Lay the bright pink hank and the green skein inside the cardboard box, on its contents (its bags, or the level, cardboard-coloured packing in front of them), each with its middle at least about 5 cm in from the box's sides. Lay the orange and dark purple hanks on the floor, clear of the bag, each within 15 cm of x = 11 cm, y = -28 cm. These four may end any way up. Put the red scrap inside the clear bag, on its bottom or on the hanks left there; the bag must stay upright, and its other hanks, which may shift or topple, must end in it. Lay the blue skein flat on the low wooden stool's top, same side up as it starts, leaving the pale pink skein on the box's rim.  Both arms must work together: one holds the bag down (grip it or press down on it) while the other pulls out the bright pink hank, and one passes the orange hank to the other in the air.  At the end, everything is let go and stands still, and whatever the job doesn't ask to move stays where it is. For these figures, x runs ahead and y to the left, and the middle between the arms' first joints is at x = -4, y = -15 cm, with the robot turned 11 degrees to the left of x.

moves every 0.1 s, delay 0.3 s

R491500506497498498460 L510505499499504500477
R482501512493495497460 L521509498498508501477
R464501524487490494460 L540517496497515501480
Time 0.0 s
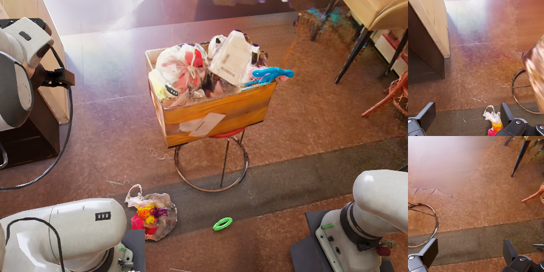C559 R669642399494588548599502510088e629586257 L412645369494588548599499513088e448599222

R455500531483487493470 L550522495497520502491
R444498533482484492480 L558528492496524502500
R442498530483483492489 L560529491495525503500
R439497521486480494500 L561530489494524503500
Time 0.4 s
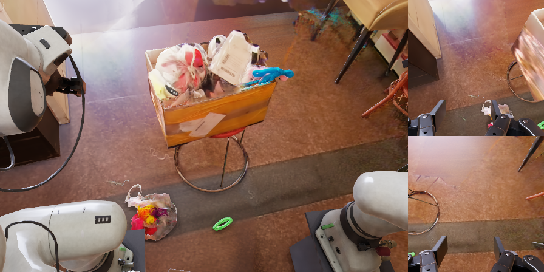C559 R658643406494593536598498521062e631581266 L423650368500589545600502496065e443600220

R436497515488478495500 L560531488493524503500
R434496506492476497500 L558534485492523503500
R433497500494475498500 L556535484491523503500
R433497491498475498500 L553537481490522504500
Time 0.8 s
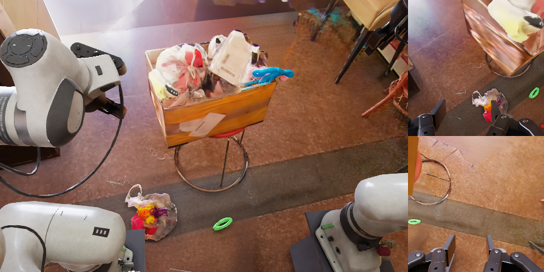C559 R632643417498599512587495549046e632572289 L449662363511593535591505459065e429600221

R434497487500474498500 L552539479488521505500
R434497483500474499500 L549541477487519505500
R435498483500474499500 L547542475485518505500
R439498487498476499500 L543544474484516505500
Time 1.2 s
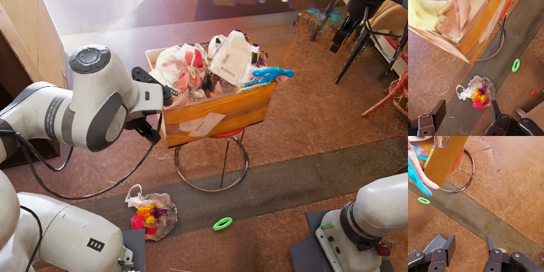C559 R603642416499600505561496579046e630571297 L472678354514598517572501430065e420589235

R441498490496477499500 L541546474484515505500
R457498496495483499500 L539549475484512505500
R471498499496489499500 L536552475484510505500
R488499499498494500500 L534554477486509505500
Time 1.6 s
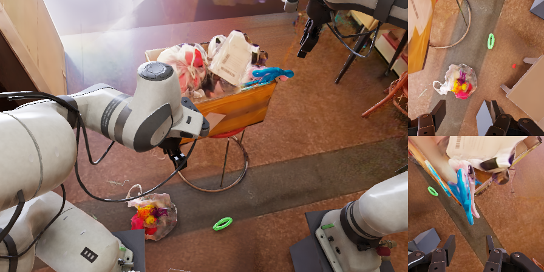C559 R575642409499600504527496596046e628571299 L490697342507599491551489415065e426575261

R496499499 L533556479488507505500
L530557483490504505500
L530559486492503505500
L529561491496501504500
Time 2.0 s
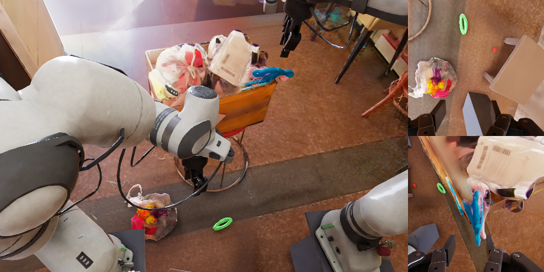C559 R564641409500600500512500599046e625571307 L502716332497596471540475412065e445571288

L528563494499500504500
L526563499502499502500
L525564503505499502500
L525564508508497500500
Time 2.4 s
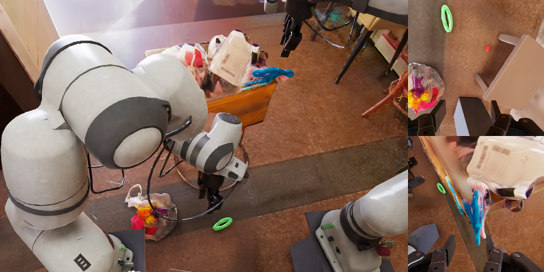C559 R565641409500600499512501599046e625571306 L516745325488591460538467414065e470585314

L526564509510497499500
L525563514513496498500
L524563516514495498500
L524559516515496496500
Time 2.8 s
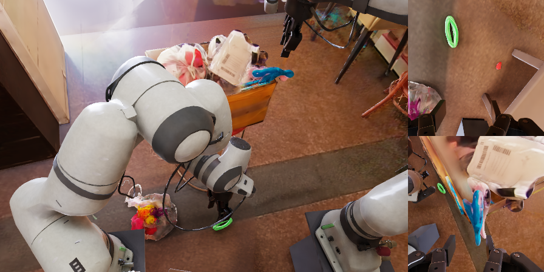C559 R565641409500600499512501599046e625571306 L525768326488593466541473413065e486603325

L522555516514496496500
L516540513511496497500
L512528509507497498500
L506511505503499499500
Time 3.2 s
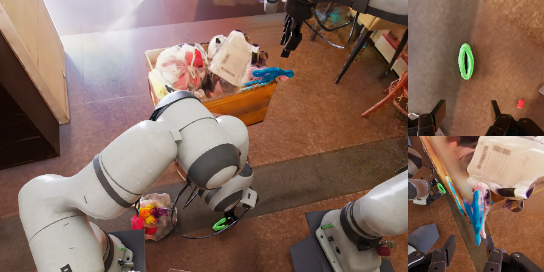C559 R565641409500600499512501599046e625571306 L536797332495599486547490412065e503627323

L501503503
hold
hold
hold
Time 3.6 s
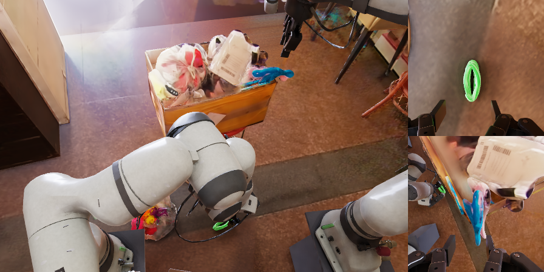C559 R565641409500600499512501599046e625571306 L540807335498600495549497413065e508638318

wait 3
L501511500
L502521500
L502540500
L502550499
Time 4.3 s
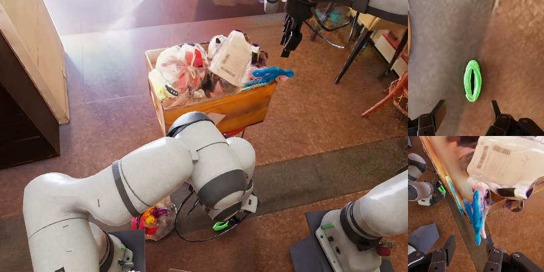C559 R565641409500600499512501599046e625571306 L540807335498600495549497413065e508638318

L502549499
L503542500
L503527501
L502520500
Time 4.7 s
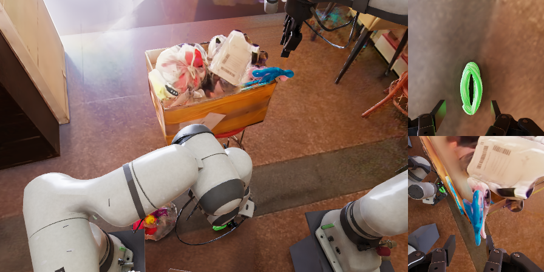C559 R565641409500600499512501599046e625571306 L540823334497600495549497413065e509653319

L501509500
L501503501
hold
hold
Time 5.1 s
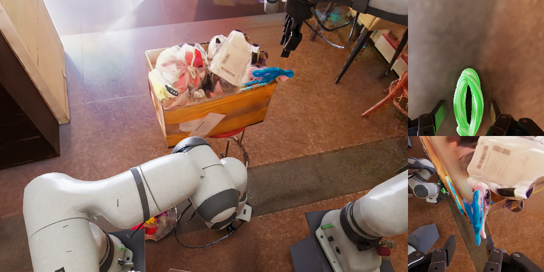C559 R565641409500600499512501599046e625571306 L540834334498600495549497413065e509664318

hold
hold
L500501500501500500460
L500500500501500500460
L500500500500500500460
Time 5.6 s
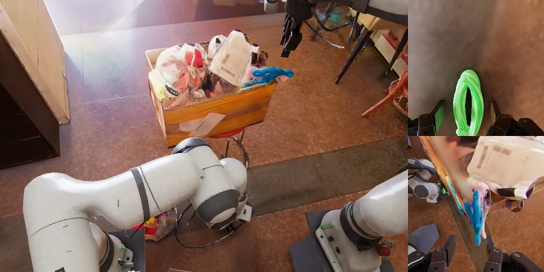C559 R565641409500600499512501599046e625571306 L540834334498600495549497413065e509665318

L500500500500499500460
L500500501500499500460
L501500499500500500468
L500500499500500500473
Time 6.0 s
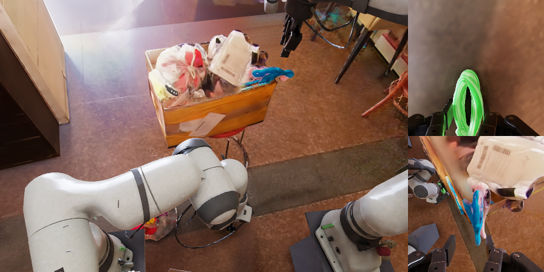C559 R565641409500600499512501599046e625571306 L540834334498600496549497413037e509665318

L500500500500500500473
L500493500500500500473
L500486500
L500470500
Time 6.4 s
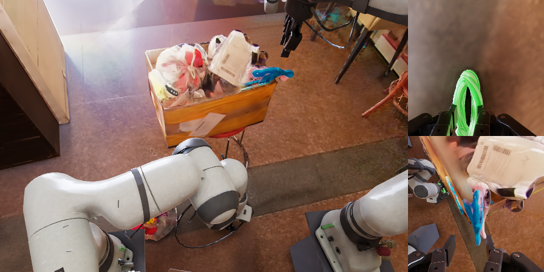C559 R565641409500600499512501599046e625571306 L540834334498600495549497413028e509665318

L499461499
L499445501
L500436503
L501429506498500500490
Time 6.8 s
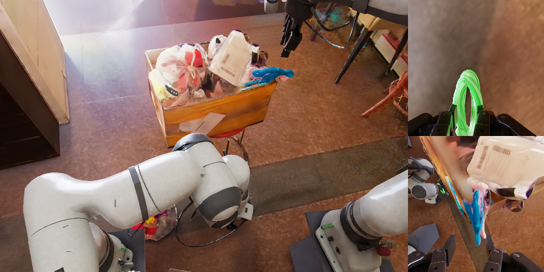C559 R565641409500600499512501599046e625571306 L541827335498600496549497413028e509657318

L500430507
L500431509498499500490
L500432508498499501490
L499432508
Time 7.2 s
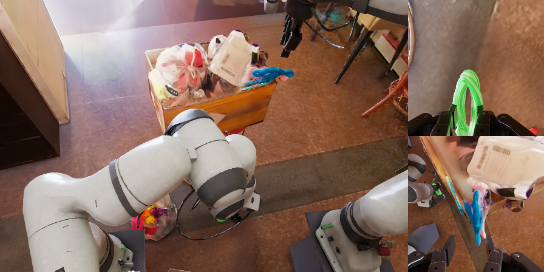C559 R565641409500600499512501599046e625571306 L542804336498600495549497413028e508635318

L499432510498499501490
L496432510499497500490
L495432510499497501490
L493432510499497501490
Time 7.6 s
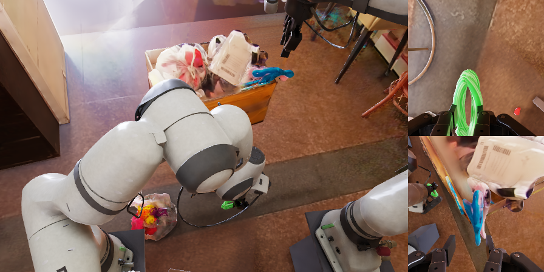C559 R565641409500600499512501599046e625571306 L543775340498600492550495414028e498610316

L492432510499496501490
L488433511500496500490
L486434511500495501490
L485434511500494501490
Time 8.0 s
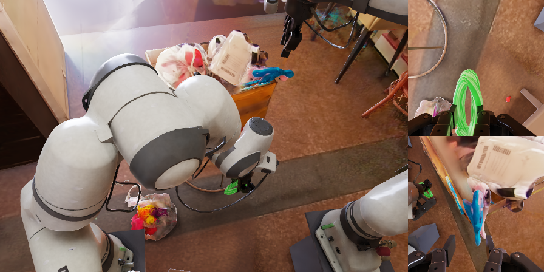C559 R565641409500600499512501599046e625571306 L543742345498600490555493417027e480589309

L483434513500494501490
L480436514501494501490
L478437514501493501490
L477438516501492501490
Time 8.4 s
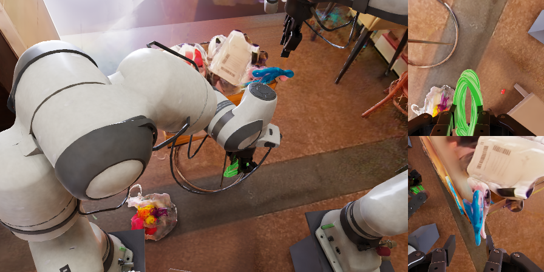C559 R565641409500600499512501599046e625571306 L539717350499600490561493421027e464578301

L474438518500491501490
L471441522501491501490
L470443524501491501490
L468446526501490501490
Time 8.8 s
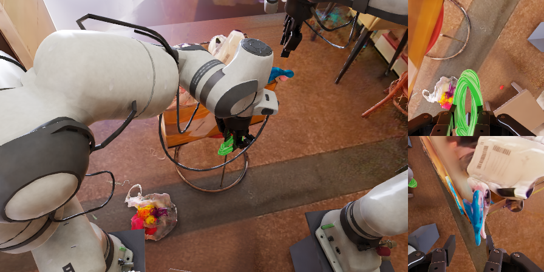C559 R565641409500600499512501599046e625571306 L529687357500600491570494429027e446572292

L466448528501489501490
R502509503500501500500 L464451532501488501490
R503518507 L463454534501488501490
R503535508 L462457539501489501490
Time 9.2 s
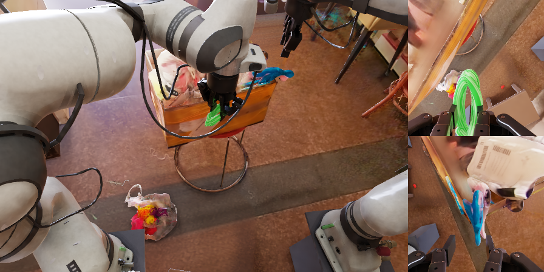C559 R565641409500600499512501599046e625571306 L516663368501600493580495440027e437571286

R501545506 L462460540501489501490
R500543502 L465465540500489501490
R500535501 L467468538500489501490
R500522501 L476477529500492501490
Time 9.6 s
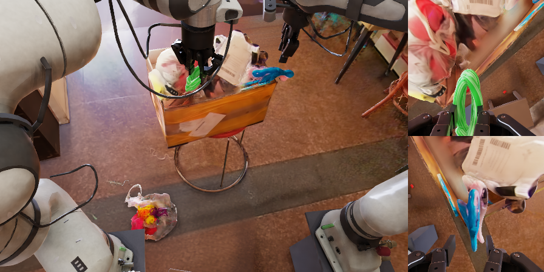C559 R566651411500600499513501599046e624571308 L501643383502600495589496455027e435571286

R500518501 L483484520500495501490
R499509501 L494493509
R499502501 L497498503
hold
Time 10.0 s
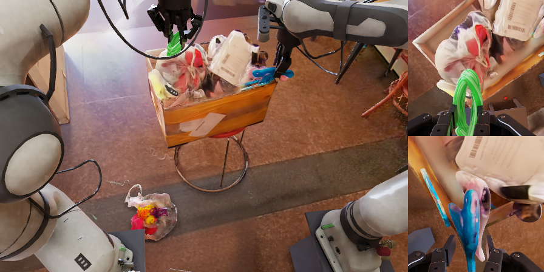C559 R566665411500600499513501599046e623571310 L489631397502600496595497468027e437571292

hold
hold
hold
hold
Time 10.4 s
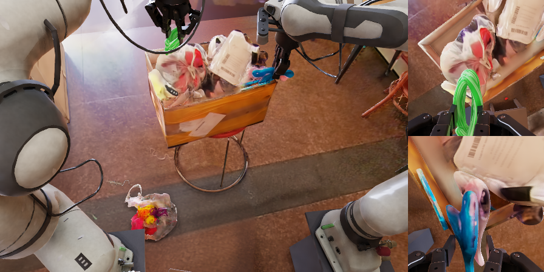C559 R566666411499600500513500599046e623571310 L488630398502600496595497469027e438571293

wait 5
R501500500500501500460
R500500500500501500460
R500500500500500500460
R500500500500500500467
R500500500500500500476
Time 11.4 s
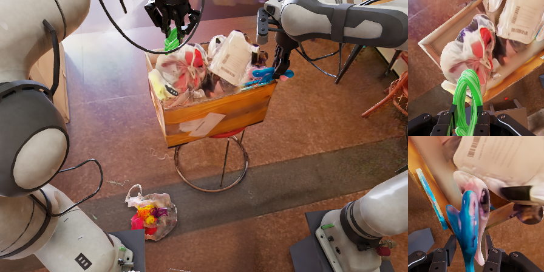C559 R566666411500600499514501599039e623571310 L487630398502600496595497469027e438571293

R500501500501500500481
R500493500501500500482
R500485500500500500482
R500469499
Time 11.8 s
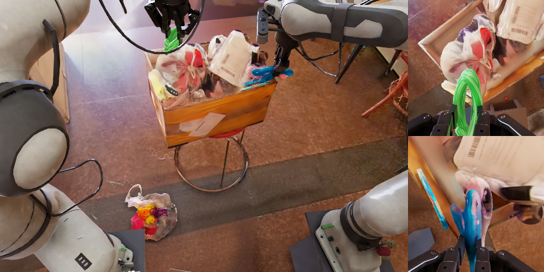C559 R566666411500600499514501599018e623571310 L487630398502600496595497469027e438571293

R500459499499500500484
R495459492500499500484
R489465486500497500484
R476480472500494500490
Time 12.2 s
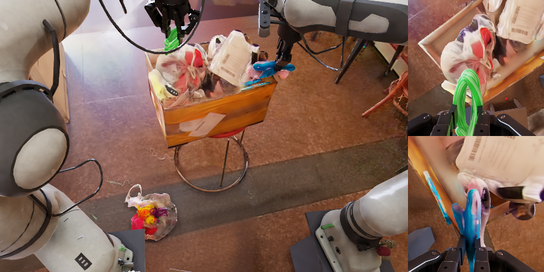C559 R565658411500600500514500599016e624571309 L487630398502600496595497469027e438571293

R468488464500492500490
R460504454500491500490
R457514451500490500490
R457526453500491500490
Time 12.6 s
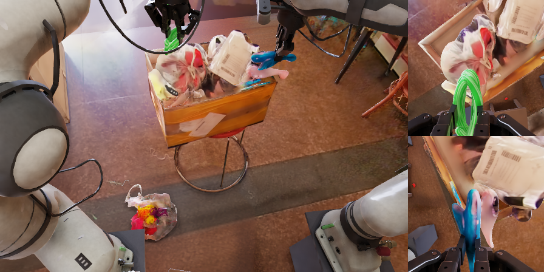C559 R559645404500600500507500600016e625571305 L487630398502600496595497469027e438571293

R458530456500492500490
R461535458499492501490
R461538459499493501490
R465543461499494500490 L509500506501500499490
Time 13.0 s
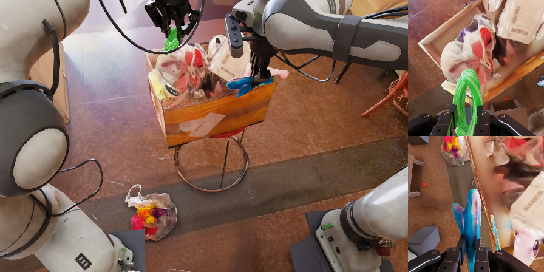C559 R541653384501600500492500600016e624571301 L487630398502600496595497469027e438571293

R465545462499494500490 L518501513503499499490
R468548463499496500490 L535503524506498498490
R471550465499498500490 L545505530508498498490
R476552464 L553507535510498497490
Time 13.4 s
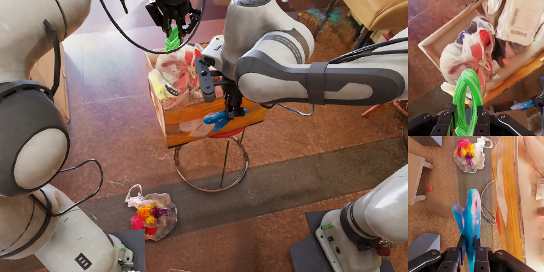C559 R525670366501600499481501598016e620571303 L489630400503600497595497469027e439571294

R478553465500500500490 L554508538511498497490
R483554464499501499490 L554513539511498497490
R486555463499503499490 L553517538511497497490
R491554461500505500490 L544526532508498498490
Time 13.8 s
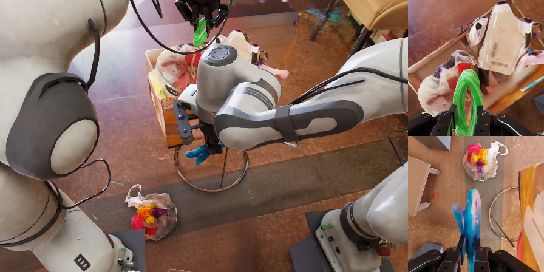C559 R513692351501600497477503597016e611573310 L509633412506599511596497471027e447573301

R495553458500506500490 L536532526506499499490
R501549454500507500490 L521542517503499499490
R502546453500507500490 L513547511
R505543450501508500490 L504544504
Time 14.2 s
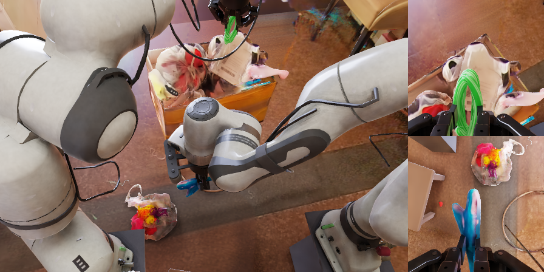C559 R509715334503600496482505598016e599577319 L529642426510596525596497473027e456578310

R506541448502509500490 L502535502
R507538446502509501490 L500523500
R507537445502508501490 L499518500
R508536445502507501490 L500508501
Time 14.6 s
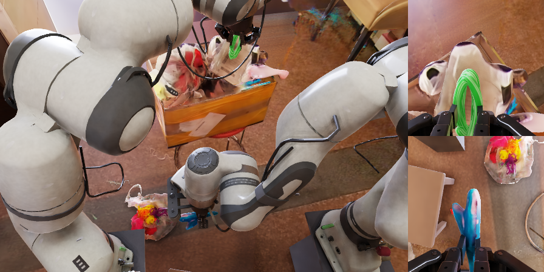C559 R511735312503600495494505600016e587583321 L534660430510596527597497474027e461581314

R506536446502507501490 L501503501
R504540448502507501490
R503544450503506501490
R500547464502503502490
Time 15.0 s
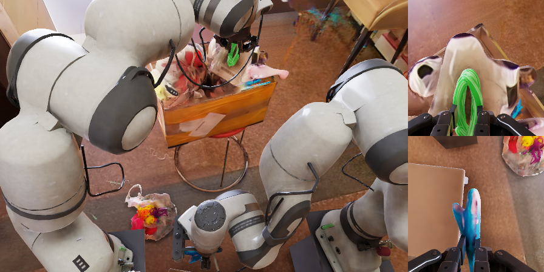C559 R515749291502600497504503600016e576590315 L534666430510596527597497474027e461581315

R498547477502502502490
R496541495
R495536500
R496524500
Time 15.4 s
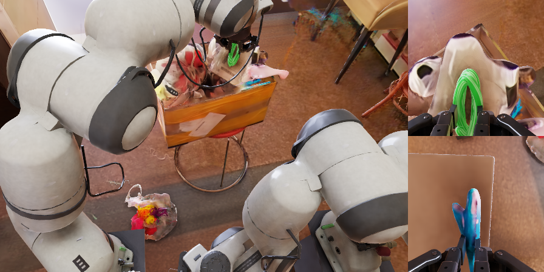C559 R518770268501600499511500599016e562604296 L534666430510596527597497474027e462582315

R497518501
R498508500
R497502500
R497499500
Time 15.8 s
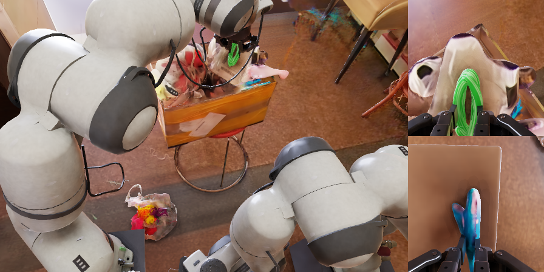C559 R517783268500600500512500599015e556616291 L534666430510596527597497474027e462582315

R498500500
R498500500
hold
hold
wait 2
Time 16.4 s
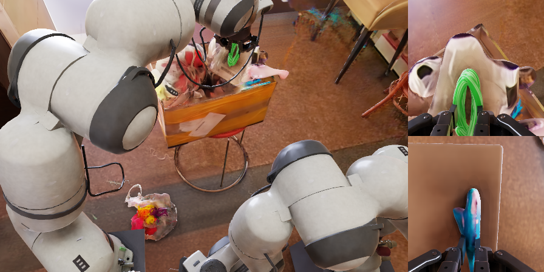C559 R517785268500600500512500599015e555617290 L534666430510596527597497474027e462582315

hold
R500500500500500500540 L500500500501500500534
R500499500500500500540 L500499500501500500534
R500499500500500500540 L500499500500500500533
R500499500500500500540 L499499499500500500523
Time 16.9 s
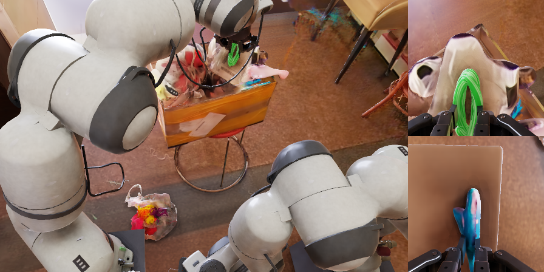C559 R517785268500600500512500599016e555618290 L534666430510596527597497474027e462582315

R500492500500500500540 L500491499500500500514
R500486500500500500540 L500484500500500500505
R501474500500500499536 L500470500
R502467500499500499527 L500462500
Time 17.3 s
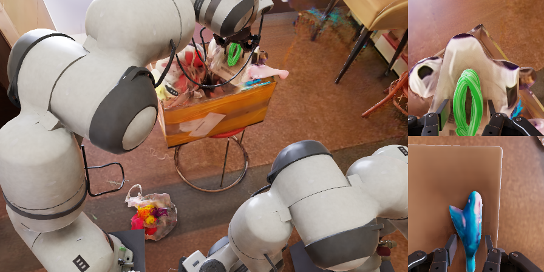C559 R517785268500600500512500599043e555618290 L534666430510596527597497474055e462582315

R498468507499500500518 L496466501500499500500
R496473514500500500509 L491476503
R490486528 L475491513499495501500
R484493538499499499500 L461497519499492501500
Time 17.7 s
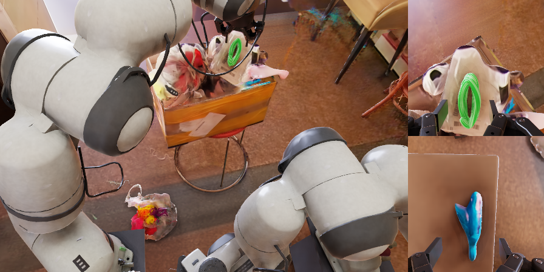C559 R516776268500600500512500599079e559610292 L534655430510596528597497474060e460581314

R479507552499498500500 L446505526500490501500
R478518557 L442510526500489501500
R478528554499499501500 L439516524500489502500
R476531551499498502500 L440518523501490502500
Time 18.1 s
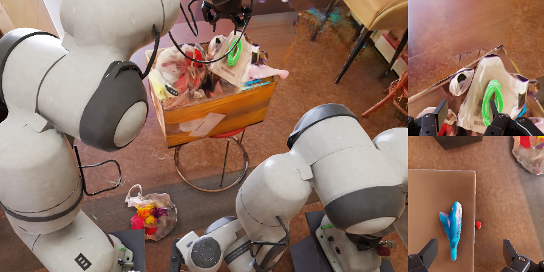C559 R510768282500600501512499599088e561605303 L521649436507596527599498484060e458580314

R473532551499498504500 L442524521501490502500
R472533550500499505500 L441528520501490502500
R470534547501500505500 L442530517501491502500
R468533546501500506500 L443532515501492502500
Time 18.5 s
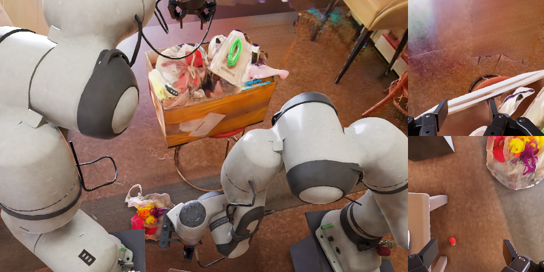C559 R501780306498600500510500599088e555616316 L495656446500596528600500500060e453580317

R466530542501499506500 L445537510500494502500
R469528541501499506500 L446540508500494503500
R476520529501500505500 L452540504500495503500
R481514518501500504500 L457539501500497503500
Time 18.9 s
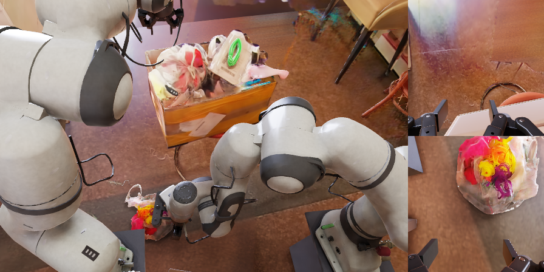C559 R489793326490600502510499600088e551632326 L470669453493596528599503514060e450581320

R491505506 L471530499500498502500
R496501503 L479522498
L492508499
L498501500
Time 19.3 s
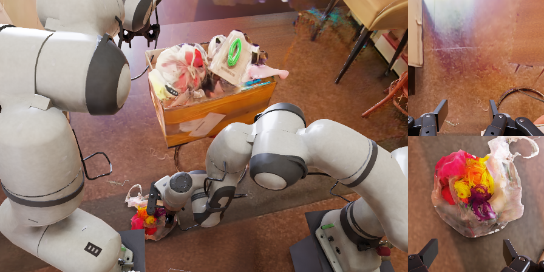C559 R480801338484599503510498600088e551643332 L450686454488596526598507520060e448583325

L501498501
hold
hold
hold
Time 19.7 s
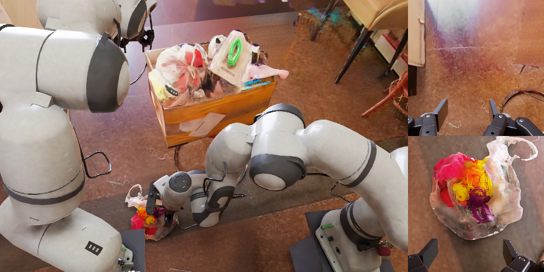C559 R480802338484599504510498600088e551644332 L446690454487596526598507521060e448584326

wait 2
R499509502
R497519504
R494537505
R491547504
R489550503
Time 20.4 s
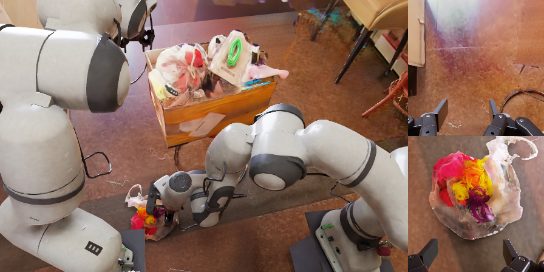C559 R480803339484599503510498600088e551646332 L446689454487596526598507521060e448584326

R488547503
R490535502
R492526502
R494517501
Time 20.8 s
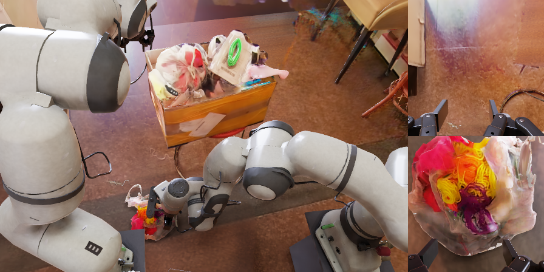C559 R478821340484599503510498600088e552664332 L446689454487596526598508521060e448584326

R495515501
R497509500
R498504500
hold
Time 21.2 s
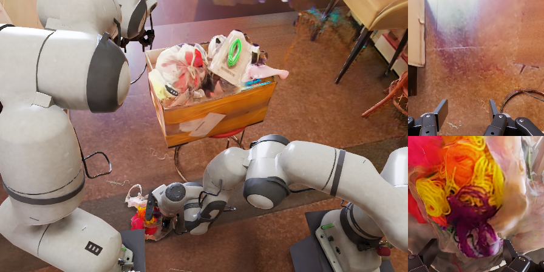C559 R476832341484599503510498600088e554678331 L446689454487596526598508521060e448584326

hold
hold
hold
R500500500500500500460 L500500500500500500523
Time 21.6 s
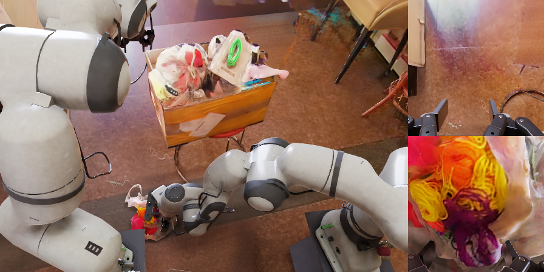C559 R475833341484599503510498600088e555680331 L446689454487596526598508521060e448584326

R500500500500500500460 L500500500500500500523
R500500500500500500460 L493508497498500500519
R500500500500500500460 L486515494496500499509
R500500500500500500460 L475529489494499499500
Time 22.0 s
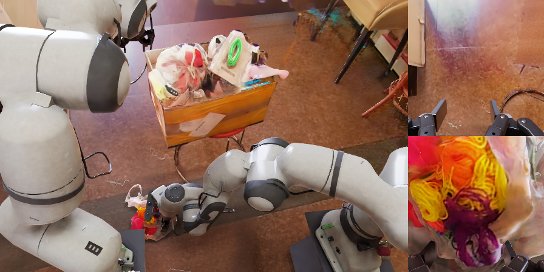C559 R475833341484599503510498600081e555680331 L446689454487596526598508521068e448584326

R500500500500500500460 L471537485493500498500
R501495500500500500460 L474546474493501498500
R502491499 L478548469494501498500
R504480499 L486549460496501500500
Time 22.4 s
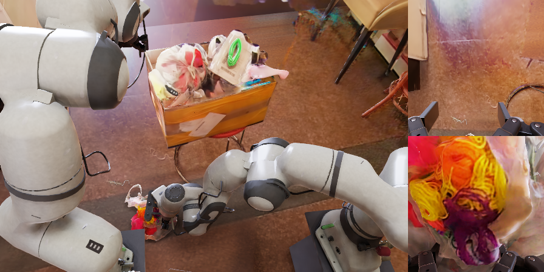C559 R475833341484599503510498600069e555680331 L438698450487597519597509521082e447585328

R505473500 L493547458497502500500
R508462500 L500545454499503500500
R510456499 L502543453499502500500
R521460499500502499490 L505541451499502501500
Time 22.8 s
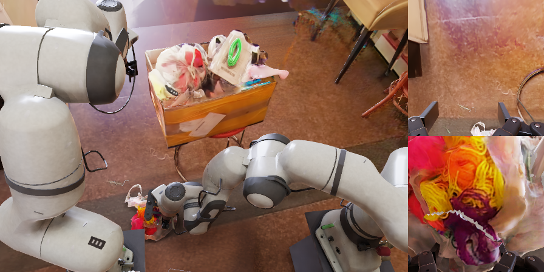C559 R475828340484599503510499600069e553674332 L430718435488599510598510519082e445587331

R529468499500504498490 L508541451499503501500
R547481500500507497490 L511541452500503500500
R559485500499509497490 L511541451499503500500
R569492500499510497490 L513540451499504500500
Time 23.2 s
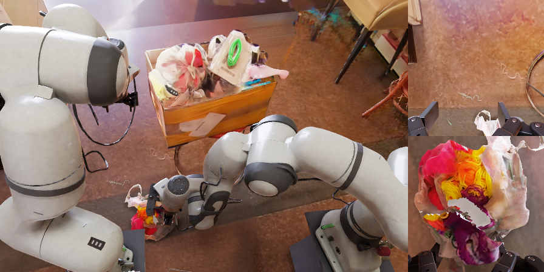C559 R479813340484599503511499599069e551656333 L430734417487599507598511515082e445587331

R569497499500511498490 L516539452498504499500
R568506499501511498490 L517539452498504498500
R566510496501510498490 L516539452497503498500
R564516496500511498490 L517539453496503497500
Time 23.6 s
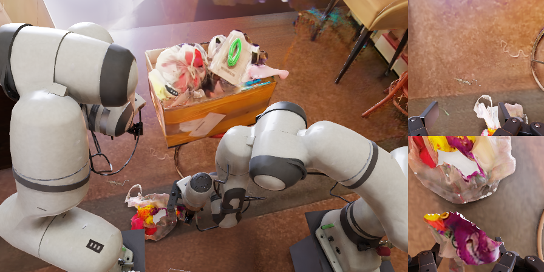C559 R506808340491600503525500597069e551643331 L436753393487599505599512509082e450591335

R561521498501511498490 L519540452494504496500
R547528498501508498490 L519540453493505494500
R534531497501506499490 L519540453492505493500
R513532499501504500490 L518537457491504492500
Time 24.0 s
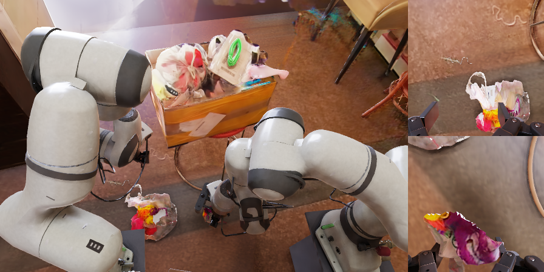C559 R534813338496600504540498592069e549646327 L443769371490600499600510502082e453600343

R504532502 L517535462491504492500
R497525502 L513526475493503494500
R498519501 L510519481495503495500
R499508501 L506508493498502497500
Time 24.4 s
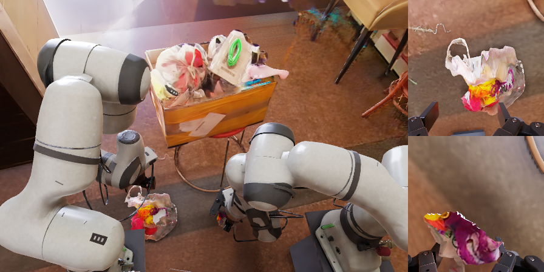C559 R547826336498600505547496588069e549659326 L450785351499599486600500494082e450613353

R499502502 L503502498
R499499502 L501499502
R499499501
hold
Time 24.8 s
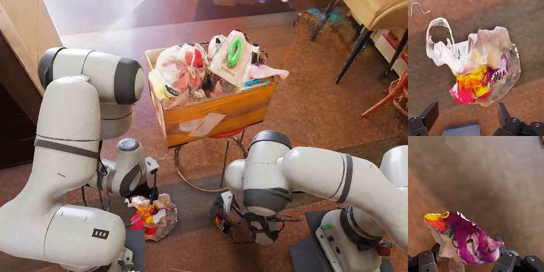C559 R547833336498600505547496588069e549666325 L453792344503598480599495491082e446621358

hold
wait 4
R500499501500500500520
R500499501500500500520
R500499500500500500520
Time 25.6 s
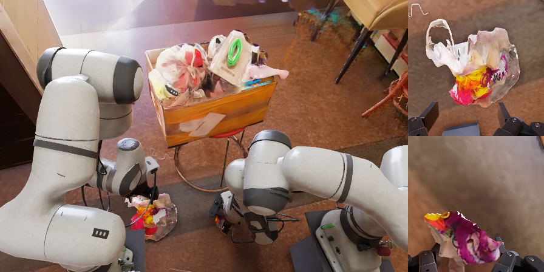C559 R547833336497600506547496588069e549666325 L453792344504598480599494491082e446621358

R501500500500500500513
R500493500
R500487500
R500474500
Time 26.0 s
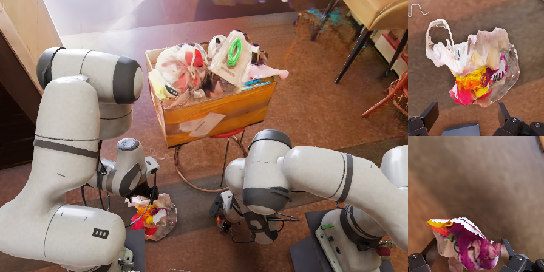C559 R547833337497600506547496588084e549666326 L453792344504598480599494491082e445621358

R501467500
R500452500
R500442500
R494435496500499501500
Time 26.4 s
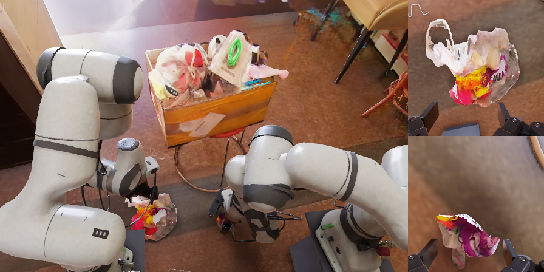C559 R546826337497600505547496588088e549658326 L453792344504598480599494491082e445621358

R490436493501499502500
R481440490501499504500 L500511496
R478442488502498505500 L501522492
R474443488502498506500 L502542489
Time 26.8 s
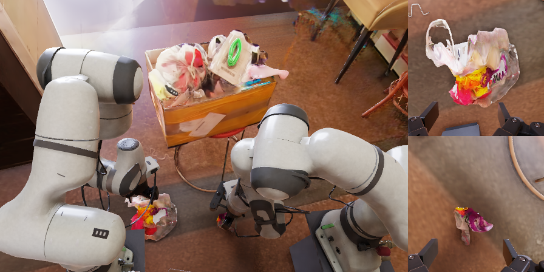C559 R544802336495600506546497589088e550635325 L453792344504598480599494491082e446622358

R474444488502498506500 L502553490
R473445487502497506500 L501553492
R473445487502497505500 L501547494
R475449488502497504500 L500532497
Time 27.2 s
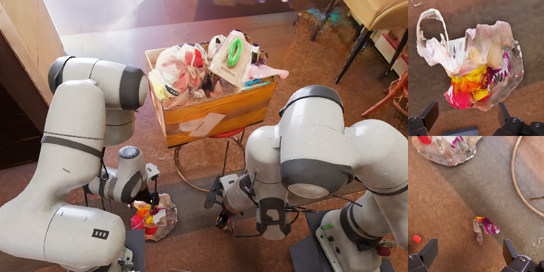C559 R535780332488599507544499590088e556614318 L454799341505598479599493491082e447630361

R476454489502497503500 L500523498
R483467493501498503500 L500510499
R488478496501498502500 L499504500
R496492500
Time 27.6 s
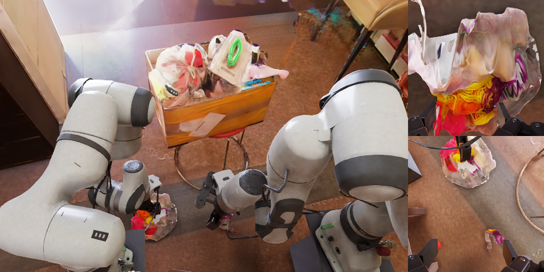C559 R521755325478597509539500592088e571594310 L454819337504598480599494491082e449652363

R498498500
hold
hold
hold
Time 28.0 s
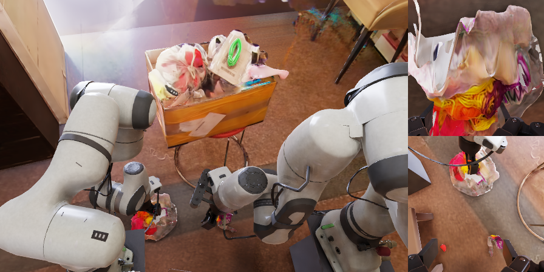C559 R517747324476597510537500593088e578587307 L455821337504598480599494491082e450654363

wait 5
L500500500500500500460
L501500500500500500460
L500500500500500500460
L500500500500500500460
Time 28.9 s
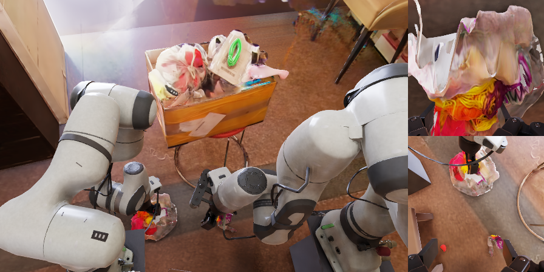C559 R517747324476597510537500593088e578587307 L454821337504598480599494491081e450654363

L500500500500500500460
L500500500500500500460
L500492501500500500460
L499485503500500500460
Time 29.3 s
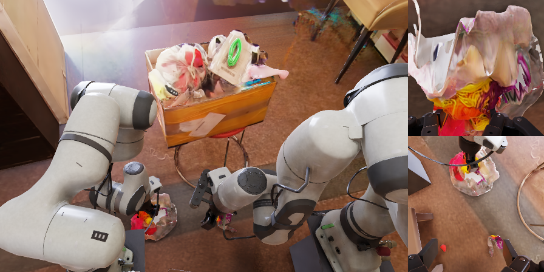C559 R517747324476597510537500593088e578587307 L454821337504598480599494491056e450654363

L499468506
L498458507
L498445509
L498439510
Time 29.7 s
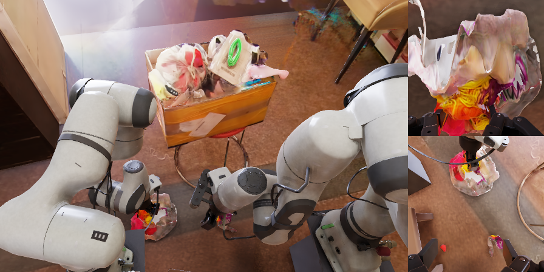C559 R517747324476597510537500593088e578587307 L454817338504598480599494491056e450649363

L500446508498498499490
L502457504498496499490
L510473500496489496490
L516478497494483494490
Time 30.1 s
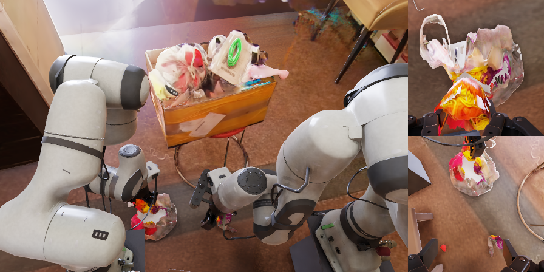C559 R517747324476597510537500593088e578587307 L453796343504598480599495491056e446627359

L524479496490477491490
L527478495487474489490
L535480492485474487490
L536483492485474487490
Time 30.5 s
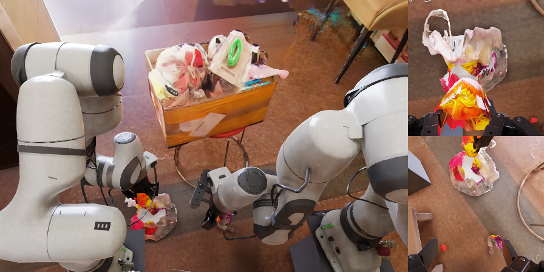C559 R517747324476597510537500593088e578587307 L458784343513596475599490512056e434614354

L540486491484476486490
L541486490483478485490
L541486490482479484490
L540487490482480484490
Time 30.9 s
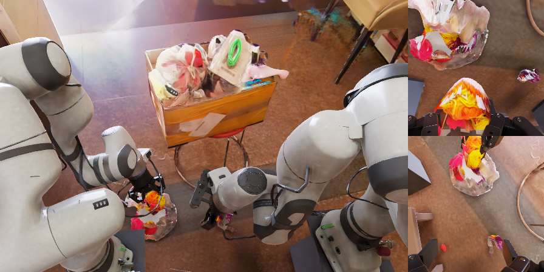C559 R517747324476597510537500593088e578587307 L471776339540585465583482552056e408616350

L541488488482482483490
L540488489481484482490
L536489490481486483490
L532490492483488484490
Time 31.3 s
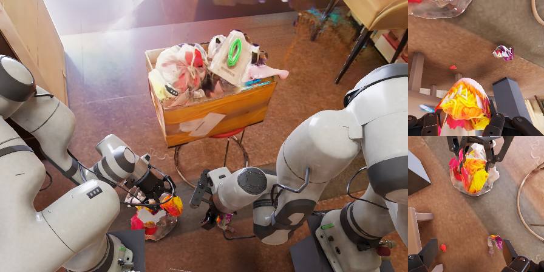C559 R517747324476597510537500593088e578587307 L486771334565565461562484577056e390629346

L523493494487493488490
L517495496491495491490
L507498500496498496490
L502499500
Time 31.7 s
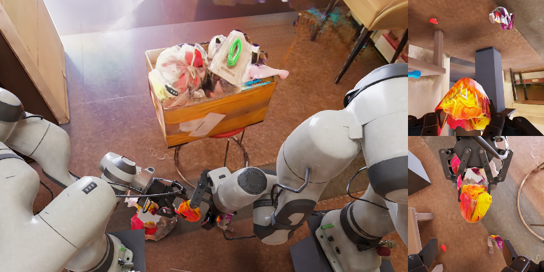C559 R517747324476597510537500593088e578587307 L503766329587533463540497592056e378651339

hold
hold
hold
hold
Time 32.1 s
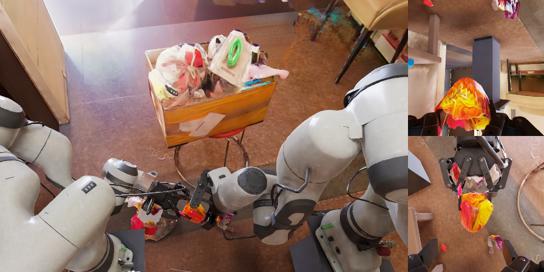C559 R517747324476597510537500593088e577588307 L506765328590526464537501593056e377657338

R498509501
R496518502
R491534503
R488542504
R488542504
R489536503
R492523501
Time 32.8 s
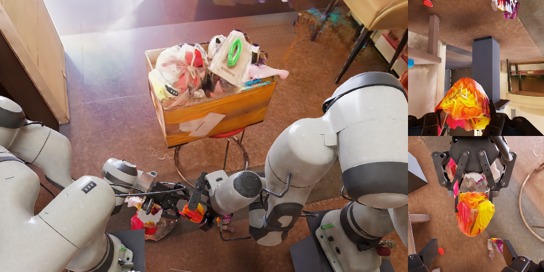C559 R515754325476597510537499593088e571593308 L506765328590526464537500593056e376656338

R494516501
R497506501
hold
hold
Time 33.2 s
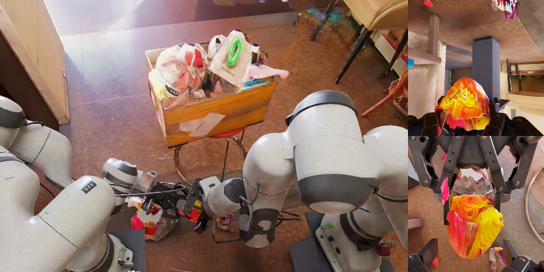C559 R511770326476597510537500593088e559608310 L506765328590526464537500593056e376656338

hold
hold
hold
hold
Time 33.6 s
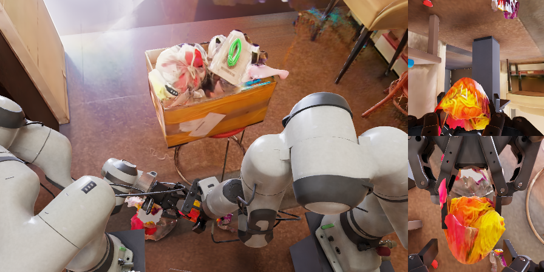C559 R511771326476597510537500593088e558610310 L506765328590526464537500593056e376656338

hold
hold
R500500500500500500460
R500501500500500500460
R500501500500500500460
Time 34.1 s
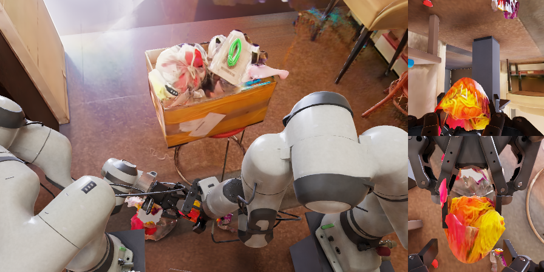C559 R511771326476597510537500593088e558609310 L506765328590526464537500593056e376656338

R500500500500500500460
R500500500500500500460
R500500500500500500460
R500501499500500500460
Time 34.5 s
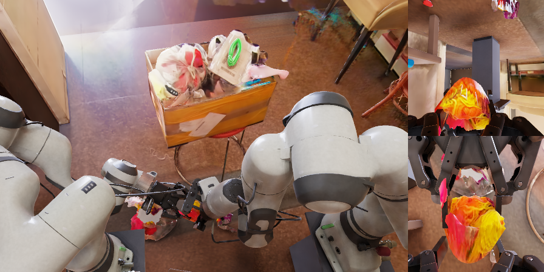C559 R511771326476597510537500593062e558609310 L506765328590526464537500593056e376656338

R500501499500500500460
R500501500500500500460 L500499500500500500527
R500501500 L500499500500500500527
L500499500500500500527
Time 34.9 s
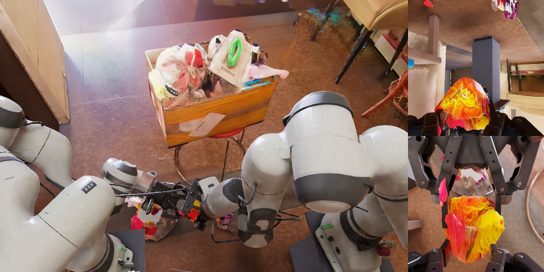C559 R511771326476597510537500593051e558609310 L506765328590526464537500593056e376656338

L499500501500500500519
L492499504500500500510
L486497506
R509504497499500498490 L471492511
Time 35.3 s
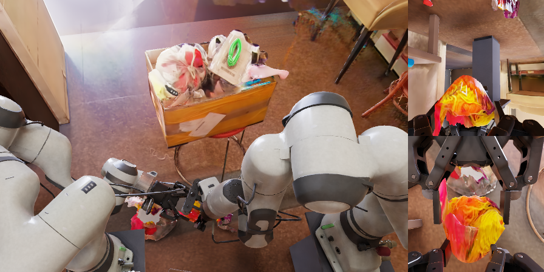C559 R511771326476597510537500593051e558610310 L506765328590526464537500593077e376656338

R517509494499499496490 L462489514
R532519488498498493490 L456487515503504503500
R540525485497498492490 L456487512505508505500
R550529481496499489490 L461489508509514509500
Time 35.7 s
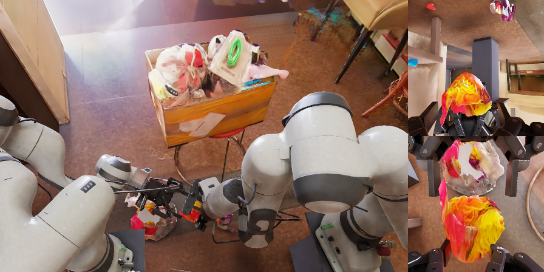C559 R513772325478597509537500593051e558610310 L498763332590526464537500593083e375649336

R552529481495499487490 L464491506512518510500
R553530481495499486490 L468494504514520511500
R552531482495500486490 L469495502514520509500
R552535483495500488490 L470498501515521508500
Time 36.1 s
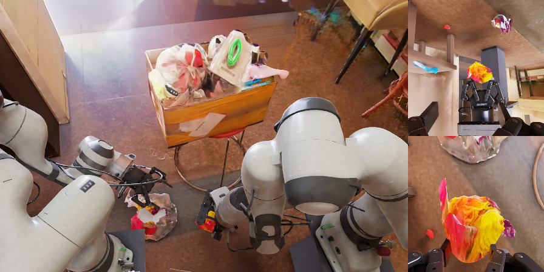C559 R532783319492600504535499594051e555615311 L480758337581538455550494586083e377630334

R549538483496499490490 L471499500514522507500
R542544486497499493490 L475501500514523507500
R537548488497499494490 L476502500514524507500
R521547492498499497490 L476505499513524507500
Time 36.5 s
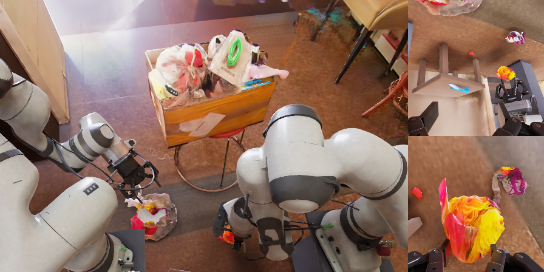C559 R555797311512599498534498594051e551626315 L466757338559558444575485564083e389613336

R508544497 L476506498513525506500
R499536499 L479509498512526505500
R500532499 L480510498512526506500
R499523499 L481513497512527506500
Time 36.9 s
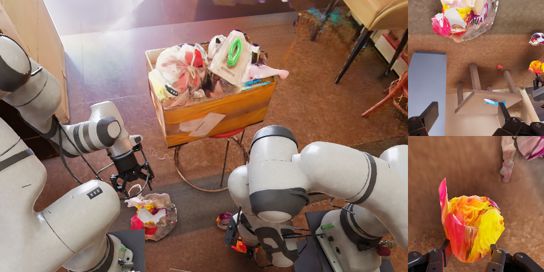C559 R569816307520598495533499595051e547647316 L456757338531574441594484530083e402602337

R499518500 L482514497511527506500
R499508500 L485518495511527505500
R499503500 L486522497511528505500
L491528494511526504500
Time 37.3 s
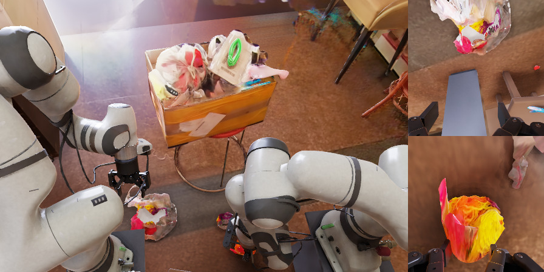C559 R569828306519598494533499595051e547659316 L448761337502585448599489487083e414597339

L495532494511524504500
L502537493511517500500
L506538495511512497500
L510537495508506493500
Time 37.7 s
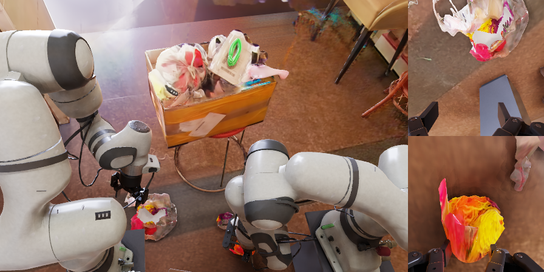C559 R569829307519598495533499595051e547661316 L443770335479591465586500449083e429600345

L511536496506502491500
L511529497504500491500
L508521498503498493500e473525512
L504509500501499496500
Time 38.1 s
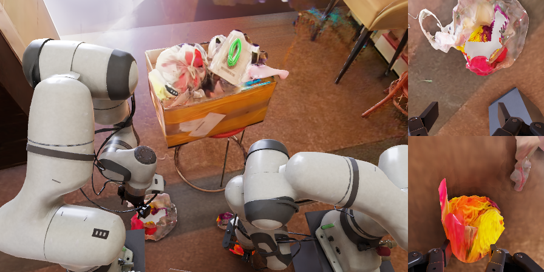C559 R569829307519598494533499595051e547661316 L445783332478595480577504437083e444612353

L502502500
L502500500
hold
hold
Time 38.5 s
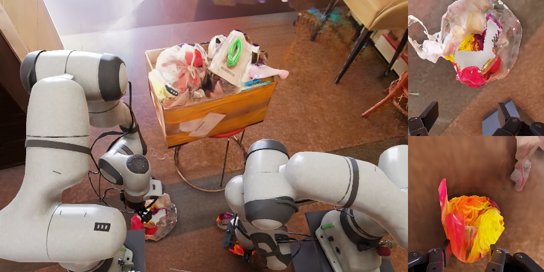C559 R569829306519598494533499595051e547661316 L448792331488598483578499438083e436623359

hold
hold
hold
R500500500500500499525
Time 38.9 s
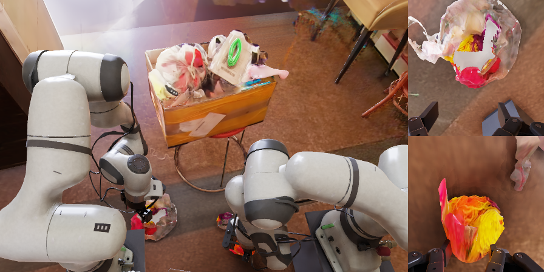C559 R569829306519598494533499595051e547661316 L449792331488598483578499437083e437623359

R500499500500500499524
R499499500500500500525
R499500500500500500518
R499493500500500500509
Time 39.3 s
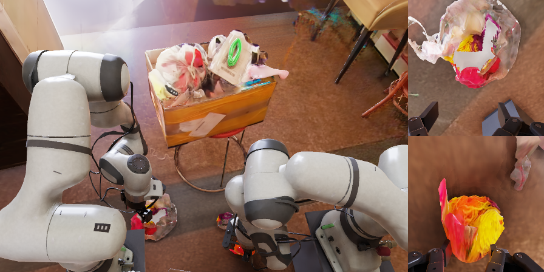C559 R569829306520598494533499595054e547661316 L449792331488598483578499437083e437623359

R497485501
R494468501
R493458502
R491460500500504500500
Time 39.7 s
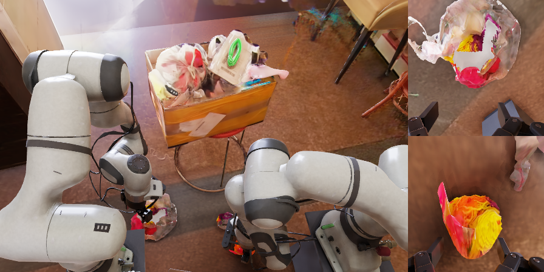C559 R568828306520598494533499595076e547660316 L449792331488598483578499437083e437623359

R489469498499508500500
R483481492498517500500
R477486489497524499500
R467493483495529498500
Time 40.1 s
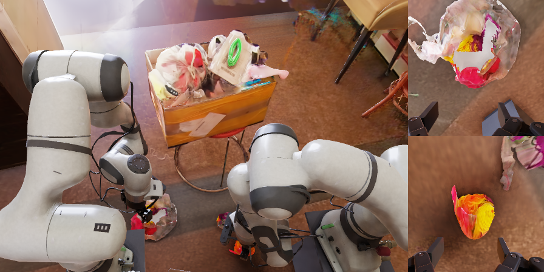C559 R564812307519598494536499593076e547644318 L449792331488598483578499437083e437623359

R462498479494532498500
R457504475493532497500
R459508473493532496500
R460512474493530495500
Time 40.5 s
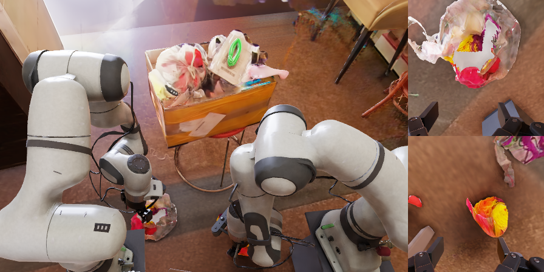C559 R553807302515597482569502573076e550638328 L449792331488598483578499437083e437623359

R462513476492528495500
R473511483494520495500
R481507488495513497500
R492503494498506498500
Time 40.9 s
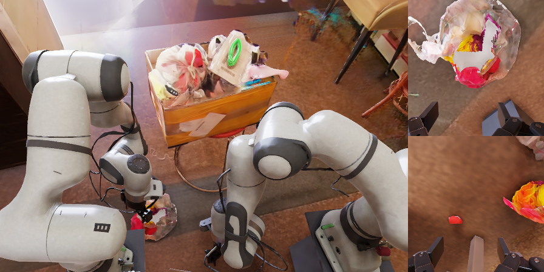C559 R535810291509594467594502533076e552644336 L449792331488598483578499437083e437623359

R497501496
hold
hold
hold
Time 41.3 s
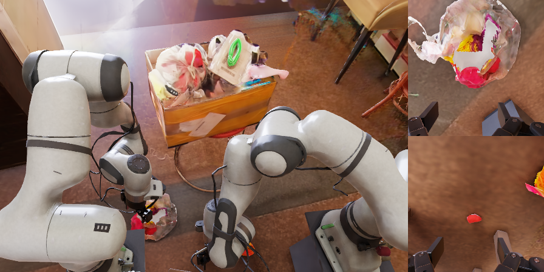C559 R529812287506592460599500517076e553650339 L449792331488598483578499437083e437623359

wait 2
R500508496500500500479
R501517493500500500479
R502532486500500500481
R502541484501500500491
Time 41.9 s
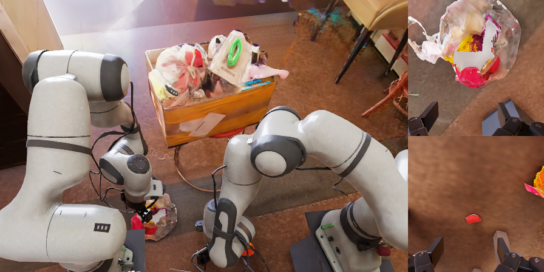C559 R529813287507591460599500517074e553651339 L449792331488598483578499437083e437623359

R501539484
R500532487
R499520492
R499515495
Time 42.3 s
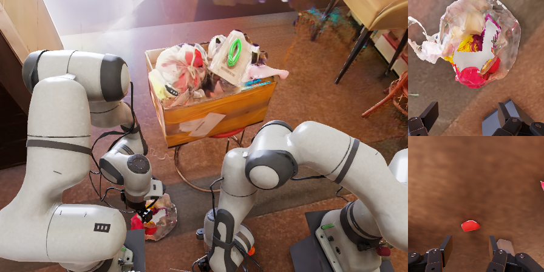C559 R530826281507591460599500517054e552662335 L449792331488598483578499437083e437623359

R499507498
R499502499
hold
hold
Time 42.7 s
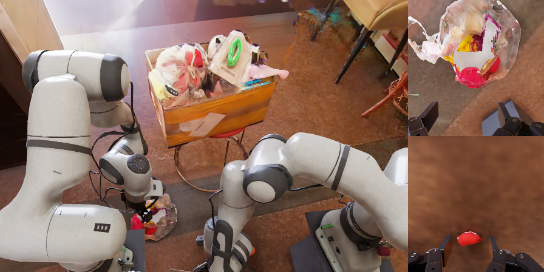C559 R531834278507592460599500516054e552671331 L449792331488598483578499437083e437623359

hold
hold
R500500500500500500460 L500500500500500500484
R500500500500500500460 L500500500500500500484
R500500500500500500460 L500500500500500500487
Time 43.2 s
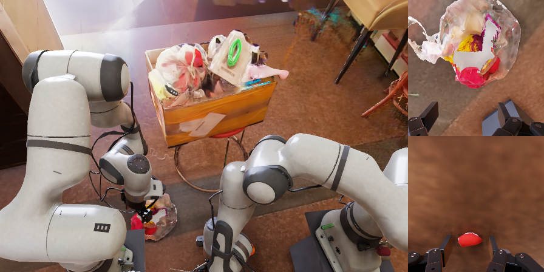C559 R530834278507592460599500517054e552672331 L449792331488598483578499437083e437623359

R500500500500500500460
R500500500500500500468
R500500500500500500477
R500500500500500500477
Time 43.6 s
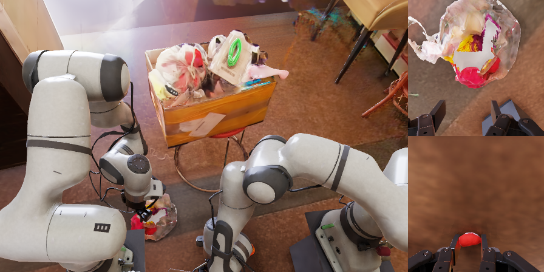C559 R530834278507592460599500517028e552672331 L449792331488598483578499437066e437623359

R500499500500500500477
R499493503
R499487505
R498476511
R499469513
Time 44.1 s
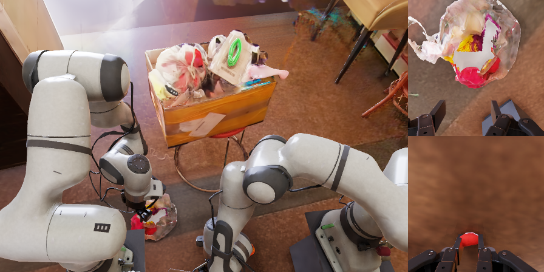C559 R530834278507592461599500517023e552670331 L449792331488598483578499437066e437623359

R490462523500507496490
R482459529500514492490
R469464537503522489490
R465471539506528486490
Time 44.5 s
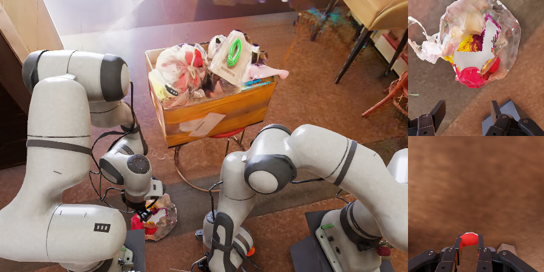C559 R529824283507592461599499514023e552661334 L449792331488598483578499437066e437623359

R464483536510529487490
R464489533512529488490
R466495533514529492490
R468498534515528494490
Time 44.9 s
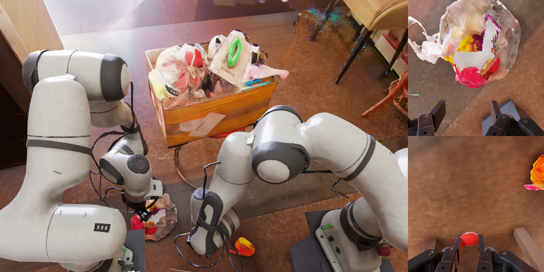C559 R516809299508593463596482477023e551644333 L449792331488598483578499437066e437623359

R469502532516529499490
R469505530516529502490
R471510528515528507490
R472512529514527510490
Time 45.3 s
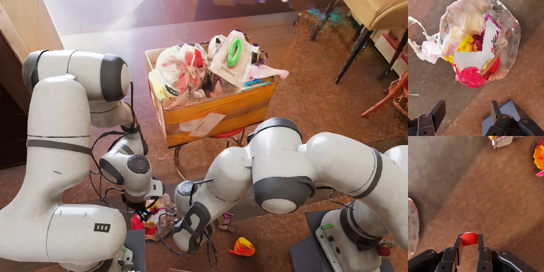C559 R503807313506597477577480439023e548640318 L449792331488598483578499437066e437623359

R473516528511527515490
R475519525509525517490
R479524520504519517490
R481526517501514515490
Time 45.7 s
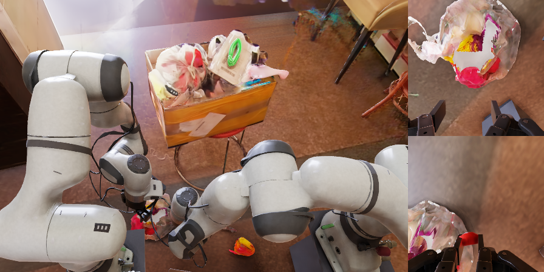C559 R489809327490599501539505408023e546649307 L449792331488598483578499437066e437623359

R481530513499507509490
R484536508500502503490
R486530498
R488520496
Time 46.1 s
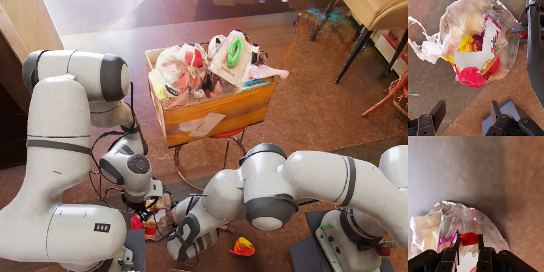C559 R482818334472595512512516402023e547663315 L449792331488598483578499437066e437623359

R495514502
R495513507
R496507502
R498503498
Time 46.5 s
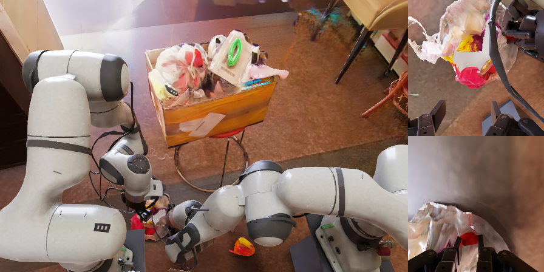C559 R478830336470595513510516402023e550679310 L449792331488598483578499437066e437623359

hold
hold
hold
hold
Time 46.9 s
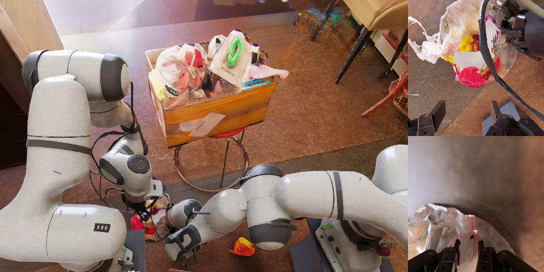C559 R476832337470595512510516402023e552682309 L449792331488598483578499437066e437623359

hold
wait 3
R500500500500500501519
R500501500500500501519
R500503500500500500519
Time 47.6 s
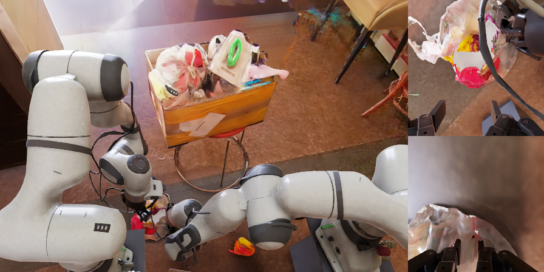C559 R477832337470595513510516402023e552682309 L449792331488598483578499437066e437623359

R500504500500500500512
R499503499
hold
hold
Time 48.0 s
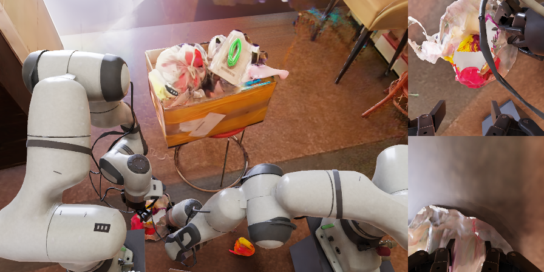C559 R477833337470594512510516402041e552683310 L449792331488598483578499437066e437623359

R500502500
R501503500
R501504500
R501504500
R501503500
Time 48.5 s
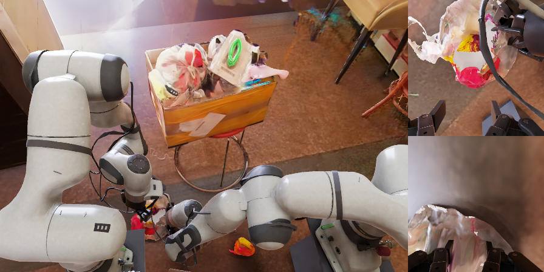C559 R476833337469594513510516402042e552684309 L449792331488598483578499437066e437623359

R502502499e500499501
R502502499
R503502499
R503501499
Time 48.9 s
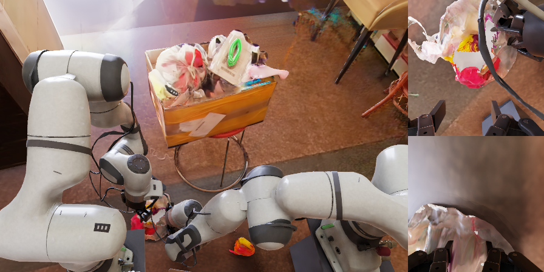C559 R476833337469594513510516402042e552684309 L449792331488598483578499437066e437623359

R503501500
R503502500
R502503499
R502503499
R502504499
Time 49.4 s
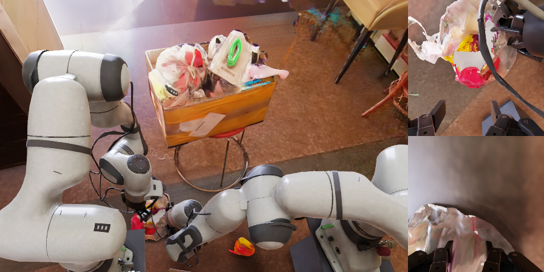C559 R476833337469594513510516402042e552684309 L449792331488598483578499437066e437623359

R502504499 L499511499499500502500
R502503499 L498523498497500503500
R502502499 L498542496493500504500
R502502499 L497551495491500505500
R502501499 L496550497492500505500
R502501499 L498543497493500504500e501542505
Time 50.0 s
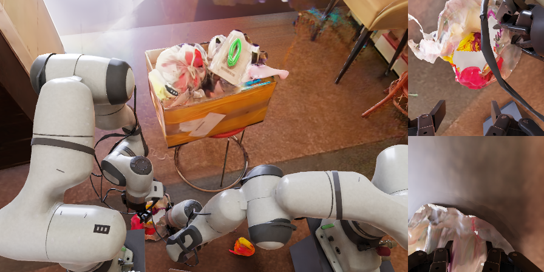C559 R476833337469594513510517402042e552684309 L448798330485597481578499438066e440629361

R502501499 L499529498495500503500e488527503
R502501499 L497520499496499502500
R502502499 L499508499
R502502499 L500503500
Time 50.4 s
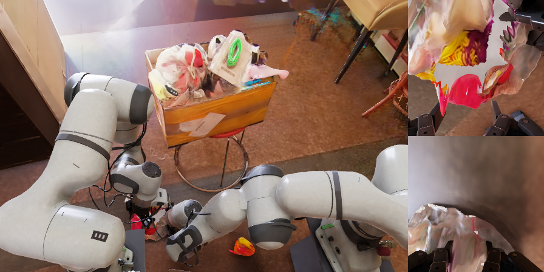C559 R476833337469594513510517402042e552684309 L447817329478593471578499437066e448648363

R502503499
R502503499
R502504499
R502504499
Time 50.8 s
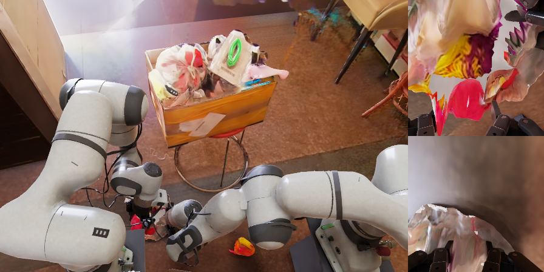C559 R476833337469594513510517402042e552684309 L446820329477592469578498438066e444652364

R502503499
R502502499
R502502499 L500500499500500500460
R502501499 L500500499500500500460
R502501499 L500500500500500500460
R502501499 L500500501500500500460
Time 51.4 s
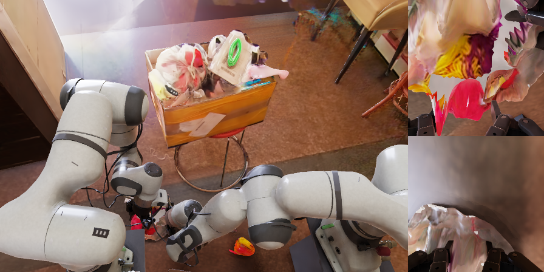C559 R476833337469594513510517402042e552684309 L446820328477592469578498438064e445652364

R502502499 L501502501500500500460
R502502499 L501502501500500500460
R502503499 L502494502502500499460
R502503499 L502486503503500498490
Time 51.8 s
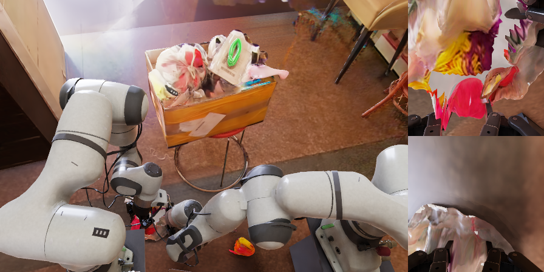C559 R476833337469594513510517402042e552684309 L446820328477592468578498438049e445651364

R502504499 L503469504506500496490
R502504499 L502457504507500496490
R502503499 L503442505509500494490
R502502499 L504434506510500493490
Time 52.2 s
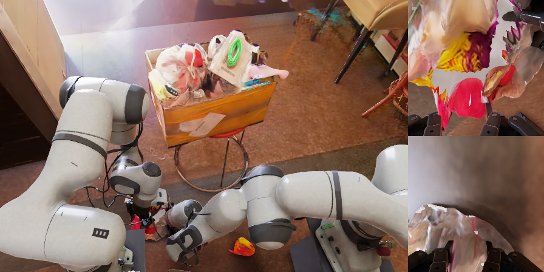C559 R476833337469594513510517402042e552684309 L447816329479593471578498438049e445647363

R502502499 L502428506509498496490
R502501499 L500428505507496501490
R502501499 L508432504511490509490
R502501499 L515435504516484515490e527425439
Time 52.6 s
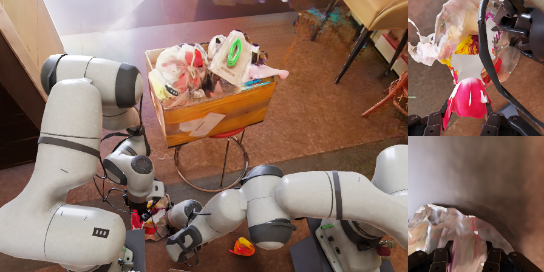C559 R476833337469594513510517402042e552684309 L449797331487597481578499437049e444629360

R502501499 L524440502521480515490e525434432
R502502499 L528445502524477511490
R502503499 L539450506524479504490
R502503499 L547451505522481500490
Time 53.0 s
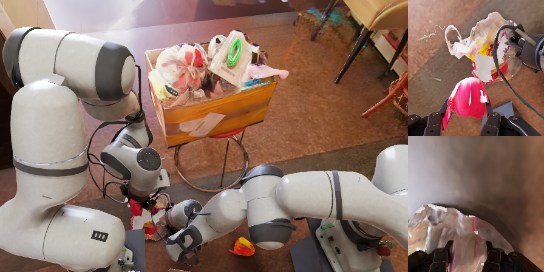C559 R476833337469594513510517402042e552684309 L452765335476597499588521456049e447594338

R502503499 L550451506516484494490
R502504499 L547452508512487491490
R502504499 L546453509508489488490
R502503499 L547452509506491487490
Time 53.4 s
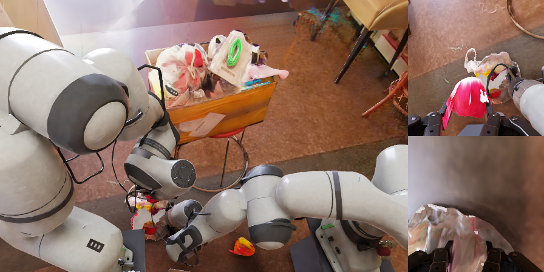C559 R476833337469594513510517402042e552684309 L470744338470593522594532494049e452577308

R502502499 L547451509503493485490
R502502499 L546452511502494485490
R502501499 L544452514500495484490
R502501499 L544451515498496484490
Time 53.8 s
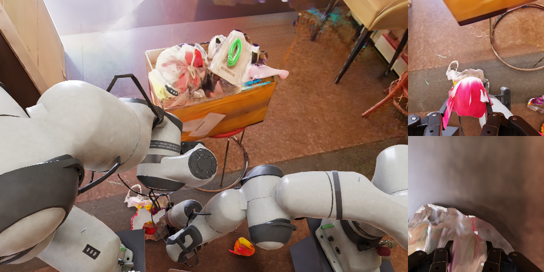C559 R476833337469594513510517402042e552684309 L491724342483594529598514513049e444571282

R503501499 L541449517496496483490
R503502499 L540448518495496483490
R502502500 L538448521493496482490
R502503500 L536448524492496482490
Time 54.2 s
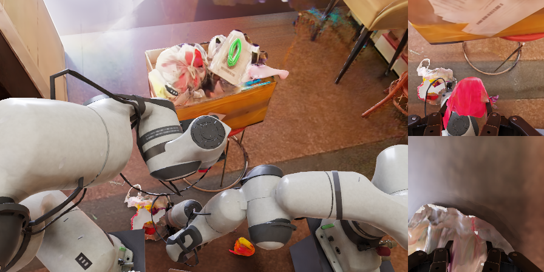C559 R476833337469594513510517402042e552684309 L508705348501596529598493520049e435571273

R502503499 L530447529490495484490
R502504499 L527446531488495485490
R502504500 L521447537485493486490
R502503500 L514449542484491488490e516498520
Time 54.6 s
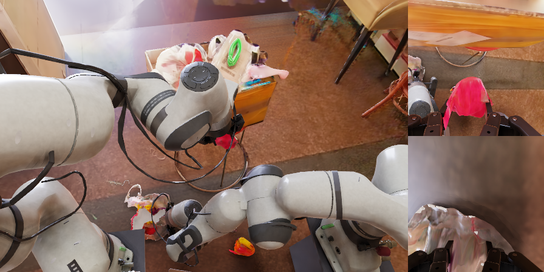C559 R476833337469594513510516402042e552684309 L525680359527594520590468530049e428571276

R502502499 L502454547482488493490e524498523
R502501499 L495456550480486496490
R502501500 L482465554480484502490
R502501500 L476470554480483506490
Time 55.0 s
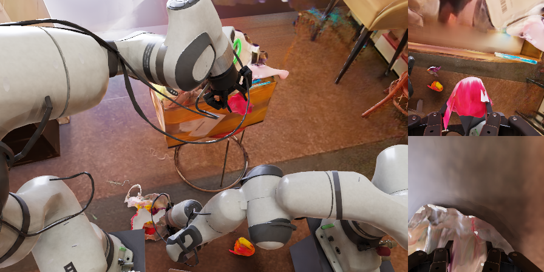C559 R476833337469594513510516402042e552684309 L532658375543590505577461550049e430571284

R502501499 L474477547482484508490
R502501499 L475481542485485508490
R502502500 L481488529490489507490
R502502500 L487491520493493505490
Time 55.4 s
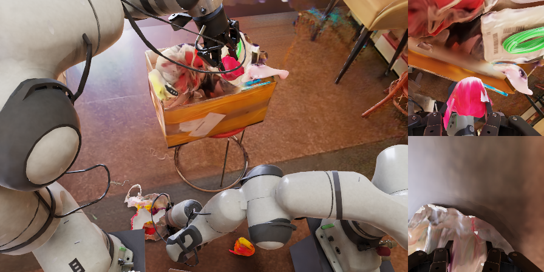C559 R476833337469594513510516402042e552684309 L524645397540591489562481576049e442572298

R502502499 L495495508497496503490
R502503499 L498497503
R502503500
R502503500
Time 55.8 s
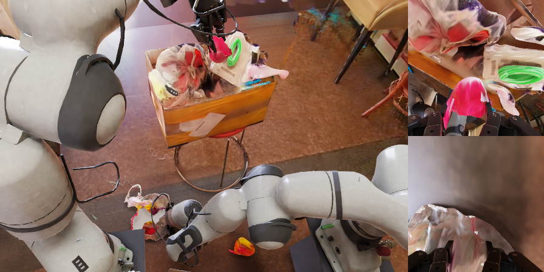C559 R476833337469594513510516402042e552684309 L517640409534592482551498586049e451576310

R502503499
R502503499
R502503500
R502503500
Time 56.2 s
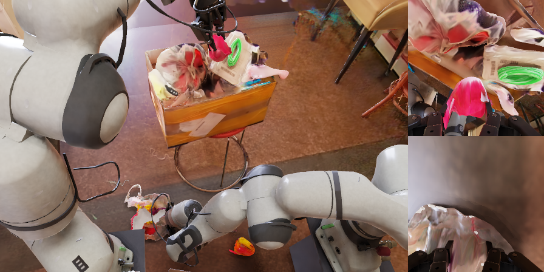C559 R476833337469594513510516402042e552684309 L517640409534592482551498586049e451577310

R502503499
R502503499
R502503500
R504498499500499499500 L499511500
R505494498499499498500 L500522500
R508485497499500497500 L500539500
R506477497499500497500 L501547500
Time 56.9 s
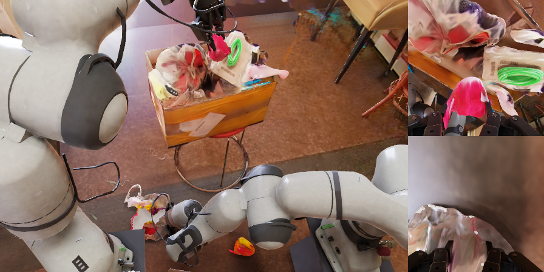C559 R476833337469594513510517402042e552683309 L517640409534592482551498586049e451577310

R512463495498500496500 L501546501
R518453494498500495500 L502540501
R529443495498500495500 L502526501
R536442495498500496500 L502519500
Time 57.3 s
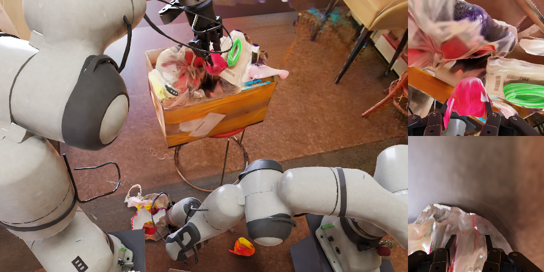C559 R479827336473596511511515402042e549673311 L516657409533593482551499586049e452577310

R546447496498500495500 L501508501
R548450499497500494500 L501502501
R549451498497500494500
R549451496497500495500
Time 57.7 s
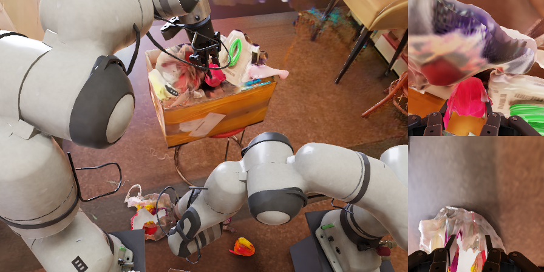C559 R491805334479597508512511401042e547647316 L516667408533593482551498586049e453578312

R548456498498500496500
R544460500498500497500
R532470499
R523478499500500499500
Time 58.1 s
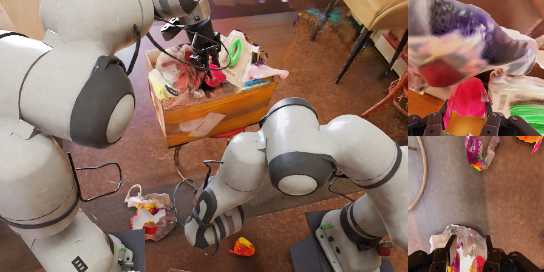C559 R508788333487599505512506401042e552625322 L517668409534593482551498586049e453578312

R509491500
R502497499
hold
hold
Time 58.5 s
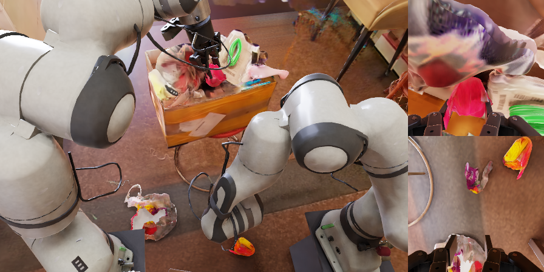C559 R523775333490599503512504401042e560611327 L517667409534592482551498586049e453578312

hold
hold
R499500501500500500533 L500500500500500500527
R499500501500500500533 L500500500500500500527
R500500500500500500531 L500500500500500500527
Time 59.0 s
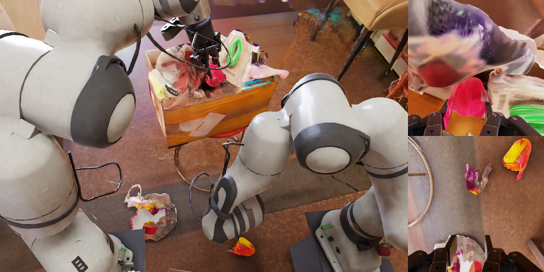C559 R524774333490599503512504401042e561610327 L517667409534592482551498586049e453578312

R500500500500500500521 L500500500500500500519
R500500500500500500512 L500494500500500500510
L500488500
L500480499
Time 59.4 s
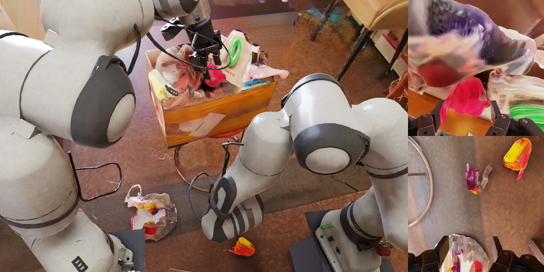C559 R523774333490599503512504401063e561610327 L517667409534592482551498586065e453578312

L498477499
L497466497
L496457496
L493452491
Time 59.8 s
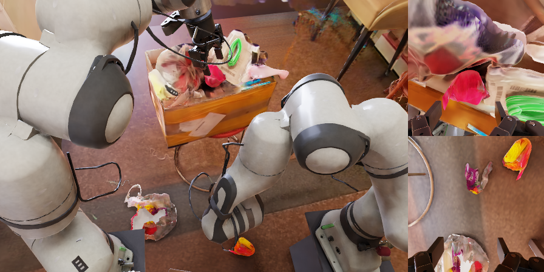C559 R523775333490599503512504401075e561610327 L517662409534592482551498586076e452577311

L491455488
L492469489
L493478491
L496493495
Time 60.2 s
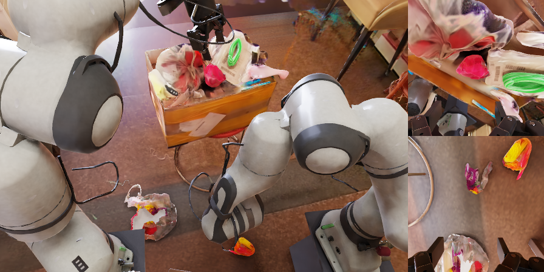C559 R523774333490599503512504401075e561610327 L516644406534592482551498586076e449576308

L498499498
hold
hold
hold
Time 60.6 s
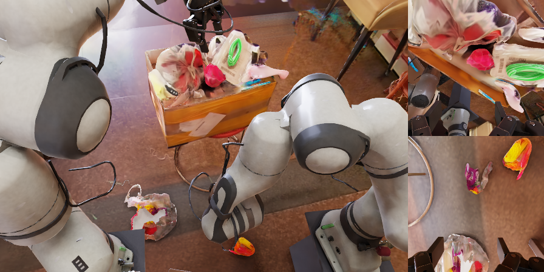C559 R523774333490599503512504401075e561610327 L514636403534592482551498586076e447574305

hold
hold
hold
hold
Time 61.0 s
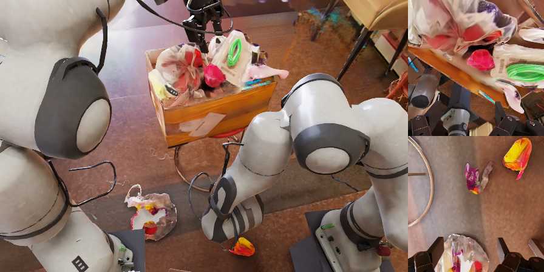C559 R523774333490599503512504401075e561610327 L514636404534592482551498586076e447574305

hold
hold
hold
hold
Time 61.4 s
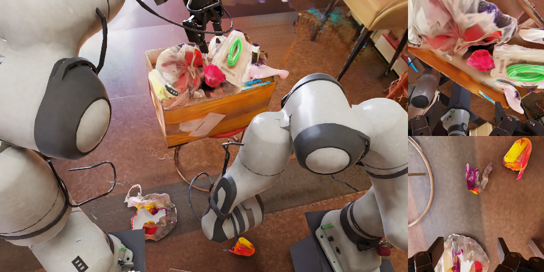C559 R523774333490599503512504401075e561610327 L513636403534592482551498586076e447574305

hold
hold
hold
hold
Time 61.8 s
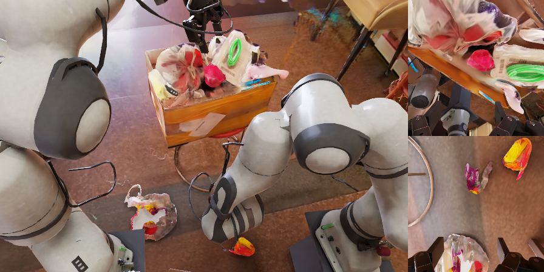C559 R523774333490599503512504401075e561610327 L513636403534592482551498586076e447574305

done
